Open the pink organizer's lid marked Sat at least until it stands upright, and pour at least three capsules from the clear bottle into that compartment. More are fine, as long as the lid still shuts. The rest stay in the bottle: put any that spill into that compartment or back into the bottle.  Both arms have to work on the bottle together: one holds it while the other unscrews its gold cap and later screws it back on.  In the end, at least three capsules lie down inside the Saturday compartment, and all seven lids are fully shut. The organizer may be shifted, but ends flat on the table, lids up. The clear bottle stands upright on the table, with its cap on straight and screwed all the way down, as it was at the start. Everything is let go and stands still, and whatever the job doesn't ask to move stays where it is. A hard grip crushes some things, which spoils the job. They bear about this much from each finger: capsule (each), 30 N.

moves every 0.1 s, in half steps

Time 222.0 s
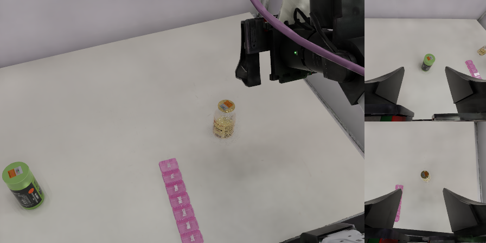C551 R535614377462554575591510539089 L412620320496519598598480508089

L530514505494498501500
L562530507488496503500
L600550512480494503500
L599566516474482504500
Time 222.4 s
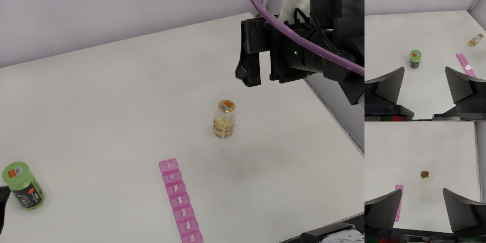C551 R535614377462554575591510539089 L429623321508524597598481497089

L583576520471466507500
L576572524471458509500
L577554526479456507495
L586528530488458503495
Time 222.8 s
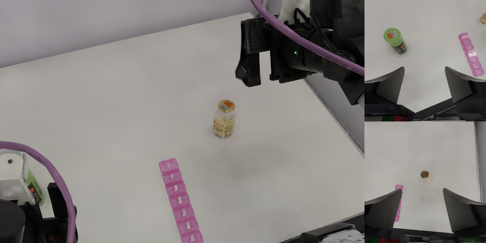C551 R535614377462554575591510539089 L448641323499546589600492506086

L597516531493462498495
L606518529491466496500
L610524526489470497500
L612528525487472497500
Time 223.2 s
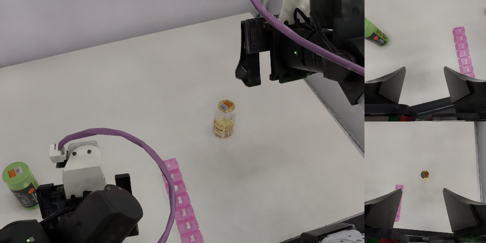C551 R535614377462554575591510539089 L468649327489556582599496516083

L613536523485476500500
L614542519484478502500
L607544516486480503500
L602546513487484505500
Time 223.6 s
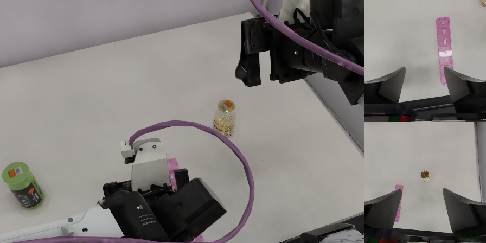C551 R535614377462554575591510539089 L488659331483564575597498523083

L578542507491488504500
L563538505497490503500
L543528499499494502500
L537518501
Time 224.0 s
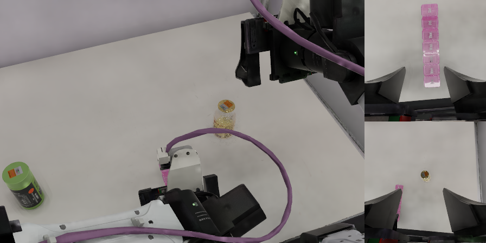C551 R535614377462554575591510539089 L499667332480566572596501526083

L523504502
L513492503
L504486501
L502484501
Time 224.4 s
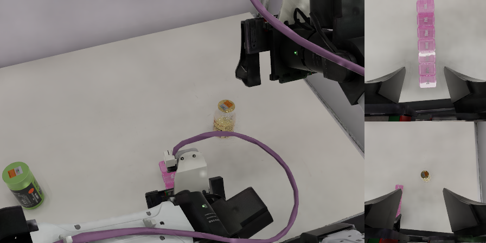C551 R535614377462554575591510539089 L501669332479566572596500527083

L502486501
L502486501
L502488501
L498494500
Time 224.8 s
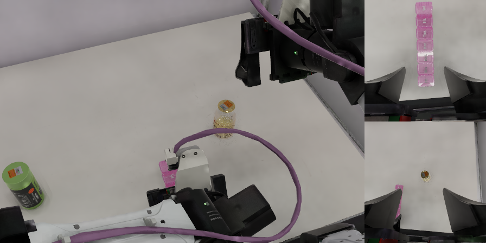C551 R535614377462554575591510539089 L502667332480566572596500527083

L496500499
L494500501
L497500503
L497498505
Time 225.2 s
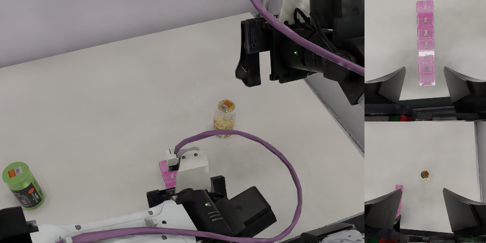C551 R535614377462554575591510539089 L501667332479566572596501527083

L499496504
L499496502
hold
hold
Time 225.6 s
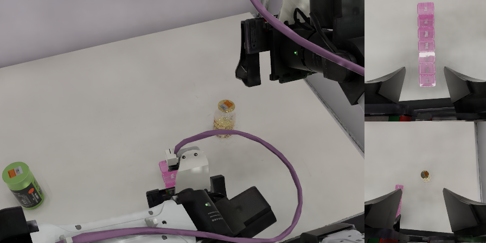C551 R535614377462554575591510539089 L501667332478565572596501528083

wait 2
L504510501
L509520502500498500500
L511528501
L511526501
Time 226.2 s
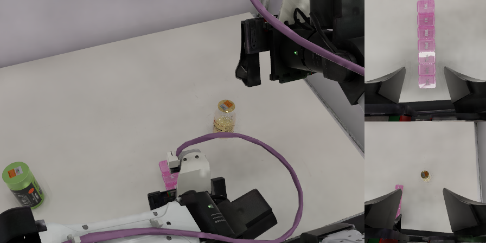C551 R535614377462554575591510539089 L501670332477565572596503528083

L509520502
L509514504503498495500
L507516504503498495500
L505522503
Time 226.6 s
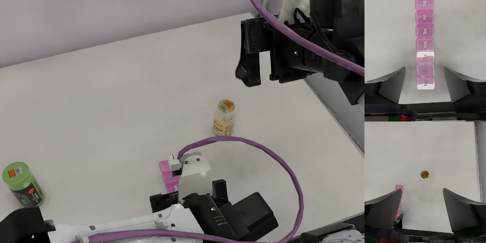C551 R535614377462554575591510539089 L502671332477565572596502529083

L502524501
L500522500
L498518499
L497516497
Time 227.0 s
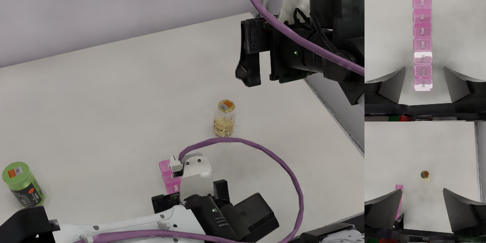C551 R535614377462554575591510539089 L503672333478565573596500529083

L495516497
L495516495
L495516495
L493514496
L493512496
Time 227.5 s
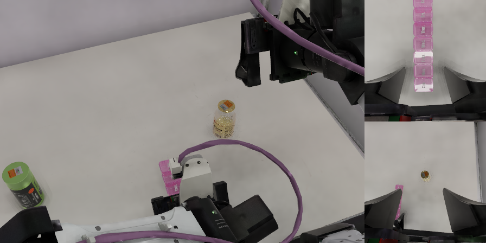C551 R535614377462554575591510539089 L503674333477565573596501529083

L496506499
hold
hold
hold
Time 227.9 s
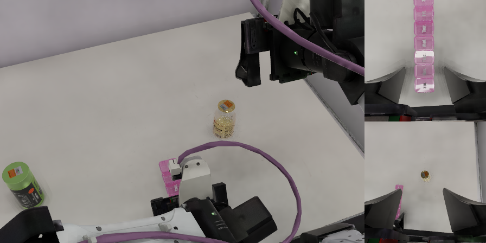C551 R535614377462554575591510539089 L503674332477565572596501529083

L500500500500500500460
L500500500500500500460
L500500500500500500460
L500500500500500500460
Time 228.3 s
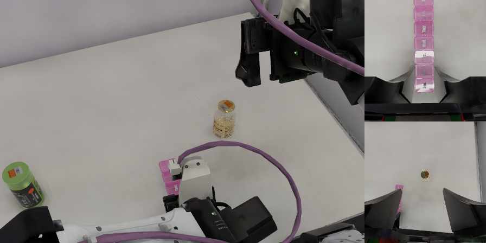C551 R535614377462554575591510539089 L503674332477565572596501529039

L500500500500500500460
L500500500500500500462
L500500500500500500462
L500500500500500500462
L498478499
L496456499
L473454499500514500490
L452450498500528500490
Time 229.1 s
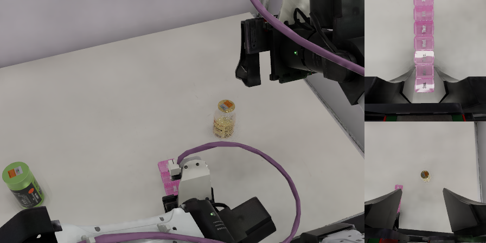C551 R535614376462554575591510539089 L500674331477565573596503527038

R477518491492512502500 L431450497500542498490
R456536480482524502500 L436450506500552492490
R428560469470540503500 L446454516501558487490
R423576466462556504500 L457462517502564485490
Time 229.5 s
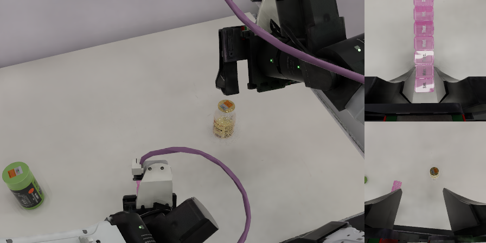C551 R524618372463560571592514536089 L483672329489567574599507509038

R430588468457572503500 L465464515502568485490
R437586471459582502500 L469464514502572485490
R437572473464586503500 L470460514504574484490
R434558475468588506500 L470460512507574486490
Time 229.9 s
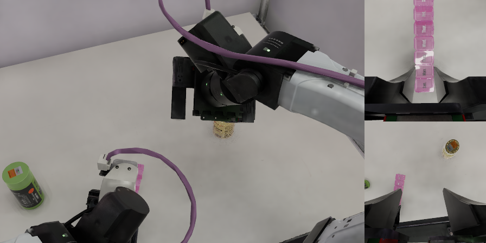C551 R508634364483578560598517505089 L469671329508570571599505485038

R432556474468586506495 L469462508507576486490
R430562468468584504495 L470462503509578487490
R429564464468580502495 L468464502509580487490
R428568460466578503500 L467464500509582487490
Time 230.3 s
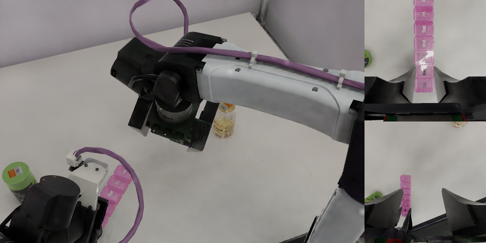C551 R493646359501588547594516469083 L457671330526571565592502461038

R430566460466576503500 L481472499509576487490
R433568457462572504500 L493484496510570489490
R449566470471554501500 L515504488508556490490
R466568482481534499500 L528516487506544490490
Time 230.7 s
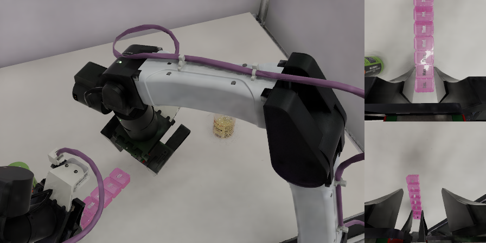C551 R480658356510595531580511441083 L450671330540571558582500443038

R486558493491520496500 L533524494508532490490
R488550503497510497500 L531528500508524490490
R491544506499506496500 L524518498506520490490
R497544505499504494500 L521508495504518491490
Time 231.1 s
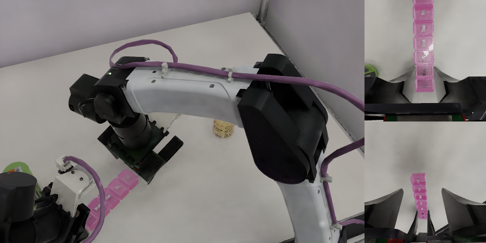C551 R477664356511595528576510436083 L453674331545567559579501439038

R504534501499502494500 L515508488499516494490
R508522500499502494500 L513508486497514495490
R512514499500502494500 L513508484497514495490
R512510499500502492500 L513508484497514495490
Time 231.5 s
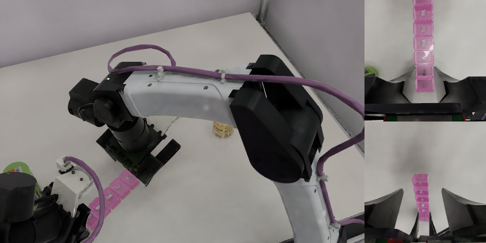C551 R476667357510595528576511436083 L453674331546567559578501437038

R514510497500502492500 L513508484497512497490
R516510498498502492500 L511508485495510497490
R516508496498502492500 L509508485495508497490
R514508499500500492500 L507508486493506498490
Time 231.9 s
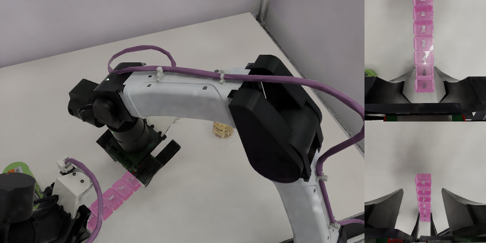C551 R476667357511595528576510435083 L454674331549566558576501435038

R512506497500500494500 L507510486493504498490
R512504499 L505508486493502498490
R510500499 L503508489493502498490
R506498500 L501508489493500498490
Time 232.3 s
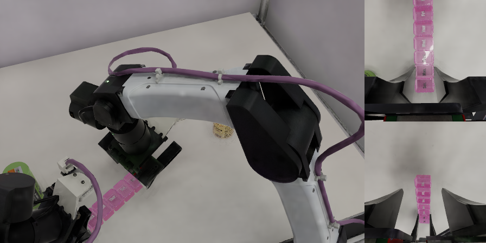C551 R477668356513595527576508435083 L454674331550565557575501434038

R504496501 L501508489494500500490
R500496502 L501508489494500500490
L499508490494500500490
L498508490494498500490
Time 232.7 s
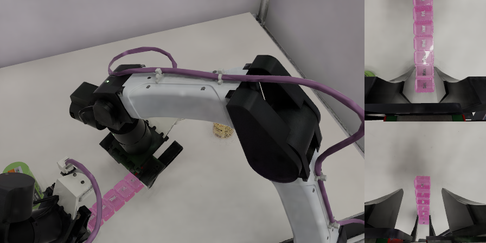C551 R478668356514595528576508435083 L454674331550565557575501433038

R498498500 L498508490
R496498501 L499508490
R496498501 L498508492
R496498501 L498508492
R496498501 L499506494
L499506494
L499506494
L499506494
L497506495
L499506494
L497506495
L499506494
L497506495
L499506494
R494514501 L497506495
R493532504 L499506494
R491544504 L497506495
R493558504 L499506494
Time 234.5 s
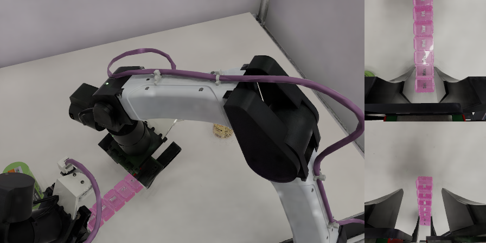C551 R477670357513595528576509435083 L454674331550565557575500433038

R491548506 L497506495
R488534511 L499506494
R483518515 L497506495
R480506519 L499506494
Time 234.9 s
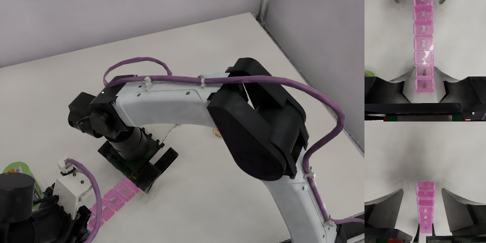C551 R475675358514595527576507435083 L454674331550565557575500434038

R477500522 L497506495
R483500521 L497506495
R489498515 L497506495
R496494509 L499506494
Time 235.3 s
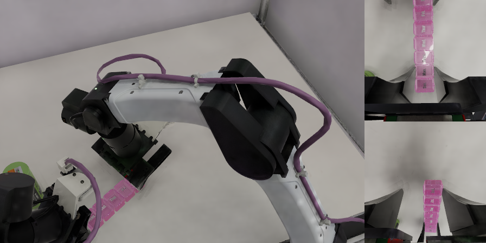C551 R473675359514595528576508435083 L454674331550565557575500434038

R495486512 L499506494
R493480512 L499506494
R491476515 L497506495
R489474515 L497506495
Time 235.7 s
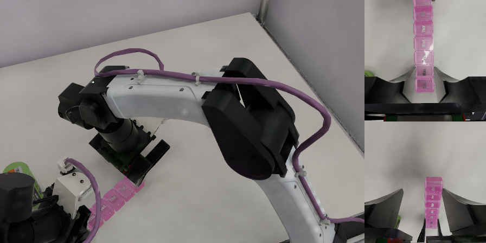C551 R472671360514595528576507436083 L454674331550565557575499434038

R486472520 L497506495
R483474523 L497506495
R482482527 L499506494
R485490529 L497506495
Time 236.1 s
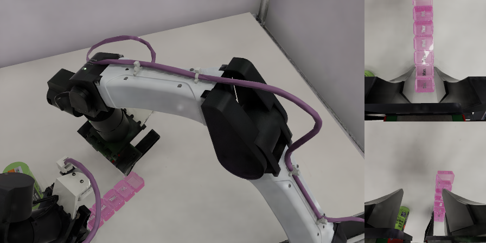C551 R466666363510595530576512436083 L454674331550565557575499434038

R491500529496500493500 L497506495
R491506531494500491500 L499506494
R506492517494500491500 L497506495
R520478505494500491500 L497506495
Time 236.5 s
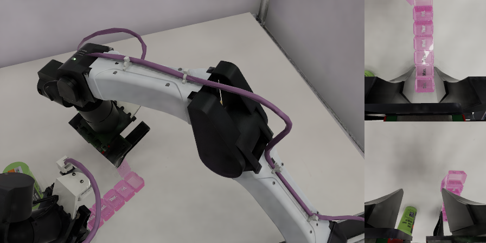C551 R462665367510595530575512435083 L454674331550565557575499434038

R533464492494498491500 L499506494
R534452487496498493500 L497506495
R527458491 L497506495
R521464495 L497506495
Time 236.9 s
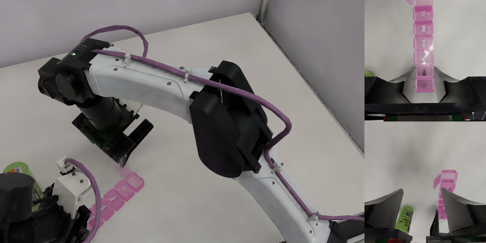C551 R464663366514595527576507435083 L454674331550565557575499434038

R516466498 L497506495
R513466501 L497506495
R511466501 L499506494
R509466502 L497506495
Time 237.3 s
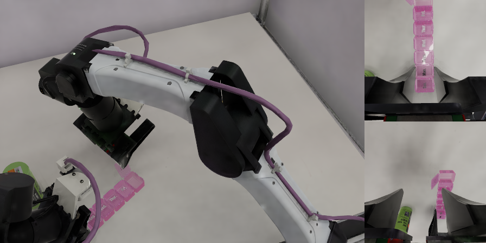C551 R465663365515595527576506435083 L454674331550565557575499434038

R507468502 L497506495
R505476503 L497506495
R505488503 L497506495
R505500503 L499506494
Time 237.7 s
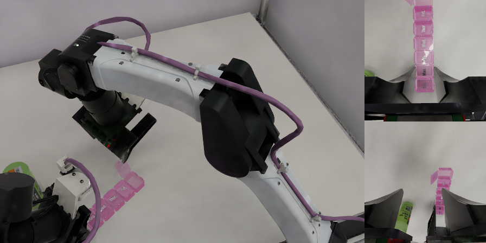C551 R466658365513595528576509436083 L454674331550565557575499434038

R503508503 L499506494
R503510503 L497506495
R500508502 L497506495
R500508500 L497506495
R500508500 L497506495
R500508500 L497506495
R500508500 L499506494
R500508500 L497506495
R500508500 L497506495
R526500512500494498500 L497500495
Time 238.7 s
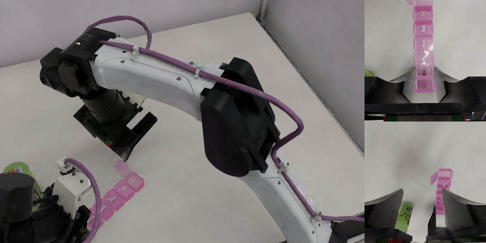C551 R466658366513595528576508436083 L454674331550565557575499434038

R551494522499488496500 L497496495
R586482538500478494500 L497494495499500502507
R600454553503472497500 L497494497
R604438560506466500494 L498490500499500502514
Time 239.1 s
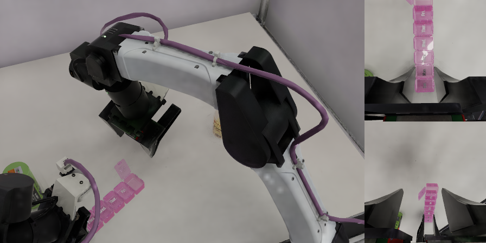C551 R481658370518595525581500441082 L454675329551567555575497434040

R602436561507462502494 L499486502
R603450558506458499494 L499462513506500500522
R603460556503456495500 L500434531516498500513
R600470553503460495500 L499410535517496502527
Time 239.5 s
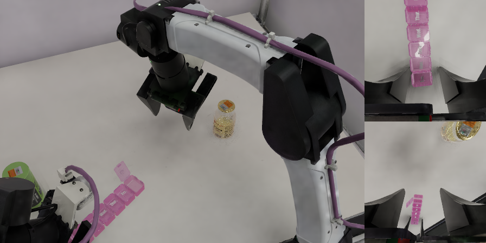C551 R499651379516595528588499453076 L454677323551572547574491433065

R596478552503466497500 L501390545521496501520
R593490549504474501500 L505392561529496499514
R586496548505480505500 L508398574536496497500
R571500546506486507500 L512410580540498496500
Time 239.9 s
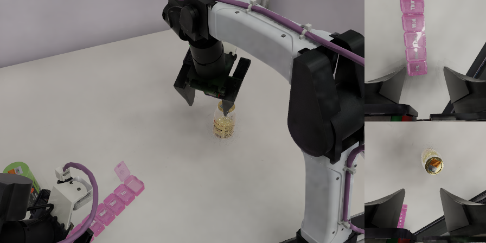C551 R518651386518594528592494461076 L452674319549577540574487434081

R556500542506488509500 L513412583542498496500
R536500536507488511500 L515408591546498495500
R524498529507488511500 L516406595550498494500
R505494521507490513500 L515410591548498494500
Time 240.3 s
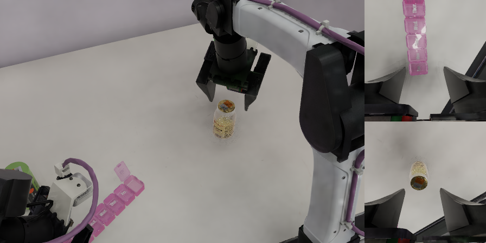C551 R528652391518594528593493463076 L453671321549576543575489435081

R491490515507492513500 L513428575542498496500
R482490509507494513500 L510448557532500496500
R479490507507496511500 L508470539522500498500
R481490507507496511500 L507482527516502498500
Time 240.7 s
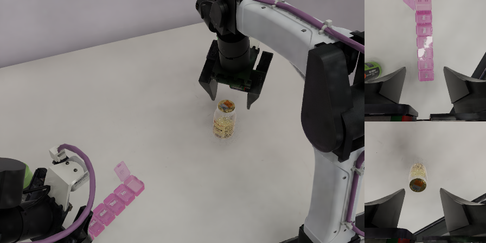C551 R528652392517594528593494464076 L453665328549570553576496435081

R481490507507496511500 L507486519512502497500
R483492506507496511500 L507492511508502498500
R486494503504498507500 L503498505
R492498502 L502502500
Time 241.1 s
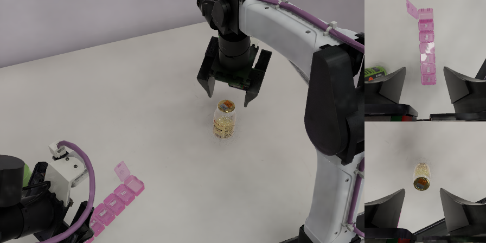C551 R526651392512594531594499465076 L454663330550566556575499434081

R496502501 L501504496
L500506494
L500506494
L499506494
L499506494
L499506494
L499506494
L499506494
R500514500 L499506494
R500524502 L499506496
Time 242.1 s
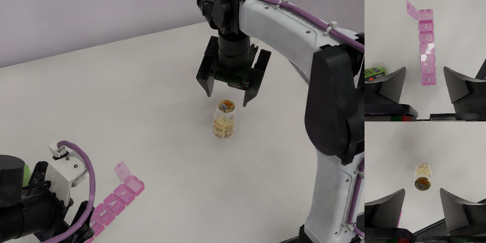C551 R526651392511594531594500465076 L454663330550566556575500434081

R500532502 L499506496
R500530502 L499506496
R499526504500500500490 L499506496
R500524506500500500490 L499506496
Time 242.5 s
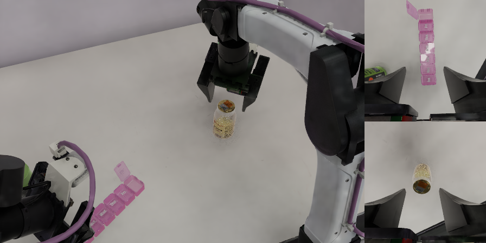C551 R526655392512594531594500465070 L454663330550566556575499434081

R499526504500500500493 L499504496
R499528504 L499504496
R499528502
R499520504
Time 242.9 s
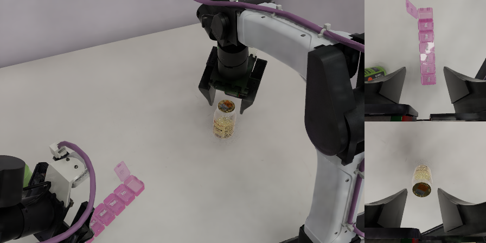C551 R526657392512594531594500465066 L454663330550567556575499434081

R499516504
R499512502
R498512500
R500512500
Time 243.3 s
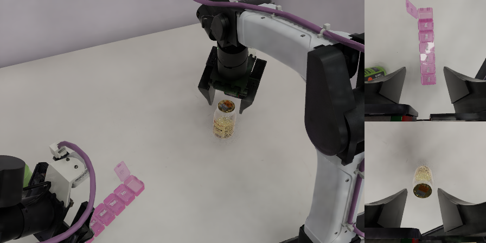C551 R526657393511594532594501465066 L454663330550567556575499434081

R500514500
R500512500
R500512498
R500510498
R500506500
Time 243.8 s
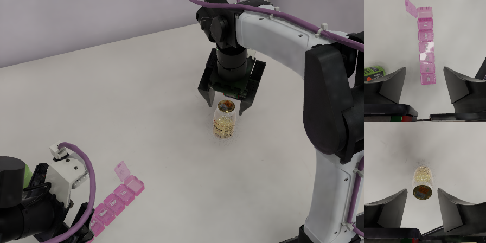C551 R526659392512594531594500465066 L454663330550567555575499434081

hold
hold
hold
hold
hold
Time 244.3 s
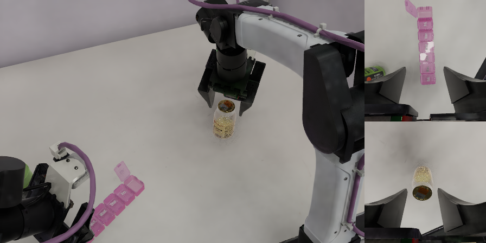C551 R526659392512594531594499466066 L454663330550567555575499434081

R500498500502500500460
R500498500502500500460
R500498500502500500460
R502498501500502500462
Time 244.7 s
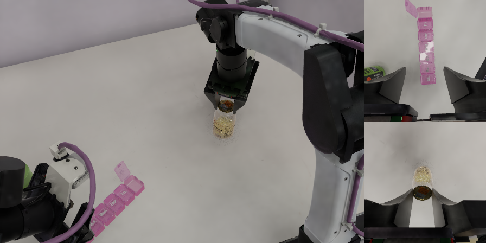C551 R526659392512594531594500466039 L454663330550567555575499434081

R502498501500502500462
R500498500500500500462
R500482500
R500466500
R495448495499500502490 L506486509504504493500
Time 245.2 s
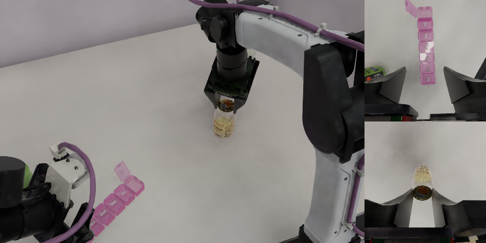C551 R526658393512594531594500466039 L454663329550567555575499434081

R487432489499500504490 L512472515509510487500
R461438458485502522490 L521454526517518479500
R436448427471504540490 L526438539524522473500
R409454399461504557490 L533424547531526469500
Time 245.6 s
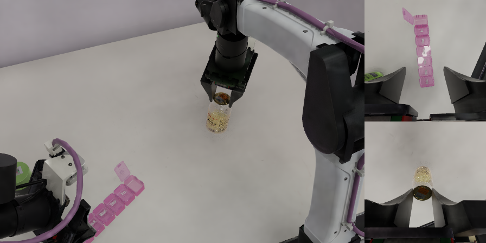C551 R521652390503597525594506465039 L456660331559560554571494429081

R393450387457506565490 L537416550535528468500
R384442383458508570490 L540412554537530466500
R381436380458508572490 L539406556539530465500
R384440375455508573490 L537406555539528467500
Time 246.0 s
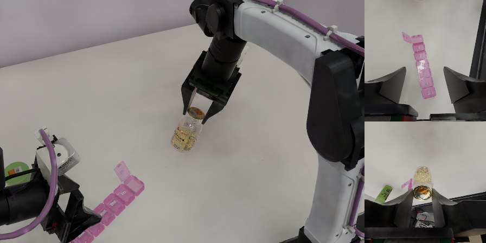C551 R506648375475597507588525461039 L460654335573545552561491421081

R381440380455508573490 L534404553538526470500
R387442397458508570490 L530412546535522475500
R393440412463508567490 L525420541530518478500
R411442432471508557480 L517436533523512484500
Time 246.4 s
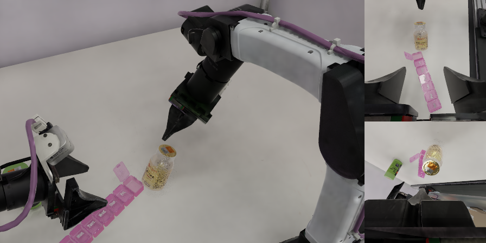C551 R492644360450586490578540451000 L464647339582531548552494415081

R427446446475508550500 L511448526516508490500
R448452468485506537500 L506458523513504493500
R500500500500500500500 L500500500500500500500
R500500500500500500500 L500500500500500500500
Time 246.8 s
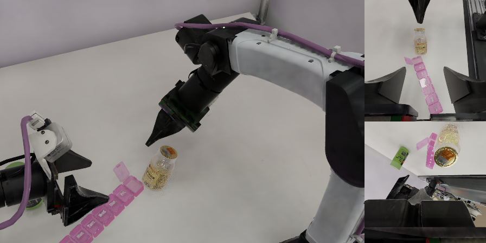C551 R487642356440579486572545447000 L465645340584527547550495413081

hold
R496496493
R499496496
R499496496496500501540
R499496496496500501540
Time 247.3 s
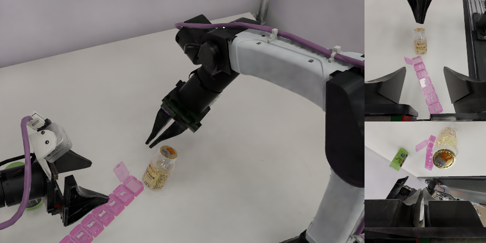C551 R487643356441580487572545448022 L465645340584527547550495413081

R499496496496500501540
R499496496498500500540
R499496496498500500536
R499496496498500500521
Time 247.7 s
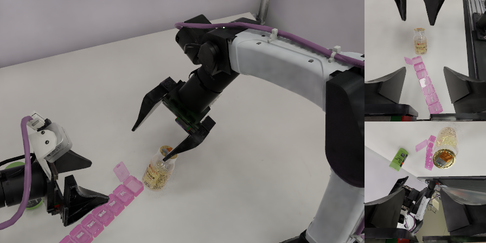C551 R487643356441580487572545448077 L465645340584527547550495413081

R499496496
R499496496
R500496498
R500496498
R500496498
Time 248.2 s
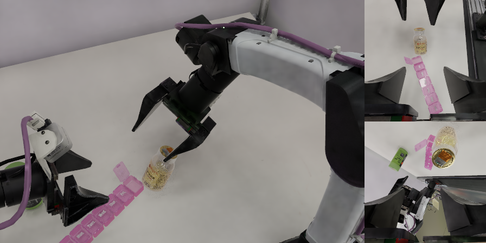C551 R487643356441580486573544447077 L465645340584528547550495413081

R498496499
R498496500
R498496500
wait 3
R508508508508500490500
R520518515513498478500
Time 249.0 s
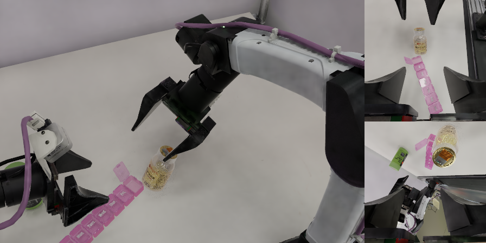C551 R487642356442580486573544447077 L465645340584528547550495413081

R534534527522498464500
R546550536529498451500
R552560536529498445500
R556562533527498446500
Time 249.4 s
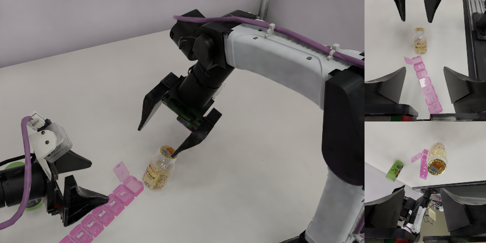C551 R491646360456590495579537451077 L465645340584528547550495413081

R551552530525496452500
R546544528523496459500
R535532522517496469500
R525524516511496479500
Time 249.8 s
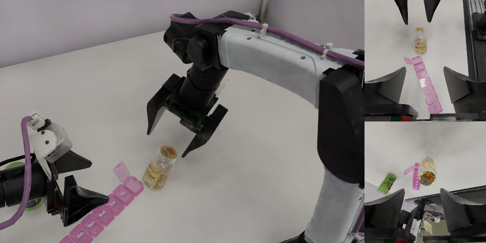C551 R495650362469595502584528454077 L465645340584528547550495413081

R520518514508496483500
R517518510505498488500
R515516509505498488500
R514516507504498491500
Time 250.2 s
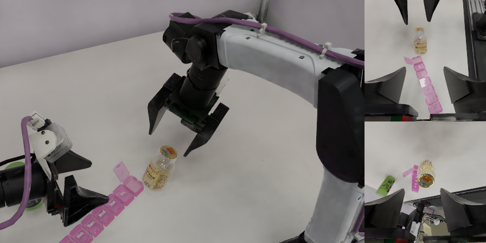C551 R496651363472596504585527455077 L465645340584528547550495413081

R512514505504498491500
R509510502502498493500
R506506500
R504504499
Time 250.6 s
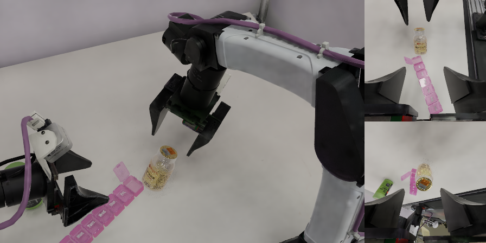C551 R497652364475597506586525456077 L465645340584528547550495413081

hold
hold
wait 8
R494514493498500500493
R492522492498500500493
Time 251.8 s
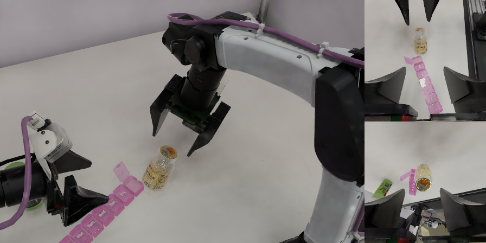C551 R497653363476597505587524456074 L465645340584528547550495413081

R489528490498500500495
R485522498
R483516504503504505491
R481512507506504507491
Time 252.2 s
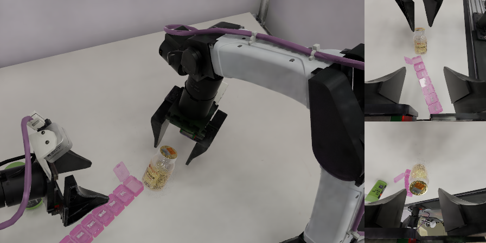C551 R497657361478597502588521458066 L465645340584528547550495413081

R481514507506504507493
R481514507505504505500
R482510509505504505500
R484506510505506505500
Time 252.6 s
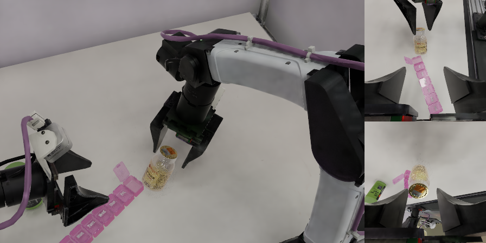C551 R496659360477597503588522458062 L465645340584528547550495413081

R488504511503506505500
R490502511503506505500
R490500511503504505500
R490498511503504503500
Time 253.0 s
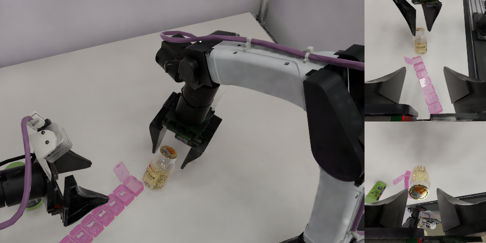C551 R495660360477597503588522458062 L465645340584528547550495413081

R492498510503504503500
R492498510503504503500
R494498508
R495498505
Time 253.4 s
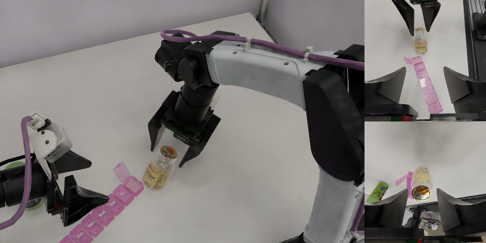C551 R494660361475597504587524457062 L465645340584528547550495413081

hold
hold
hold
hold
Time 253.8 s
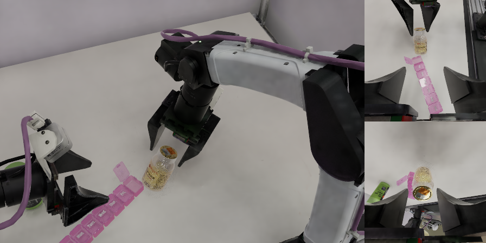C551 R494659361475597505587524456062 L465645340584528547550495413081

R502500500500500500460
R502498500500500500460
R502500500500500500460
R502500500500500500462
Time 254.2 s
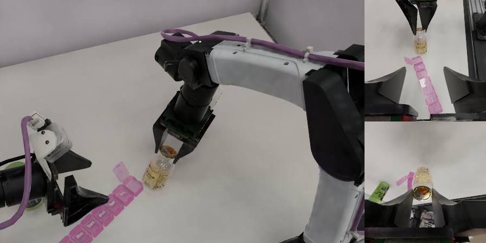C551 R494659361475597505587524456039 L465645340584528547550495413081

R502500500500500500462
R502498500500500500462
R502482500
R502466500
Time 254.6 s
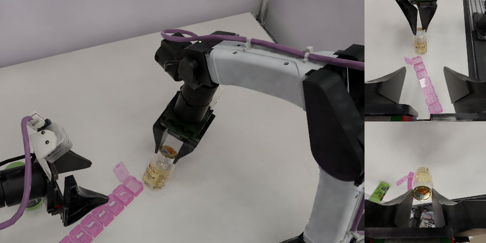C551 R494659361475597505587524456039 L465645340584528547550495413081

R499446496 L500496502
R495426497 L501494504
R486420493495500514490 L500490508504500499500
R484426485488500526490 L501486510
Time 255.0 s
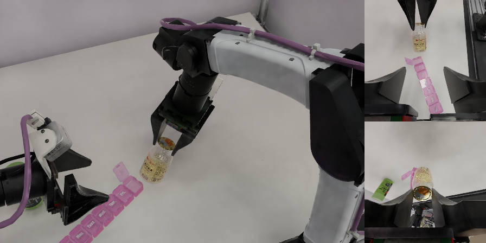C551 R493653362474596504586525456039 L465644340584527547550496413081

R479436474479502538490 L501486510503500497500
R474432470477502547490 L501484512505500497500
R468428471476502551490 L501486512
R463428468477500555490 L503484512
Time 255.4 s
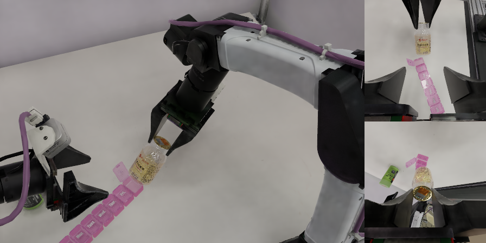C551 R491648358459591494581533451039 L465643341584527548550496414081

R460432473478500553490 L503482512505500497500
R461436477482500550490 L502484508
R466440482487500545490 L501490506
R469442485489500540490 L501492504
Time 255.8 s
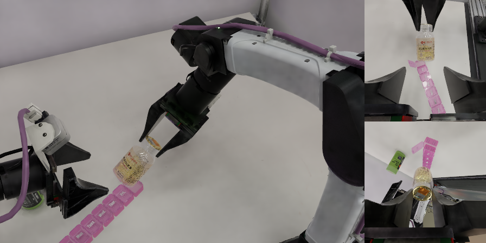C551 R487644355444581486574541447039 L465642342584526548551497414082

R477448489494500533490 L503492503
R484454496498500525490 L503492503
R489460499501500518490 L503492503
R493464498502500516490 L503492503
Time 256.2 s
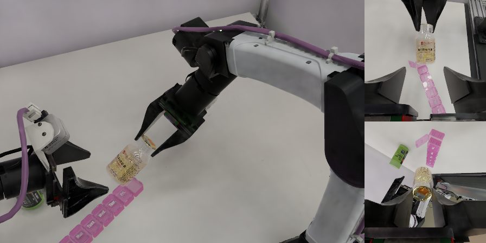C551 R485642354439577484571544445039 L465641342584525548551497414081

R493464498501500514490 L502494501
R494464500501500514490 L502498501
R496468499501500512490
R496478501502500508490
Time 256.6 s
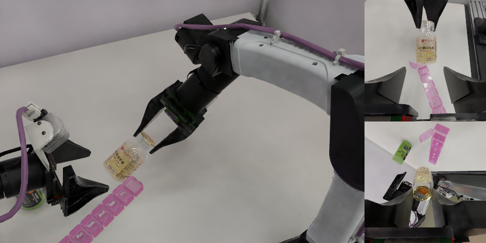C551 R485639354435575484569548445039 L465641343584524549551498414081

R496488501
R496496501
hold
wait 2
L527504510
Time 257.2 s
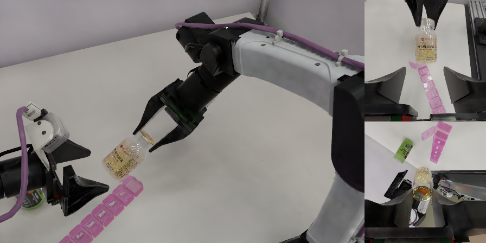C551 R484638354434574484568549445039 L465641343584524549551498414082

L547508521
L547508523
L545510524
L534504527502494501500
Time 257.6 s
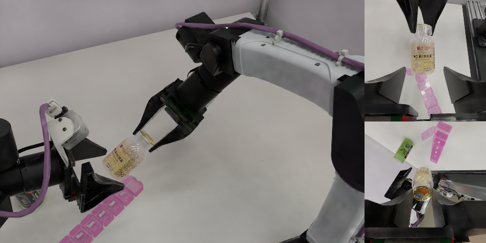C551 R484638354434574484568549445039 L472643345585525546548496412081

L532502529504494501500
L527504524502494501500
L521504519502494501500
L517504518502494501500
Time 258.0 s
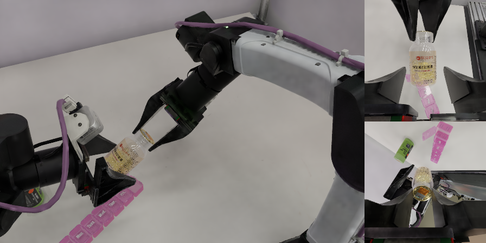C551 R484637354434574485568549445039 L476643348585525546548497412081

L517502518502494501500
L517504516
L516504515
L518504514
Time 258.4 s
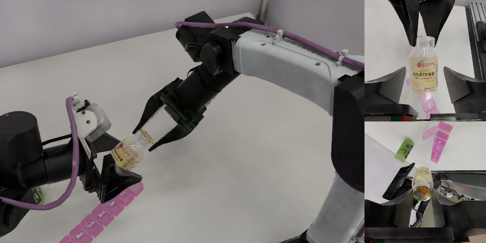C551 R484637354434574485568549445039 L479644350585525547549497413082

L514502513
L509502510
L502500508
L501500506
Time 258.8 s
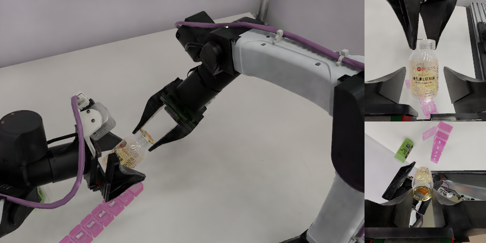C551 R484638354434574485568549445039 L480644351585525547549497413082

L501500506
L501500504
hold
hold
hold
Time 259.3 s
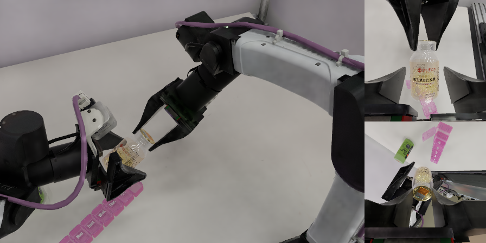C551 R484638354434574485568549445039 L480644351584525548550498414082

hold
L500502500500500500460
L501502498500502500460
L501502498500502500460
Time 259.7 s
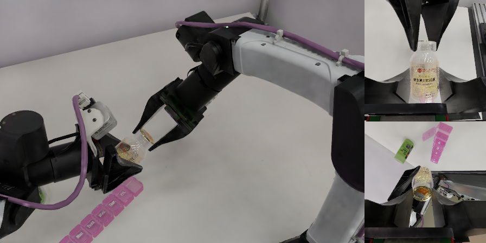C551 R484638354434574485568549445039 L480644351584525548550498414050

L500502498500500500460
L500502500500500500460
L500502500500500500460
R500500502517486512490
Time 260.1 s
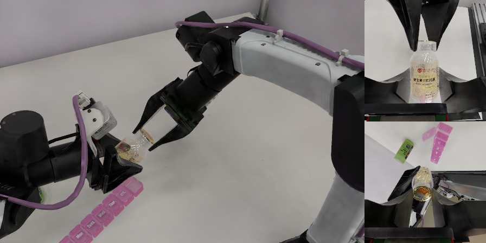C551 R484638355434574485568549445039 L480644351584525549550498414050

R499498502536472522490
R496496501553460532490
R496496499564452540490
R495492497569448542490 L501500496
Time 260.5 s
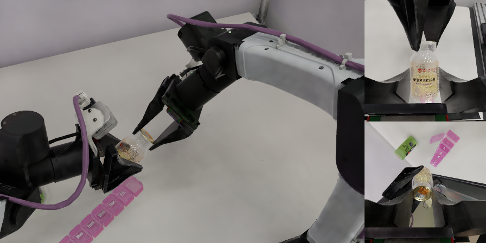C551 R484638355428569489568565466039 L480644352583525549551499414050

R495490497573446543490 L501500496
R495490495573444545490 L501500496
R495490495573444545490 L501500496
R496490493574444547490 L501500496
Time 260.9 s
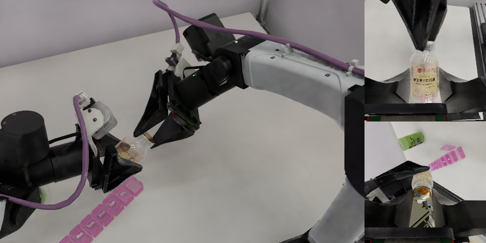C551 R484637355419558491558581504039 L480644352583525549551499414050

R496488493574444547490 L501500496
R496488493576444547490 L501500496
R496486491576444547490 L501498496
R498486490576444549490 L501500496
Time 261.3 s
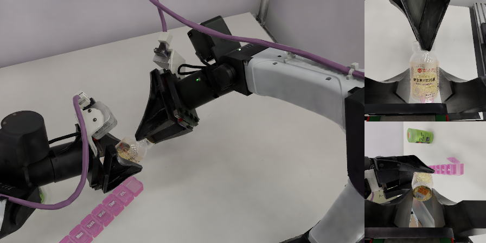C551 R483637355412546487537583541039 L480644352583525549551498414050

R498486490578442548490 L501500496
R502484491559456539490 L501498496
R505484495540470529490 L501500496
R519478503523482519490 L501502496
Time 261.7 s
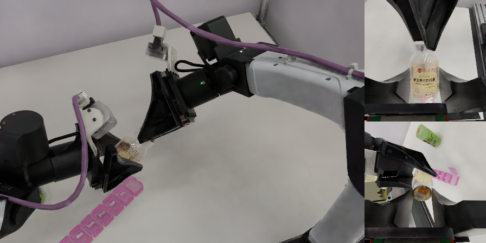C551 R484636355409537481517575564039 L480644352584524549551499414050

R534470512516488515490 L501504496
R530472511511490512490 L499504496
R520480507508492508490 L499504496
R510492491503492505490 L498504499
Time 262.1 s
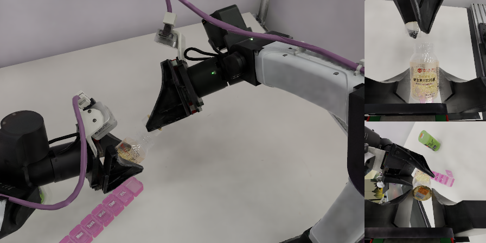C551 R487632358408534482512571569039 L481644351585524548549498413050

R506502484499492502490 L496504501
R505502486499494502490 L497502503
R505502486499494502490 L497500503
R503502489 L497498503
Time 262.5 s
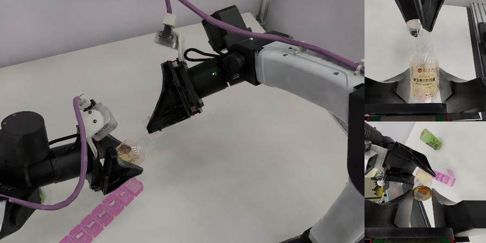C551 R487632357408533480510571570039 L480645351585525547549498413050

R504502491 L497498505
R503504495 L497498505
R503504497 L497498505
R501504498 L499496504
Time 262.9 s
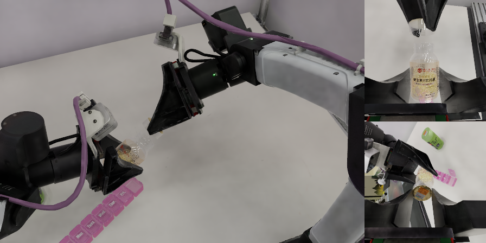C551 R487631356408533478509571570039 L480645351584525548550498413050

R502504500 L499496502
R502504500 L499496502
R502504500
hold
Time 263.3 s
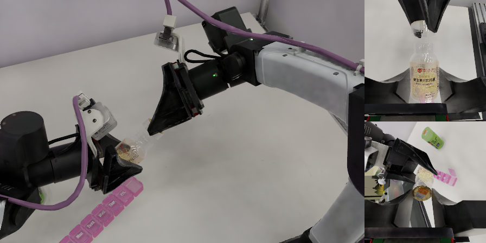C551 R487632356408533478509571569039 L480644351584525549550498414050

hold
hold
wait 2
R505494505 L501506498489490497490
R512490507 L500512494480478495490
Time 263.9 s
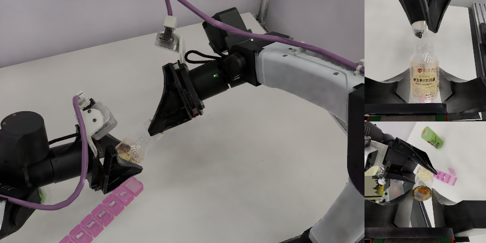C551 R488632356408533478509572569039 L480645351583525550552497415050

R517486510 L499522490467464490490
R517480512 L497530486456452488490
R509478510 L494534491451444488490
R501480506505496503490 L490536494447440487490
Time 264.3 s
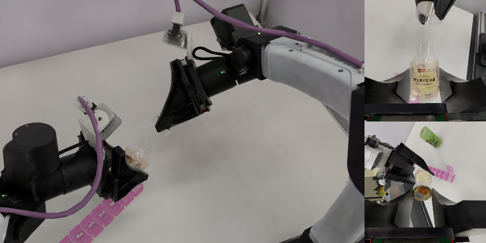C551 R491631358408533479511572568039 L482648348574532559566480428050

R499488502 L486540495447438487490
R497490503 L484542494445436485490
R495488503 L483544492445434487490
R493488506 L483542492445434487490
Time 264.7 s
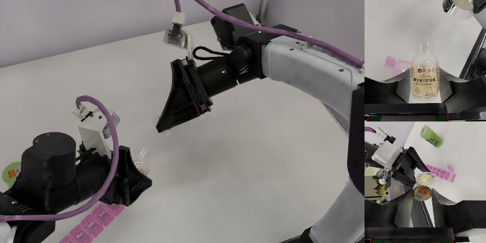C551 R491631357408534479510572569039 L481654345559545567580461456050

R495490505 L484536494447434487490
R497496503 L485528500451432486490
R498504500 L489518505453432485490
R498506500 L493518506455432485490
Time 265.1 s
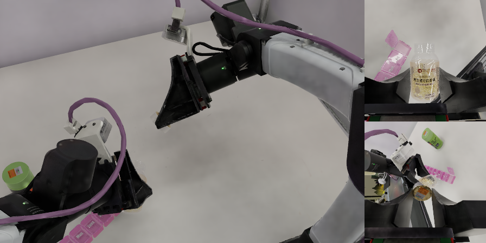C551 R491629358408533479509571570039 L480659342542559569586449491050

R498506500 L494530508466450488490
L492544508476466494490
L490546509487480499490
L494538510494488501490
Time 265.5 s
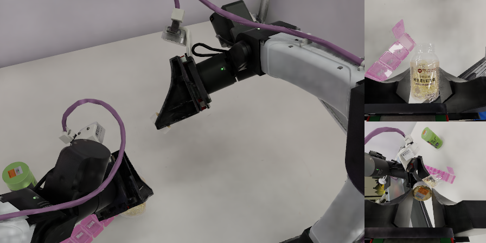C551 R491630358408533478509571569039 L479663341534566567583446511050

L494528510498492500490
L496522509499494502490
L498518509
L498516509
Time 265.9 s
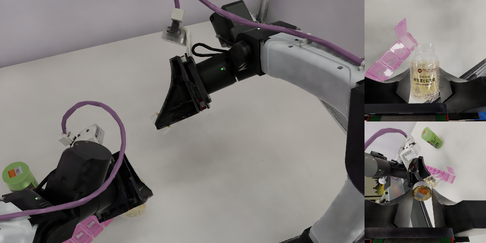C551 R491630358408533478509571569039 L479664341533566567583446512050

L498516509
L498514509
L498512509
L500504506
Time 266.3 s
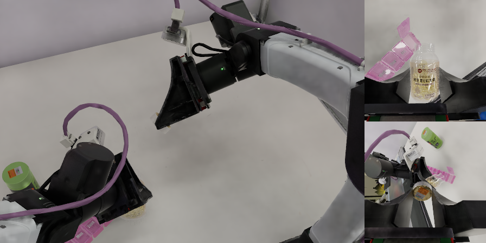C551 R491630358408533478509571569039 L479666342531568567584448514050

L501498506
L501494506
L500496502
hold
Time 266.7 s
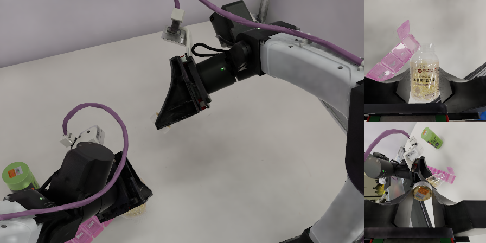C551 R491630358408533478509571569039 L479666342531567568584447514050

hold
L501510498494500501490
L501522498489502505490
L501528498483502506490
L501528498478502510490
L506512500477492498490
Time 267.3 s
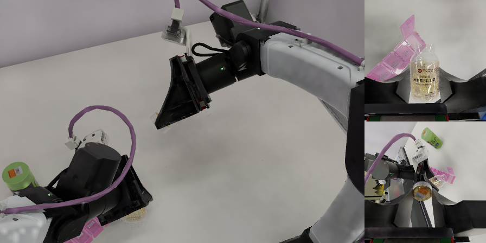C551 R491630358408533479509571570039 L479671342528572563586451517050

L510500499478484487490
L512496497478474477490
L514494497477468473490
L515490500478466469490
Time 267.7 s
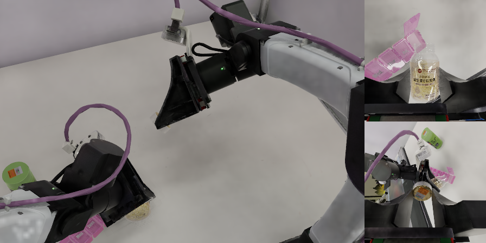C551 R491630358408533479509571569039 L480671342527574561578446531050

L515486502480466468490
L513486503481466468490
L515486502481466468490
L514486505481468468490
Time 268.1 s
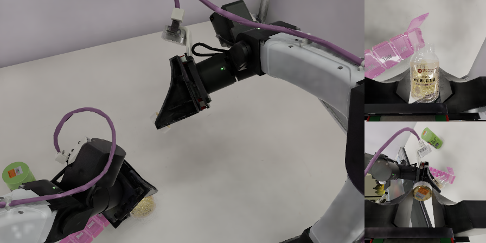C551 R491630358408533479509571569039 L481670343527575561563439547050

L512486505482468469490
L512486505482470469490
L512486505482470471490
L510486506482472471490
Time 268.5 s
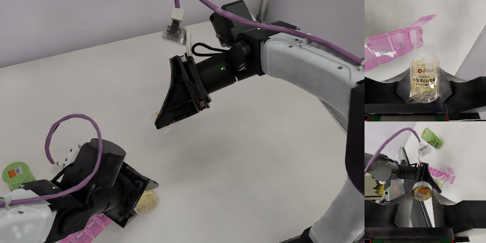C551 R491630358408533479509571569039 L483669343527575561546434560050

L510486506483472473490
L507488504486478477490
L507488502487482483490
L506492500491490488490
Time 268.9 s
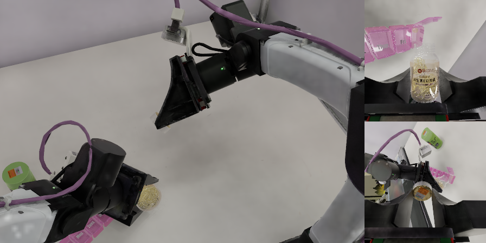C551 R491630358408533479509571569039 L483668344527575561533433567050

L504492501492496492490
L502494500495498495490
L504494499495500497490
L504494499
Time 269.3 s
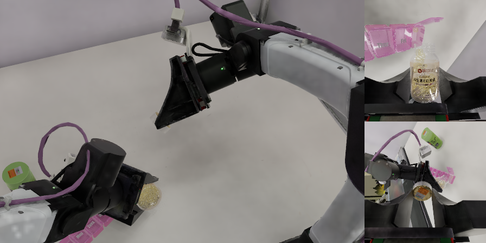C551 R491630358408533479509571569039 L484668344527575561530434569050

L504494499
L504496499
hold
L497502497
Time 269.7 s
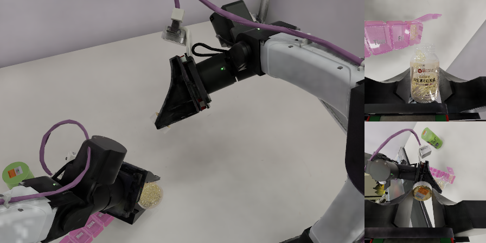C551 R491630358408533479509571569039 L484667344528575559530434569050

hold
hold
hold
hold
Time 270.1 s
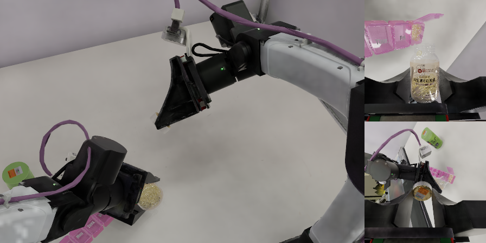C551 R491630358408533478509571569039 L484667344528576559530435570050

hold
hold
hold
hold
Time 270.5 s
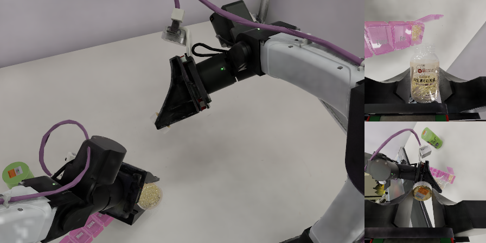C551 R491630358408533478509571569039 L484667344528576559530435570050

hold
L498494500503508505490
L498490499507516513490
L494488493513534526490
L493486489518548537490
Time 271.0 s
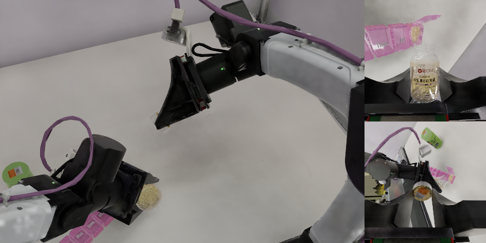C551 R491630358408533478509571569039 L483667344528576559538435566050

L488484486524560547490
L486482485528568553490
L482472484531576558490
L478462487533582564490
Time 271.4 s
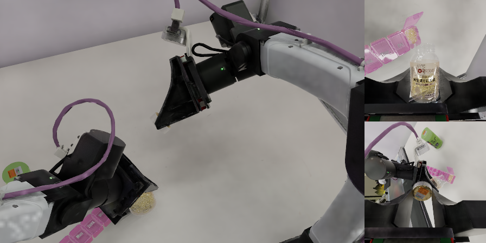C551 R491630358408533478509571569039 L481666342528576558569442543050

L482456494540576552490
L488456501545568538490
L491458506554566526490
L493462512560568518490
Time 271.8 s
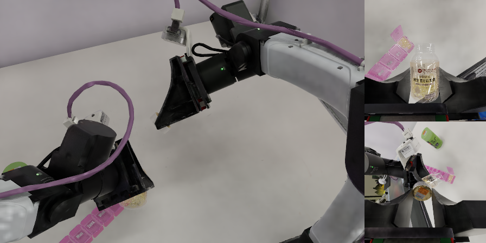C551 R491630358408533478509571569039 L479659343534569563586450508050

L495464514566572516490
L503456520571576513490
L512444522575580512490
L515438519579582509490
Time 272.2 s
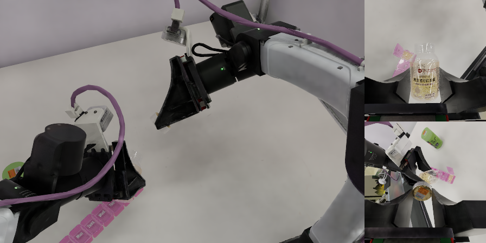C551 R491630358408533478509571569039 L477656347551555567586459469050

L517434516581582509490
L517436510581582509490
L518440506576576508490
L520450499570572507490
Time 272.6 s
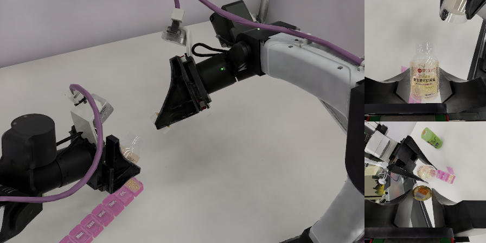C551 R491630358408533478509571569039 L477647352570535562570478433050

R493504498 L519468493556562509490
R488508493 L518482491545552507490
R481512490 L516488490533538506490
R477510489 L516486492525526502490
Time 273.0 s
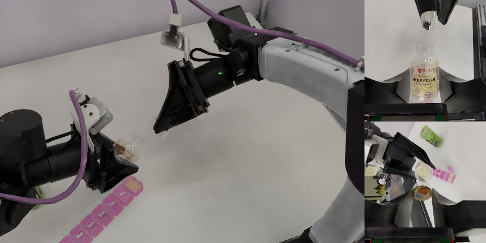C551 R489632357408533478510573568039 L478645351581528551555492417050

R482502494 L515486494518518499490
R487494499 L512488497514512499490
R495490503 L510492498510510499490
R497490503 L508494498508508500490
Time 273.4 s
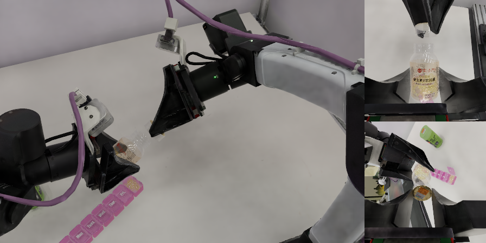C551 R488633357408533478510572568039 L479644351583526549552495415050

R496492501 L506496499506506500490
R496492499 L504498499504504501490
R498492499
R498494499
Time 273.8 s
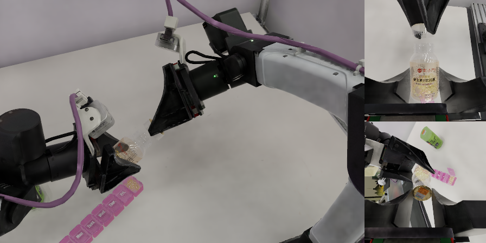C551 R488632357408533479510572569039 L479643351584525548550498413050

hold
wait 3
R497504497
R492508494
R489510490
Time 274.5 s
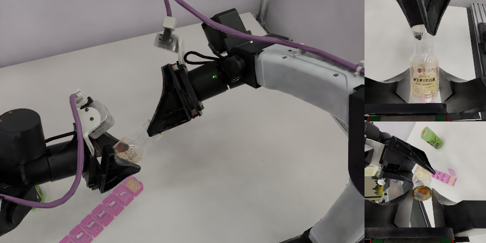C551 R487633356408533479509572569039 L480643351584525548550498413050

R489510490
R486508493
R484508494
R479512491
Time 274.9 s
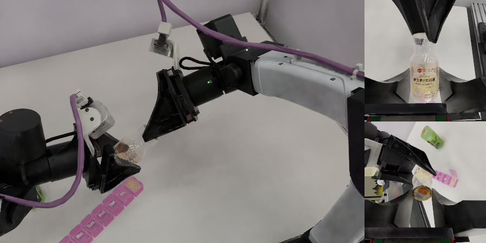C551 R485634354408533478509571570039 L479643351584525547550498413050

R476518487
R483516490
R491508496 L499498502
R495504497 L499494504
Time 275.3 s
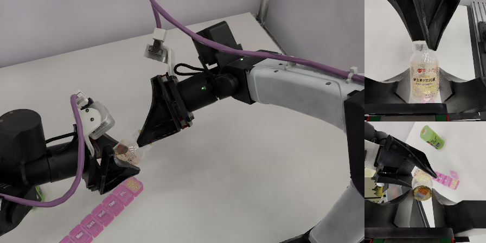C551 R483636353408533479510571569039 L479644350584526547550497413050

R495502497 L501492504
R497502497 L501492504
R497502497 L501492504
R497502497 L501492504
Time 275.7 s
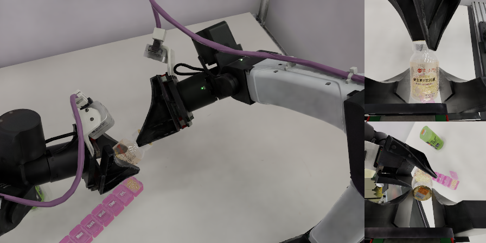C551 R482636354408533480510571569039 L479644351584526548550497414050

R499502496 L501492504
R499502494 L501492504
R499502494 L501492504
R499502496 L501492504
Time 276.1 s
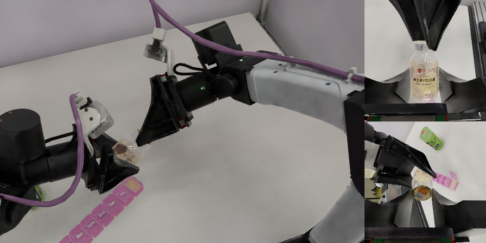C551 R482636354408533480510571570039 L479644351584526548550497414050

R500502494 L503492503
R500502494 L503492503
R501504496478514487490 L503492503
R501504498459528475490 L502494501
R502506500442542465490 L502494501
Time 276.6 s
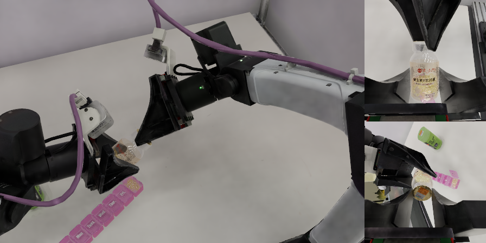C551 R482636354408536483518575564039 L479644351584526548550497414050

R504506501430548460490 L502494501
R506508499423552456490 L502494501
R506508499420554454490 L502494501
R506508499418556453490 L502494501
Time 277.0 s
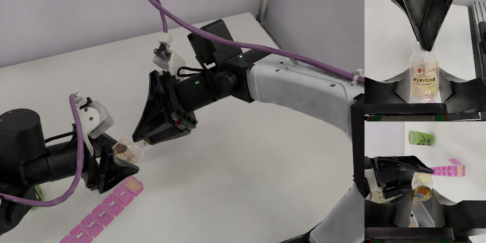C551 R482637354413548491543585532039 L479644351584526548550497414050

R508510498418556453490 L502494501
R508510498416556453490 L500496502
R507514496414556454490
R507518494412556452490
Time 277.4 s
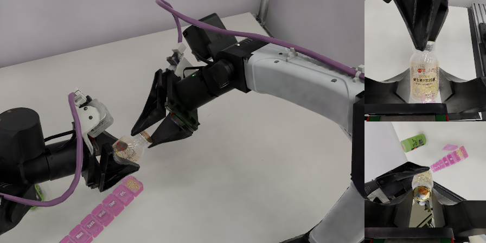C551 R483636355421561494561579491039 L479643351584525548550498413050

R508518492412556452490
R508518492412556452490 L500504498
R508518492412558452490 L500504498
R508516492432544461490 L500504498
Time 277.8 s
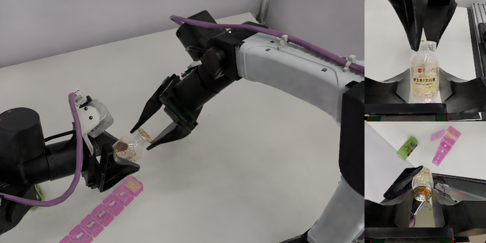C551 R483637354431572489567557453039 L479643351584525548550498413050

R507514494451532471490
R505512495468520481490
R503512497476514486490
R503512497479510489490
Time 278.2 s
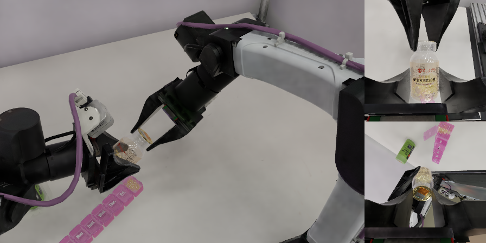C551 R484637354434574487566549443039 L479643351585525547549497413050

R503510497481510488490
R501510498481510490490
R502508500483510492490
R502506500488508493490 L497498505506498500490
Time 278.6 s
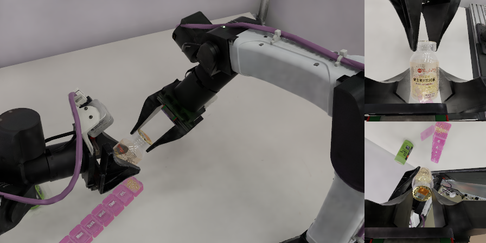C551 R483638354436575484567545441039 L479644350584526547550494414050

R500504502491508496490 L499496504509500502490
R502502501493506498490 L499496504509500502490
L499496504509500502490
L499496504508500500490
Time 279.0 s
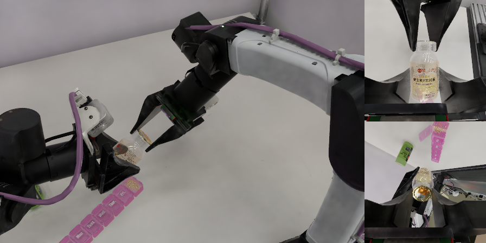C551 R483638354437576484566541437039 L479644351584526547550495414050

L500496502506500500490
L500496502506502500490
L500496502506500500490
L500496502506500500531
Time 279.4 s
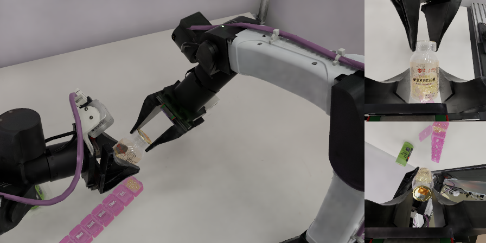C551 R483638354437576484565541436039 L479644351584526548550496414051

L500496502504500499530
L500496500502500500528
R499494502510492506490 L498526484480502501500
R499490504515492509490 L495540479471502501500
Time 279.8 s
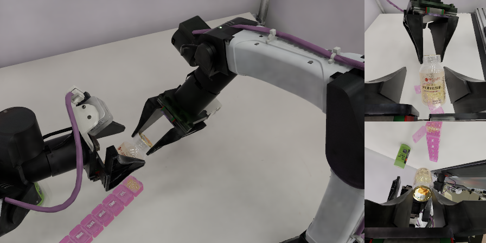C551 R484639353439577481565534432039 L480638354584517551551509414080

R499490504515492509490 L494542477469502502500
R499490504514492507490 L495542479470502503500
R499490502512494507490 L478536469472502503500
R497488505510496506490 L461528458474502502500
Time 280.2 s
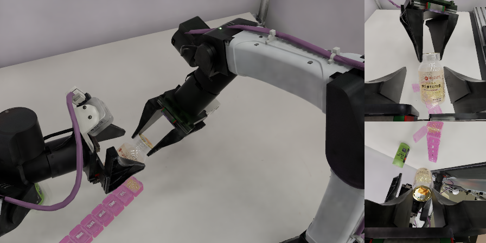C551 R484640353439577481567537435039 L479639353584520550550505414080

R521494526516496492490 L439514447480502503500
R543500547523494478490 L422510437482502502500
R572510573533492461490 L427528432477498508500
R596524595538492445490 L437550429472494513500
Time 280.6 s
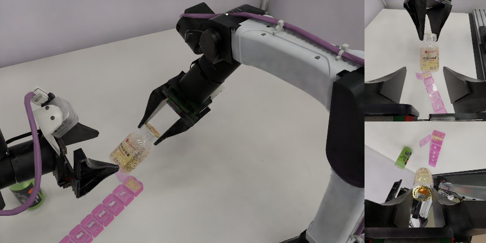C551 R488637359443581490571543444039 L468634348582519553554504416080

R616546599539492432490 L455580427462488522500
R625558596536492423490 L461602429456482530500
R631556595538490420490 L461614434453474535500
R632548599538490420490 L459622436452468539500
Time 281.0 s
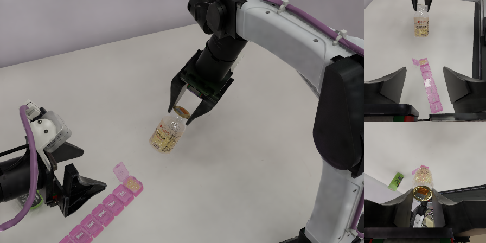C551 R502642374468594506583532455039 L463639341576531557560501420080

R633546602540490422490 L458624432450466539500
R636544606542492421490 L454622433451464541500
R623546597538494429490 L448620435453462541500
R606548593536494437490 L446620435453462541500
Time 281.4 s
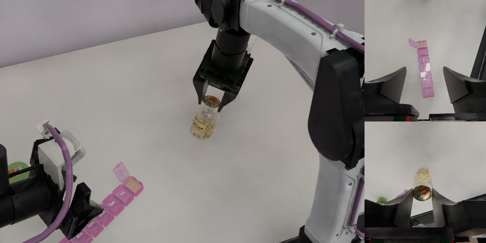C551 R518647385495597523592513464039 L460649334561550561571500429080

R575562570525498452490 L453614446460470531500
R553578548516500465490 L460608456469478522500
R537570532508506475490 L468594465475486517500
R526556529508512482490 L479582472480492511500
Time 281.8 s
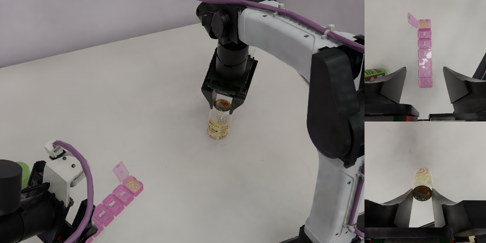C551 R523656389505596528595504468039 L456659330550561561577500437080

R522536530509514485490 L487558481485496508500
R521530526507516488490 L490542484489498505500
R520524522505514488490 L492534484489498505500
R521522517503514487490 L491534482489498505500
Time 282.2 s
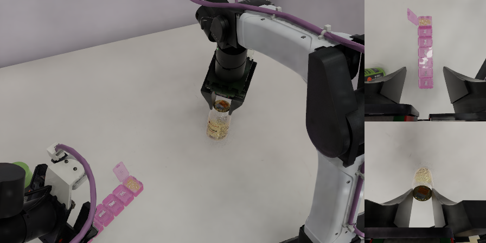C551 R523657391506595530594505467039 L456661330550561561578500437080

R522520515503514487490 L491536480487498505500
R522520515503514487490 L491536480487498505500
R522520515503514487490 L491534480487498505500
R519518512501512489490 L492526484491498504500
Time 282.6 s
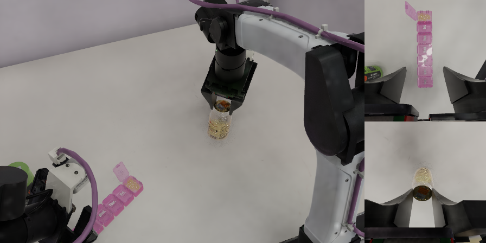C551 R524659392509595531593503464039 L455664329549564560578499437080

R517512508502508491490 L495516489493498504500
R514508505500506494490 L498508492
R511506503499502494490 L499504494
R508506500
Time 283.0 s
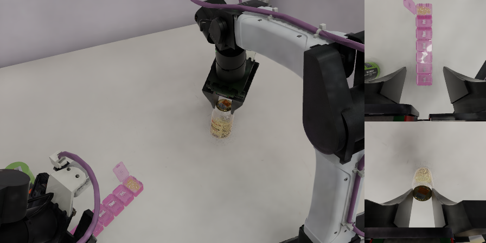C551 R525659393512594532592502461039 L455666327547566558578499438080

R506506499
R506506499 L502496501
R506506499 L503496503
R505506497 L503494503
R503506497 L501494504
R503506497 L501494504
R503506497 L501494504
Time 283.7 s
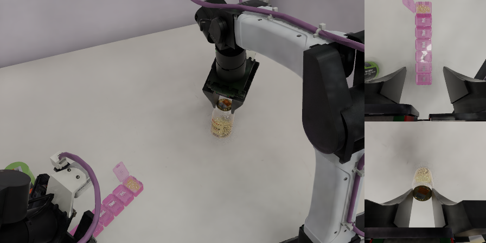C551 R525659393512594532592501461039 L455666327547567558578499438080

R503506495 L501494504
R503506495 L501494504
R503506495 L501494504
R503506495498500499528 L501496504
R503506495498500499528 L501496504
R503506495498500499526 L501496504
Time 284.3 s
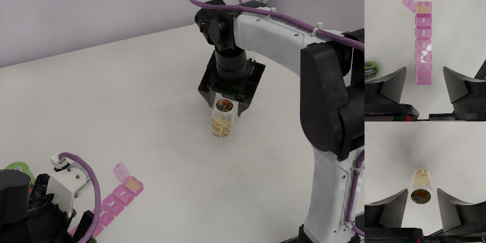C551 R526661393514594530592499460065 L455666327547567558578499438080

R496496493 L501496504
R490484494503496505500 L501496504
R491482496503496505500 L501496504
R491482496503496505500 L501496504
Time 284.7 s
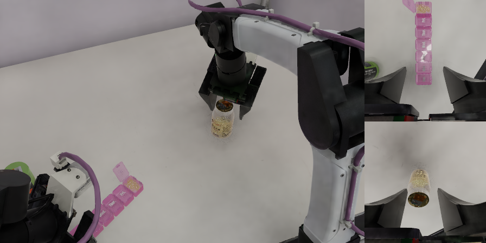C551 R527662393515594529592497460066 L455666327547567558578499438080

R491464498503498505500 L500510506
R491448498503498505500 L500526506
R494428500 L500536506
R493414504503498505500 L499544502
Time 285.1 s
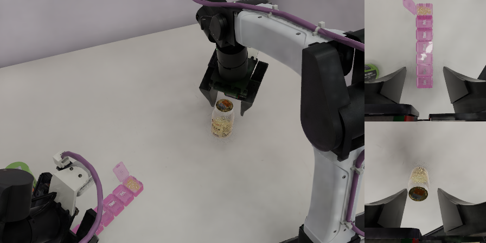C551 R527657393515594530592498460066 L455668329547566558578499438080

R468422489501502506493 L497544495
R445438471499504504493 L496542493
R410466444497510503483 L494532493500502500490
R381488431495516503487 L494526493500500500490
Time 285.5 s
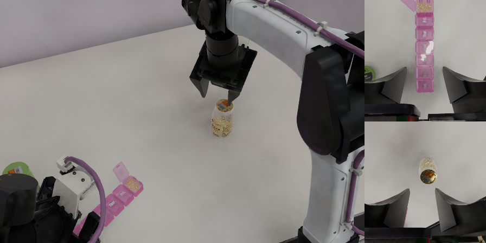C551 R518648389512594531592501461052 L456671329548566559578499438074

R373502429494524501479 L493522489500502500486
R374514435494530500487 L495520487498502500492
R377524438493534498479 L494522485496502501488
R381524437493534496487 L494522485496502501492
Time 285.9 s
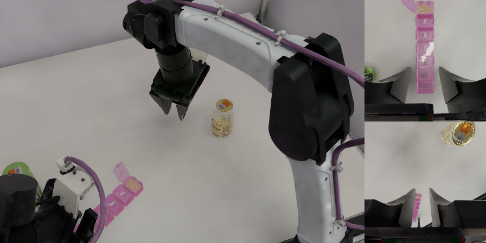C551 R496649378512595528589502455027 L456671329548565559578499438059

R380522435495534497479 L494522485496502501495
R382518435495534497487 L494520485
R397530442495532495487 L496512491
R413540448494528493495 L499504496
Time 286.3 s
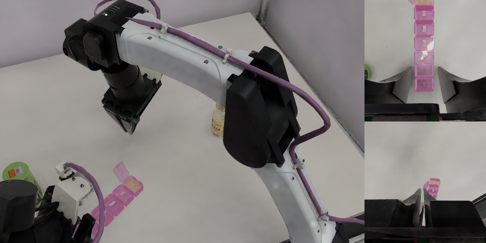C551 R474650369512596527584505446006 L455674328547566558578499438056

R445554460494524491500
R466560471494518491500
R481554482496512493500
R485548489497508495500
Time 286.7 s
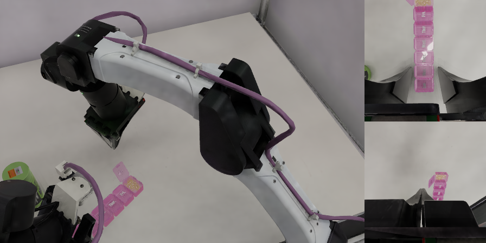C551 R468656365516596525580502441003 L455674328548566558578499437056

R488538493497506495500
R492536492497504495500
R494532493497504495500
R495526495
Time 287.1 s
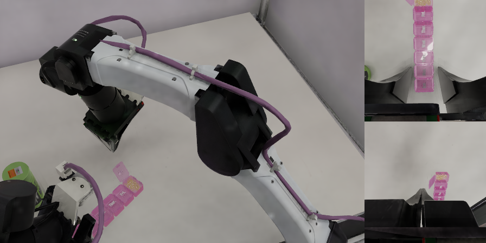C551 R467658365516596524580501440003 L455674328548566558578499437056

R497524495497502495500
R497524495497502495500
R497522495
R495512497
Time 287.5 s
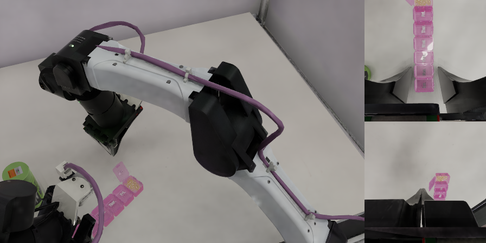C551 R467662364519596523579499439003 L455674328548566558578499437056

R496500499
R496492501
R497492503
R498492500
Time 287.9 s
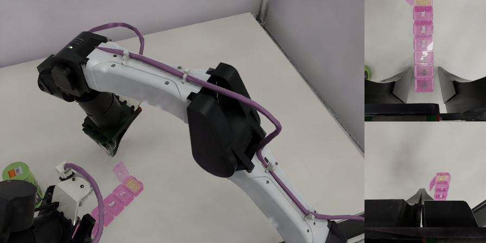C551 R467662364519596523579499439003 L455674328548566558578499437056

R500496500
hold
hold
L500500500500500500460
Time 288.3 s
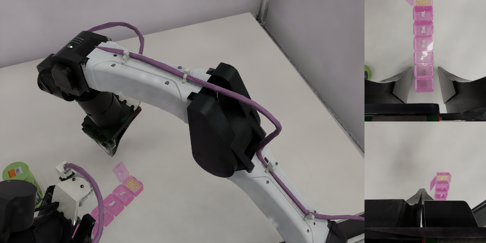C551 R466661364518596523579500439003 L455674328548566558578499437050

L500500500500500500460
L500500500500500500460
L500500500500498500463
L500500500500500500463
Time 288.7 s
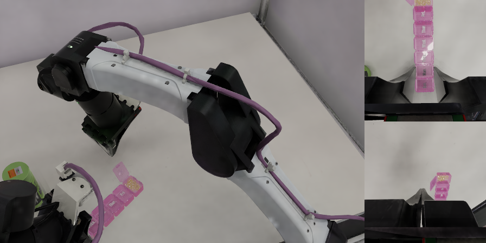C551 R466661364518596523579500439003 L455674328548566558578499437038

L500500500500500500463
R499518496
R496536493 L500502500
R499548488
R496546484
R503524481503500505500
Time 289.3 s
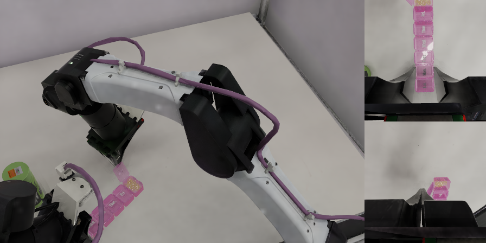C551 R468670362523595521579494439003 L455674328548566558578499437038

R511500477504502509500
R520480474505502511500
R520468474507502513500
R520474474507502513500
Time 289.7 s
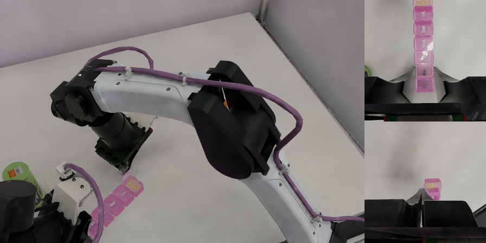C551 R473671358522595521579495439003 L455674328548566558577499437038

R524490471504500509500
R523504476504500507500
R518512481504500507500
R509516487504500507500
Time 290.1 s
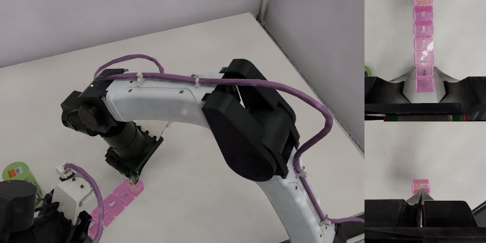C551 R478672354522595522579496439003 L455674328548566558577499437038

R502518491504500507500
R502522491501500504500
R507532488498500499500
R507530488
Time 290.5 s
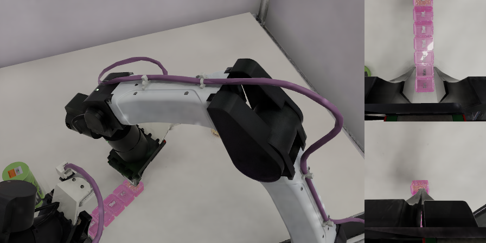C551 R478673354519595523579499439003 L455674328548566558577499437038

R507528488
R507528488497500495500
R507526488497500495500
R507526488497500495500
R507526488497500495500
R507526488497500495500
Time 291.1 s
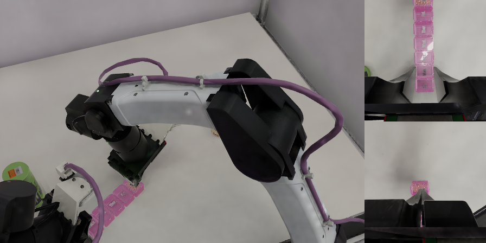C551 R478674354519595523579499438003 L455674328548566558577499437038

R507524488497500495500
R507524488495500495500
R509524487495500495500
R509524487495500495500
R509524487495500495500
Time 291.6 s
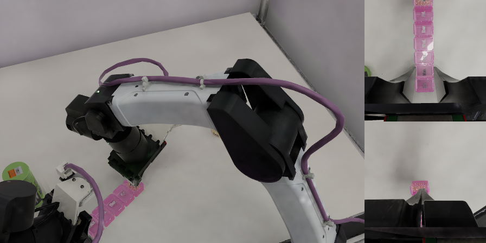C551 R478674354519595523579499438003 L455674328548566558577499437038

R509524487494500493500
R509524487494500493500
R509524487494500493500
R507524488495500495500
R507524488495500495500
R507524488495500495500 L498498500
R507524488494500493500 L498496500
R504502491497500497500 L500494500500498500507
R499480494498500500500 L500492500
R493460498 L498488500500498500514
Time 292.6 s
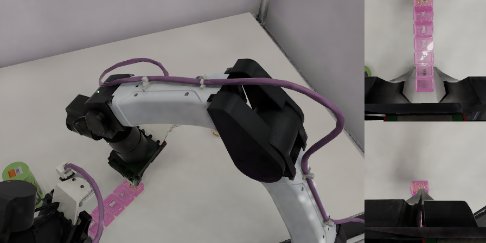C551 R478674353519595523579499438003 L455674328548566558578499437039

R488440501 L500486500
R478428512500498502536 L500472498500500500519
R474428521500500500536 L500456500500500500510
R474442527499500496540 L498434499502500500517
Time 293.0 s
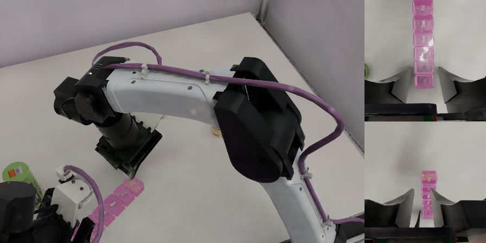C551 R472664356515596525579504438040 L454674326547568556578498437061

R476454529496500493540 L496416499505500497511
R493470520496500491540 L488404493507500496507
R508480508496498491528 L481408482
R521486501496498491510 L485430483
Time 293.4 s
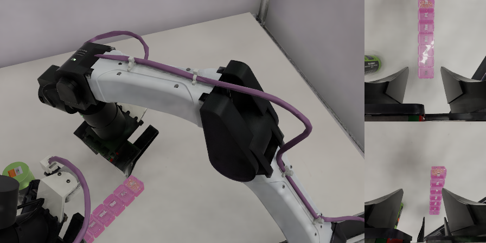C551 R468661358516596524579502438085 L451664324546566559579499439069

R519486503496498493500 L497452488
R514486505 L505470495500506500500
R510486508 L508474500502508500500
R508490508 L510468506506506499500
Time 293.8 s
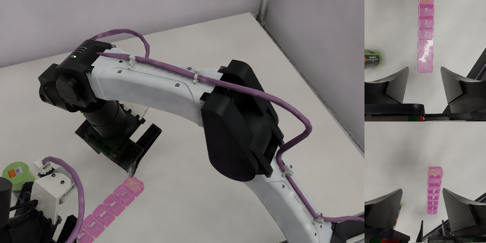C551 R469660358517596523579500439087 L450664322545568557580498440069

R508496506 L511466510507506496500
R505500503 L511468510507506496500
L508476506505506497500
L504486501
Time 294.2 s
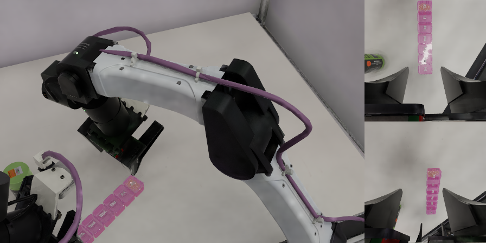C551 R470659358518596523579499439087 L451660323548566558578498437069

L502494500
hold
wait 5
R503506497503502503500 L507518511
R509514494505502505500 L516538521500498500500
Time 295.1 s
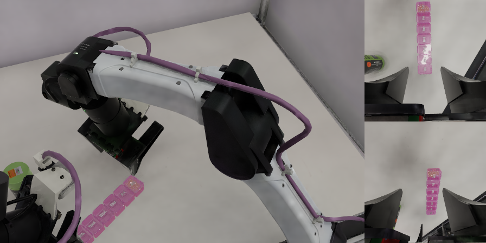C551 R471661358519596522579498439087 L452660324548566557577498437069

R518524489506502509500 L521554528
R520518489512502514500 L524562531
R511498495516502521496 L517556518504494499500
R502488501517502525500 L509550510504494499500
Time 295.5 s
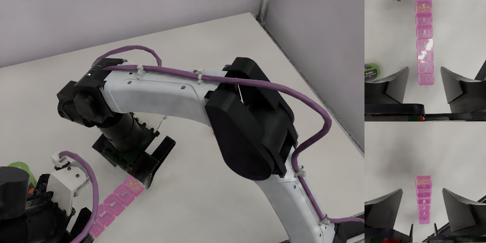C551 R477668355520595522579497439085 L454668328549567556577498436069

R497488505516502523500 L503546503504492499500
R497494505515502517500 L500544502504494499500
R493492506512502514500 L500538498502494500500
R491486506511502512500 L500530494
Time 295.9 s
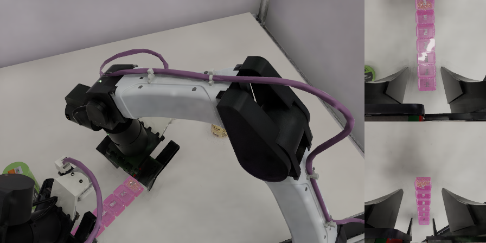C551 R477669355516596524579502439084 L455672329549566558577499436069

R493482506511502510500 L499518494
R497480505508502508500 L498518492
R499480502508502508500 L497522488496494501500
R500480502508502506500 L497522486496494501500
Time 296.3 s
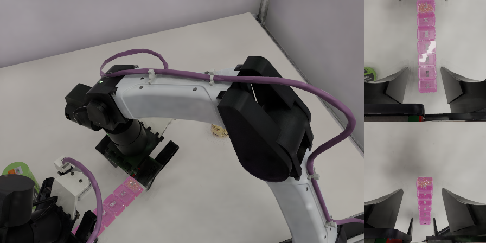C551 R477669355514596525579504439084 L455672329548565559578499437069

R500482502508502506500 L497520486494496501500
R499486504507502504500 L498514492
L498506499
R500504502 L500502500
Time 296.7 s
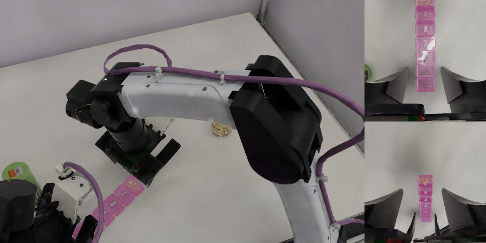C551 R477666355512595528578508439084 L455674328547566558579498438069

R502506501
R502506500
R502506500
hold
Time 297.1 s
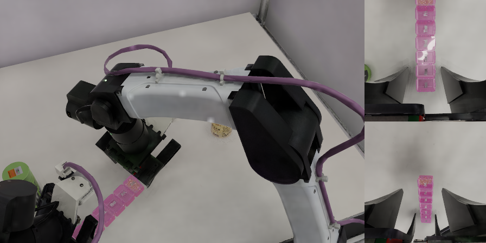C551 R477666356512595529578509438084 L455674328547566558579498438069

hold
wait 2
L500500500500500500460
L500500500500500500460
L500500500500500500460
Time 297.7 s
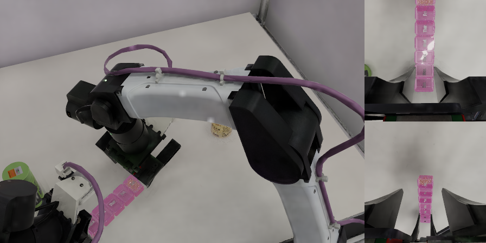C551 R477666356512595529578509438084 L455674328547566559579498438039

L500500500500500500462
L500500500500500500462
L500500500500500500462
R500520498 L500502500
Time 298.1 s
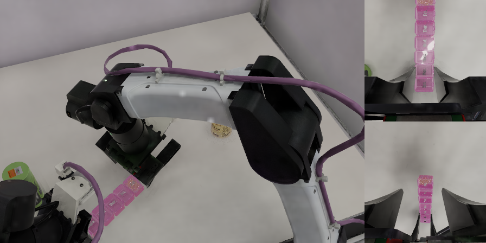C551 R477667356512595529578509438084 L455674328547566559579498438039

R498536499 L500504500
R495550497
R491556498
R484544504 L500504500
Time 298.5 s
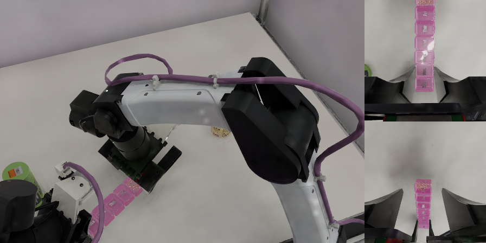C551 R478672355513595528579507439084 L455674328547566559579498438039

R478528510
R473512517 L500504498
R472502519 L500504498
R467494523 L499504496
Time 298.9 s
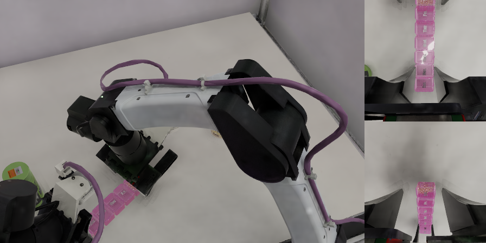C551 R475676356513595528579507439084 L455674328547566559579499438039

R470494522 L499504496
R476492518 L499504496
R483492515 L499504496
R490486511 L499504496
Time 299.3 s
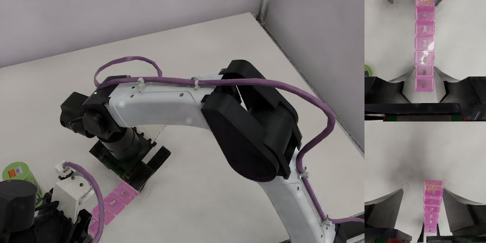C551 R472675358512595528579508439084 L455674328547565559579499439039

R490480509 L499504496
R492482508 L499504496
R492486508 L499504496
R492492508 L499504496
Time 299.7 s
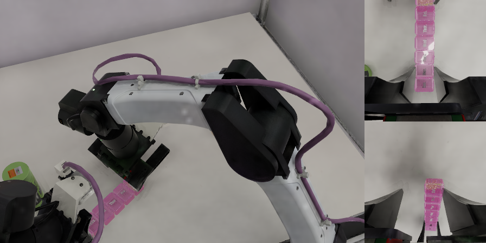C551 R472674358512595528579508439084 L455674328547565559579499439039

R492492508 L499504496
R492494508 L499504496
R495498505 L499504496
R497502505 L499504496
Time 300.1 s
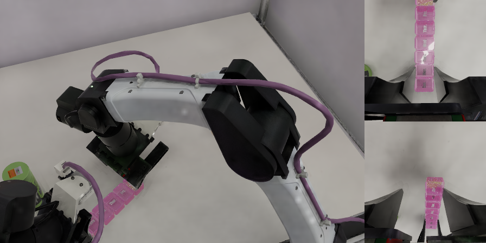C551 R471672358513595528579508439084 L455674328547565559579499439039

R499504504 L499504496
R497502505 L499504496
R497502505 L499504496
R497502505 L499504496
R497500503 L499504496
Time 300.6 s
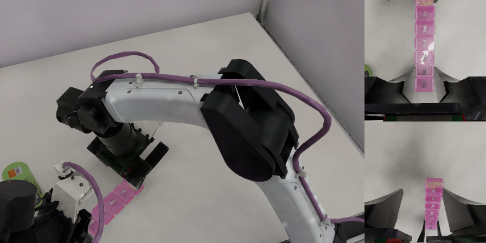C551 R471673358513595528579507439084 L455674328547565559579499439039

R497498503 L499502496
R497498503 L499502496
R497498503 L499502496
R496498501 L499504496
R496498501 L499502496
R501500496 L499502496
R506500492 L499502496
R513494486 L499502496
R518488483 L501502496
R518456483 L501502496
R516428483 L501502496
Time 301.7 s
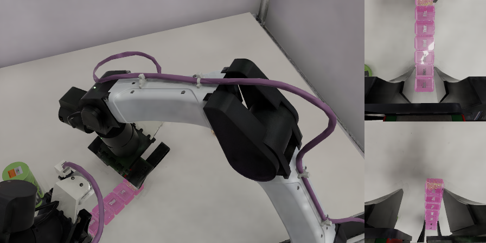C551 R472672358512595529579509439084 L455674328547565559579499439039

R535400483500496494500 L499502496
R549378483502492491500 L499502496
R587370476504488483500 L500494498503500503490
R619372474508484473500 L502486500505498505490
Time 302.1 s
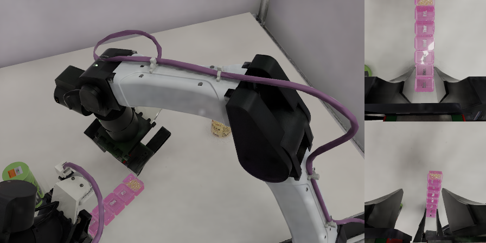C551 R473659359509594531580511441084 L455674328548566559578499438039

R630386475508482467500 L506480507516496513490
R626400476508482467500 L508472516525494518490
R612422478504484468500 L510468531539490525490
R596436480503486470500 L506462540549488529490
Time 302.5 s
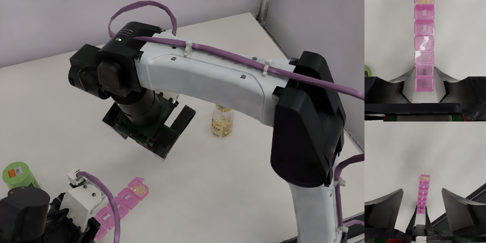C551 R486646358515592537585507447084 L458674326543567561576509436039

R574454481502488477500 L506460548557484531490
R556466484501492481500 L504458555561482530490
R544474485500494485500 L503456561563480529490
R537478484499496488500 L501456562563478529490
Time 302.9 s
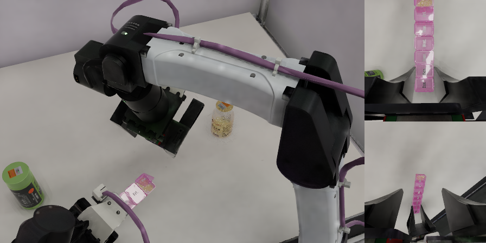C551 R489643357519591538586503450084 L461672328534559573571535439039

R535480485499496490500 L499454560563478527490
R533480485500498492500 L497454554560478526490
R530482486500498492500 L494454551557478523490
R524486490500498494500 L495452547554478519490
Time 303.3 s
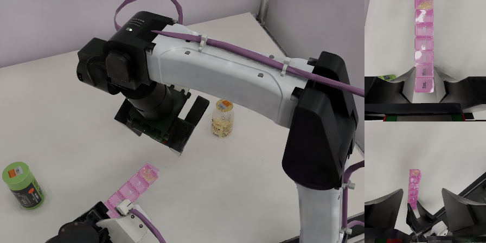C551 R492641356520590538587502450084 L463672333524547585563559450039

R515496492 L496452542551480514490
R505504495 L495452536548480511490
R499508496 L496452532542482504490
R500508498 L497450528537484499490
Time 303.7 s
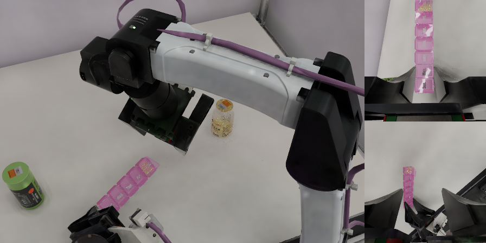C551 R494640356522590538587500451084 L464671335517537591554574460039

R500508500 L496452524529484493490
R500508500 L497452521526486487490
R498506500 L497452519523486484490
R496504501 L498452517520486482490
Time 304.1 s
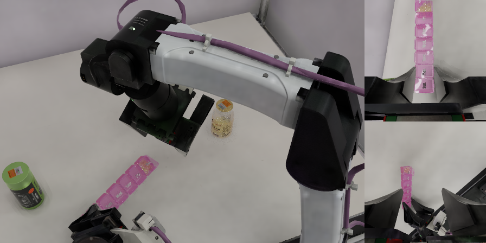C551 R494640356522590538587499451084 L464671336516535593551577462039

R496502501 L498452517520486481490
R496502501 L498452517520486481490
R496502501 L500452516520488481490
R496502501 L504454516518490481490
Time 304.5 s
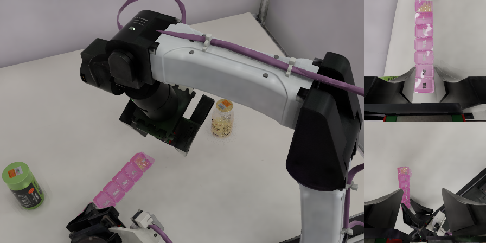C551 R494640356522590538587499451084 L462670337512532594553578466039

R496502501 L508460515516494482490
R496502501 L511468512513496484490
L513474509511498485490
L512482507506500490490
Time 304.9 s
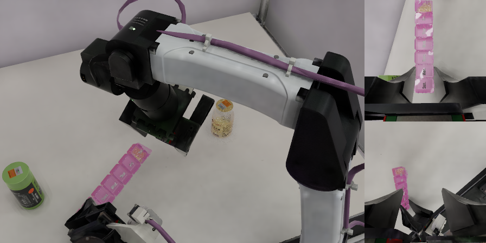C551 R494640356522590538587499451084 L462667338511526596558577472039

L510488506502502493490
L507494504
L507494504
L507494502
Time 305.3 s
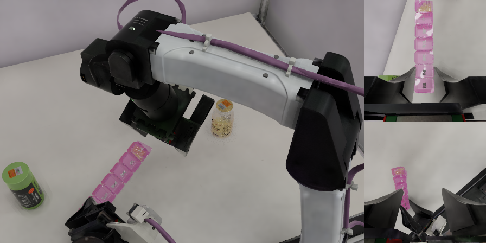C551 R494640356522590538587499451084 L462666338511526596559576473039

L507494502
L507496502
L504500501
L502504500
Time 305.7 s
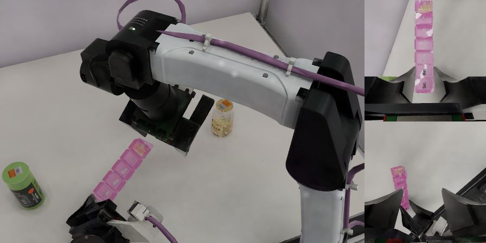C551 R494640356522590538587499451084 L463665338512524596560575473039

L500506498
L500504498
L498504500
hold
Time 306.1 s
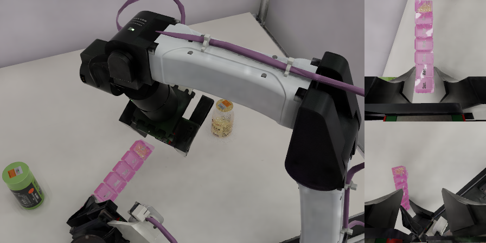C551 R494640356523590538587499451084 L463665338513525596559575472038

hold
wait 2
L497502497492502494490
L494502493484504485490
L491502490475506473490
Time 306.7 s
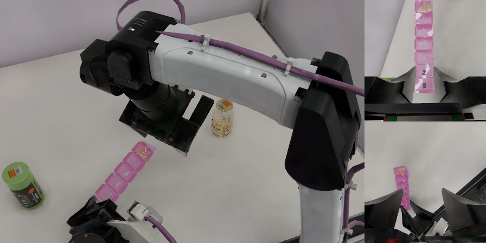C551 R494640356523590538587499451084 L464664338516528595562572469038

L484504487466506465490
L483518482458508463490
L485534475452512465490
L491542471448514466490
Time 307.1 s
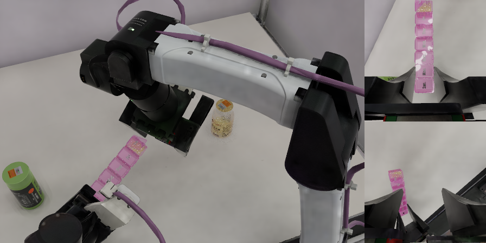C551 R494640356523590538587499451084 L460662338524536590574553459038

L495540470448516464490
L498534469447516462490
L503524470450518459490
L505520470450518459490
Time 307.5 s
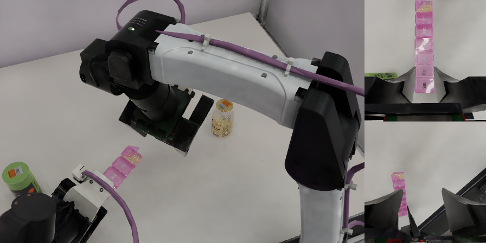C551 R494640356522590538587499451084 L457664336535549580580529447038

L509520469452520456490
R483514504495506503477 L511524470458518463490
R464528511491510506477 L516526473465516470490
R440546517486516510460 L519532477477514481490
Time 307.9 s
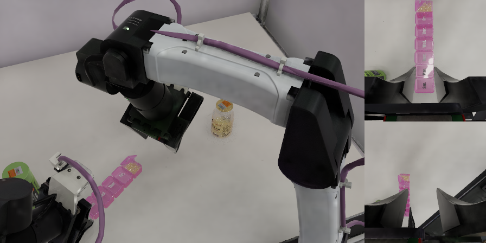C551 R491642357522590537587499450058 L456667333547556569581505441038

R426560519480520511468 L519536485486512487490
R424564519479522516460 L512538491492508494490
R426564519480524518471 L507534496497504495490
R451556508485518514481 L503530495
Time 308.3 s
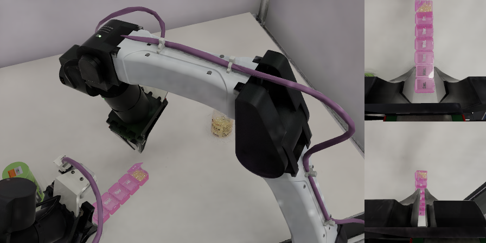C551 R480652361521594527582499443008 L458671333550557565579500438038

R469546502490512511495 L500530494
R487536497494508508500 L499528490
R497534497495506505500 L499524490
R503526495494506501500 L498520490
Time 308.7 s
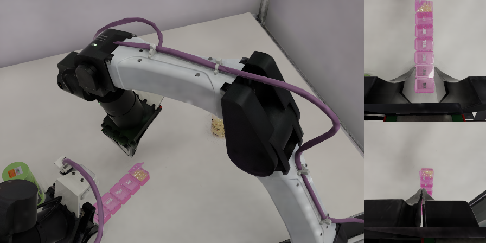C551 R477657361518595525581500441004 L458672333551556565579500439038

R503516495496504501500 L497520488
R503510497496504501500 L497522488
R505510495496504501500 L497522486
R507510494496504501500 L497520488
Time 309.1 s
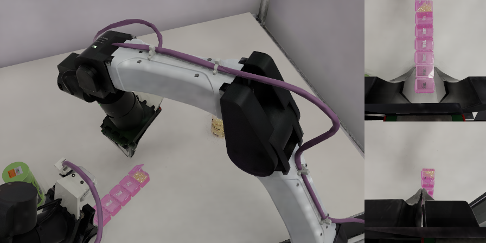C551 R476658361518595525581501441004 L458673333551556565579499438038

R507510494496504499500 L498512492
R507506494 L498510492
R506500499 L499510494
R506500499 L499508494
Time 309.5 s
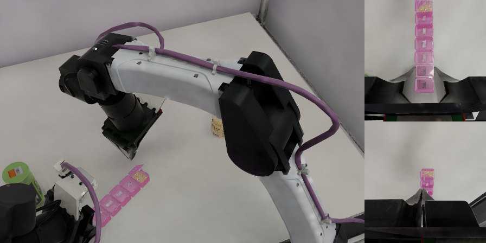C551 R477659361518595524580500440004 L458673333552555565579499438038

R506500499 L499508494
R503498497 L498508492
R500496498 L498508492
R500496498 L499508494
R500496500 L499508494
R500496498 L499508494
R500496498 L499508494
R500496498 L499508494
R500496500 L499508494
R500514500 L499506494
R499530502 L499506494
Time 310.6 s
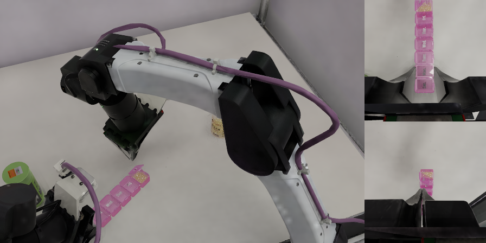C551 R478660361519595523579499439004 L458673332552556565579499438038

R499548504500502500500 L499506494
R494556508 L499506496
R497550505 L499504496
R500546500503502505500 L499504496
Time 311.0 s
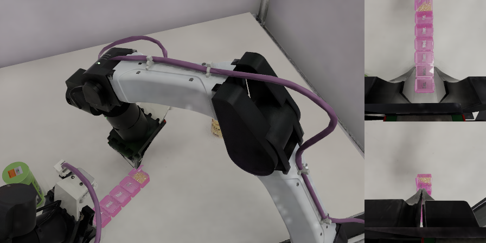C551 R479667360521595522579497439004 L458674332552556565578499438038

R505538497501502506500 L499504496
R505524497504502507500 L497504497
R500514498504500509500 L497504497
R496510501504500509500 L497504497
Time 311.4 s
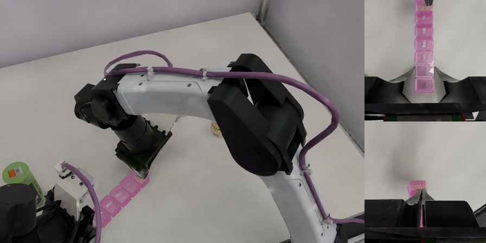C551 R482673358522595521579495439004 L458674332552556565578499438038

R496516501501500506500 L499504496
R500526498498500500500 L499504496
R500524498 L497504497
R501524496 L497504497
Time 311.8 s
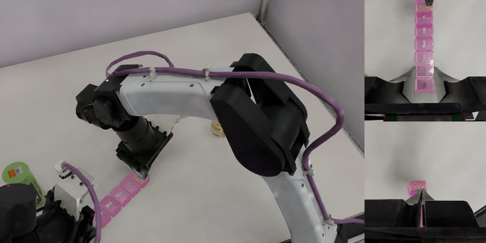C551 R482673358521595521579496439004 L458674332552556565578499438038

R501522498 L497504497
R501522498 L497504497
R500522498 L498504499
R500522498 L498504499
R501520498 L498504499
R501520498 L498504499
R501520498 L498504499
R501520498 L500504498
R501520498 L498504499
R501520498 L498504499
R501520498 L498504499
R501520498 L500504498
R501520498 L500500498
R501520498 L500496498
R496498501500500502500 L500494498500500500506
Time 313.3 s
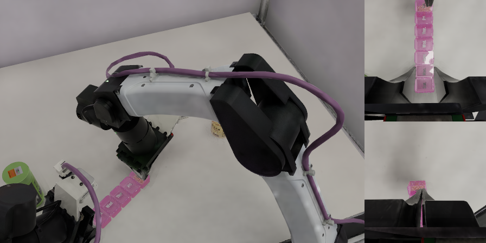C551 R482674358521595521579496439004 L458673332552556564578499438038

R491478504503500505500 L498492500
R488456509503500505500 L500488500500500500514
R485436512505500505500 L500484502
R473424523505500505535 L503468505504500499518
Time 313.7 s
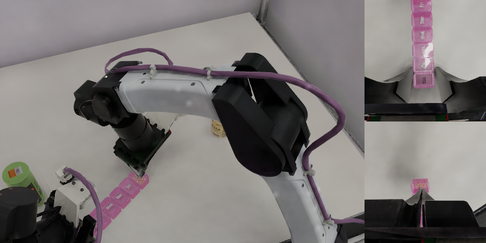C551 R480670359518596522579499438009 L456677328551562560578496438052

R472422528505500503535 L509434527515500494509
R470436530501500498540 L506418523515500494517
R475456531498500492540 L502400526519500493512
R493480520495500489540 L498384523523500492508
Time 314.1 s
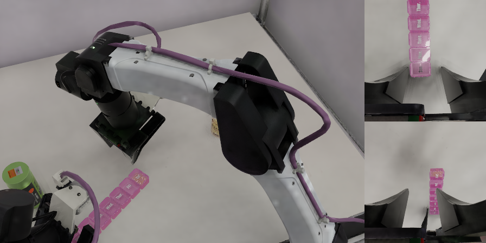C551 R471660364513596525578505438069 L454676323549567556579494438069

R510492508495500487528 L494370526531500490500
R522496498495500489510 L499384535532500488500
R515492500498498492500 L509402543530504488500
R507494504 L519420549529506491500
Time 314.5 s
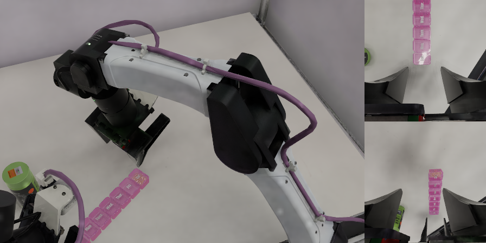C551 R473660364517596523578501438087 L451670320547568557580494441070

R505494505 L522422554531506490500
R505494505 L526416562534506487500
R505498505 L527412565536506487500
R505502503 L526416562536506487500
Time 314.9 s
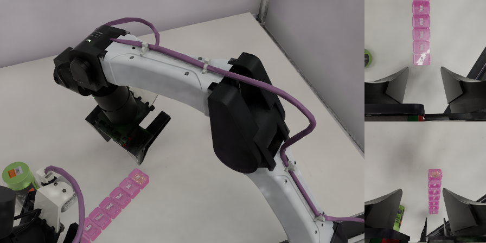C551 R473659364517596522578500438087 L452667321549566557579494439070

R503502503 L519434551531504490500
L513454536525502492500
L509468527517500494500
L505476521513500495500
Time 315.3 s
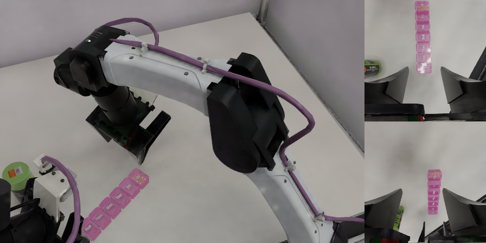C551 R473659364518596522579500439087 L453662325552559562578497438070

L503484514510500498500
L502490508
L500496502
hold
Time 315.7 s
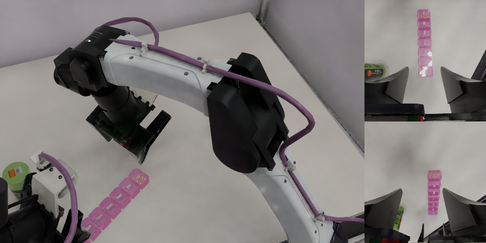C551 R473659364518596523579500439087 L454660327552556564578499438070

L500504498
L500504498
L500504498
L500504498
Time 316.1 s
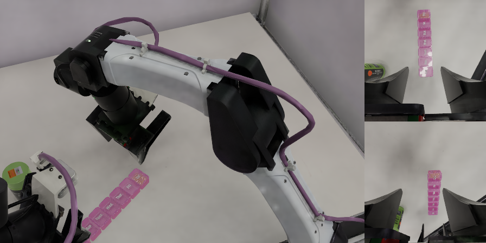C551 R474659364518596523579500439087 L454660327552556564578499437070

L500504498
L498504499
L498504499
L498504499
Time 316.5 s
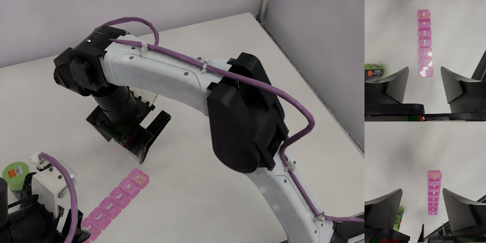C551 R474659364518596523579500439087 L454660327552556564578499437070

L500504498
L498504499
L498504499
L498504499
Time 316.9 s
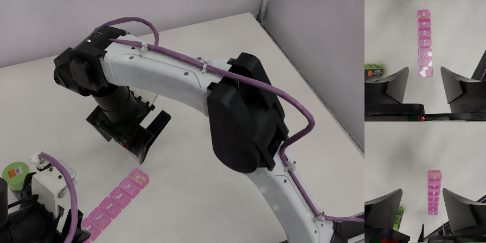C551 R474659364518596523579500439087 L454660327552556564578499437070

L498504499
L498504499
L498504499
L500504498
L500504498
L500504498
done
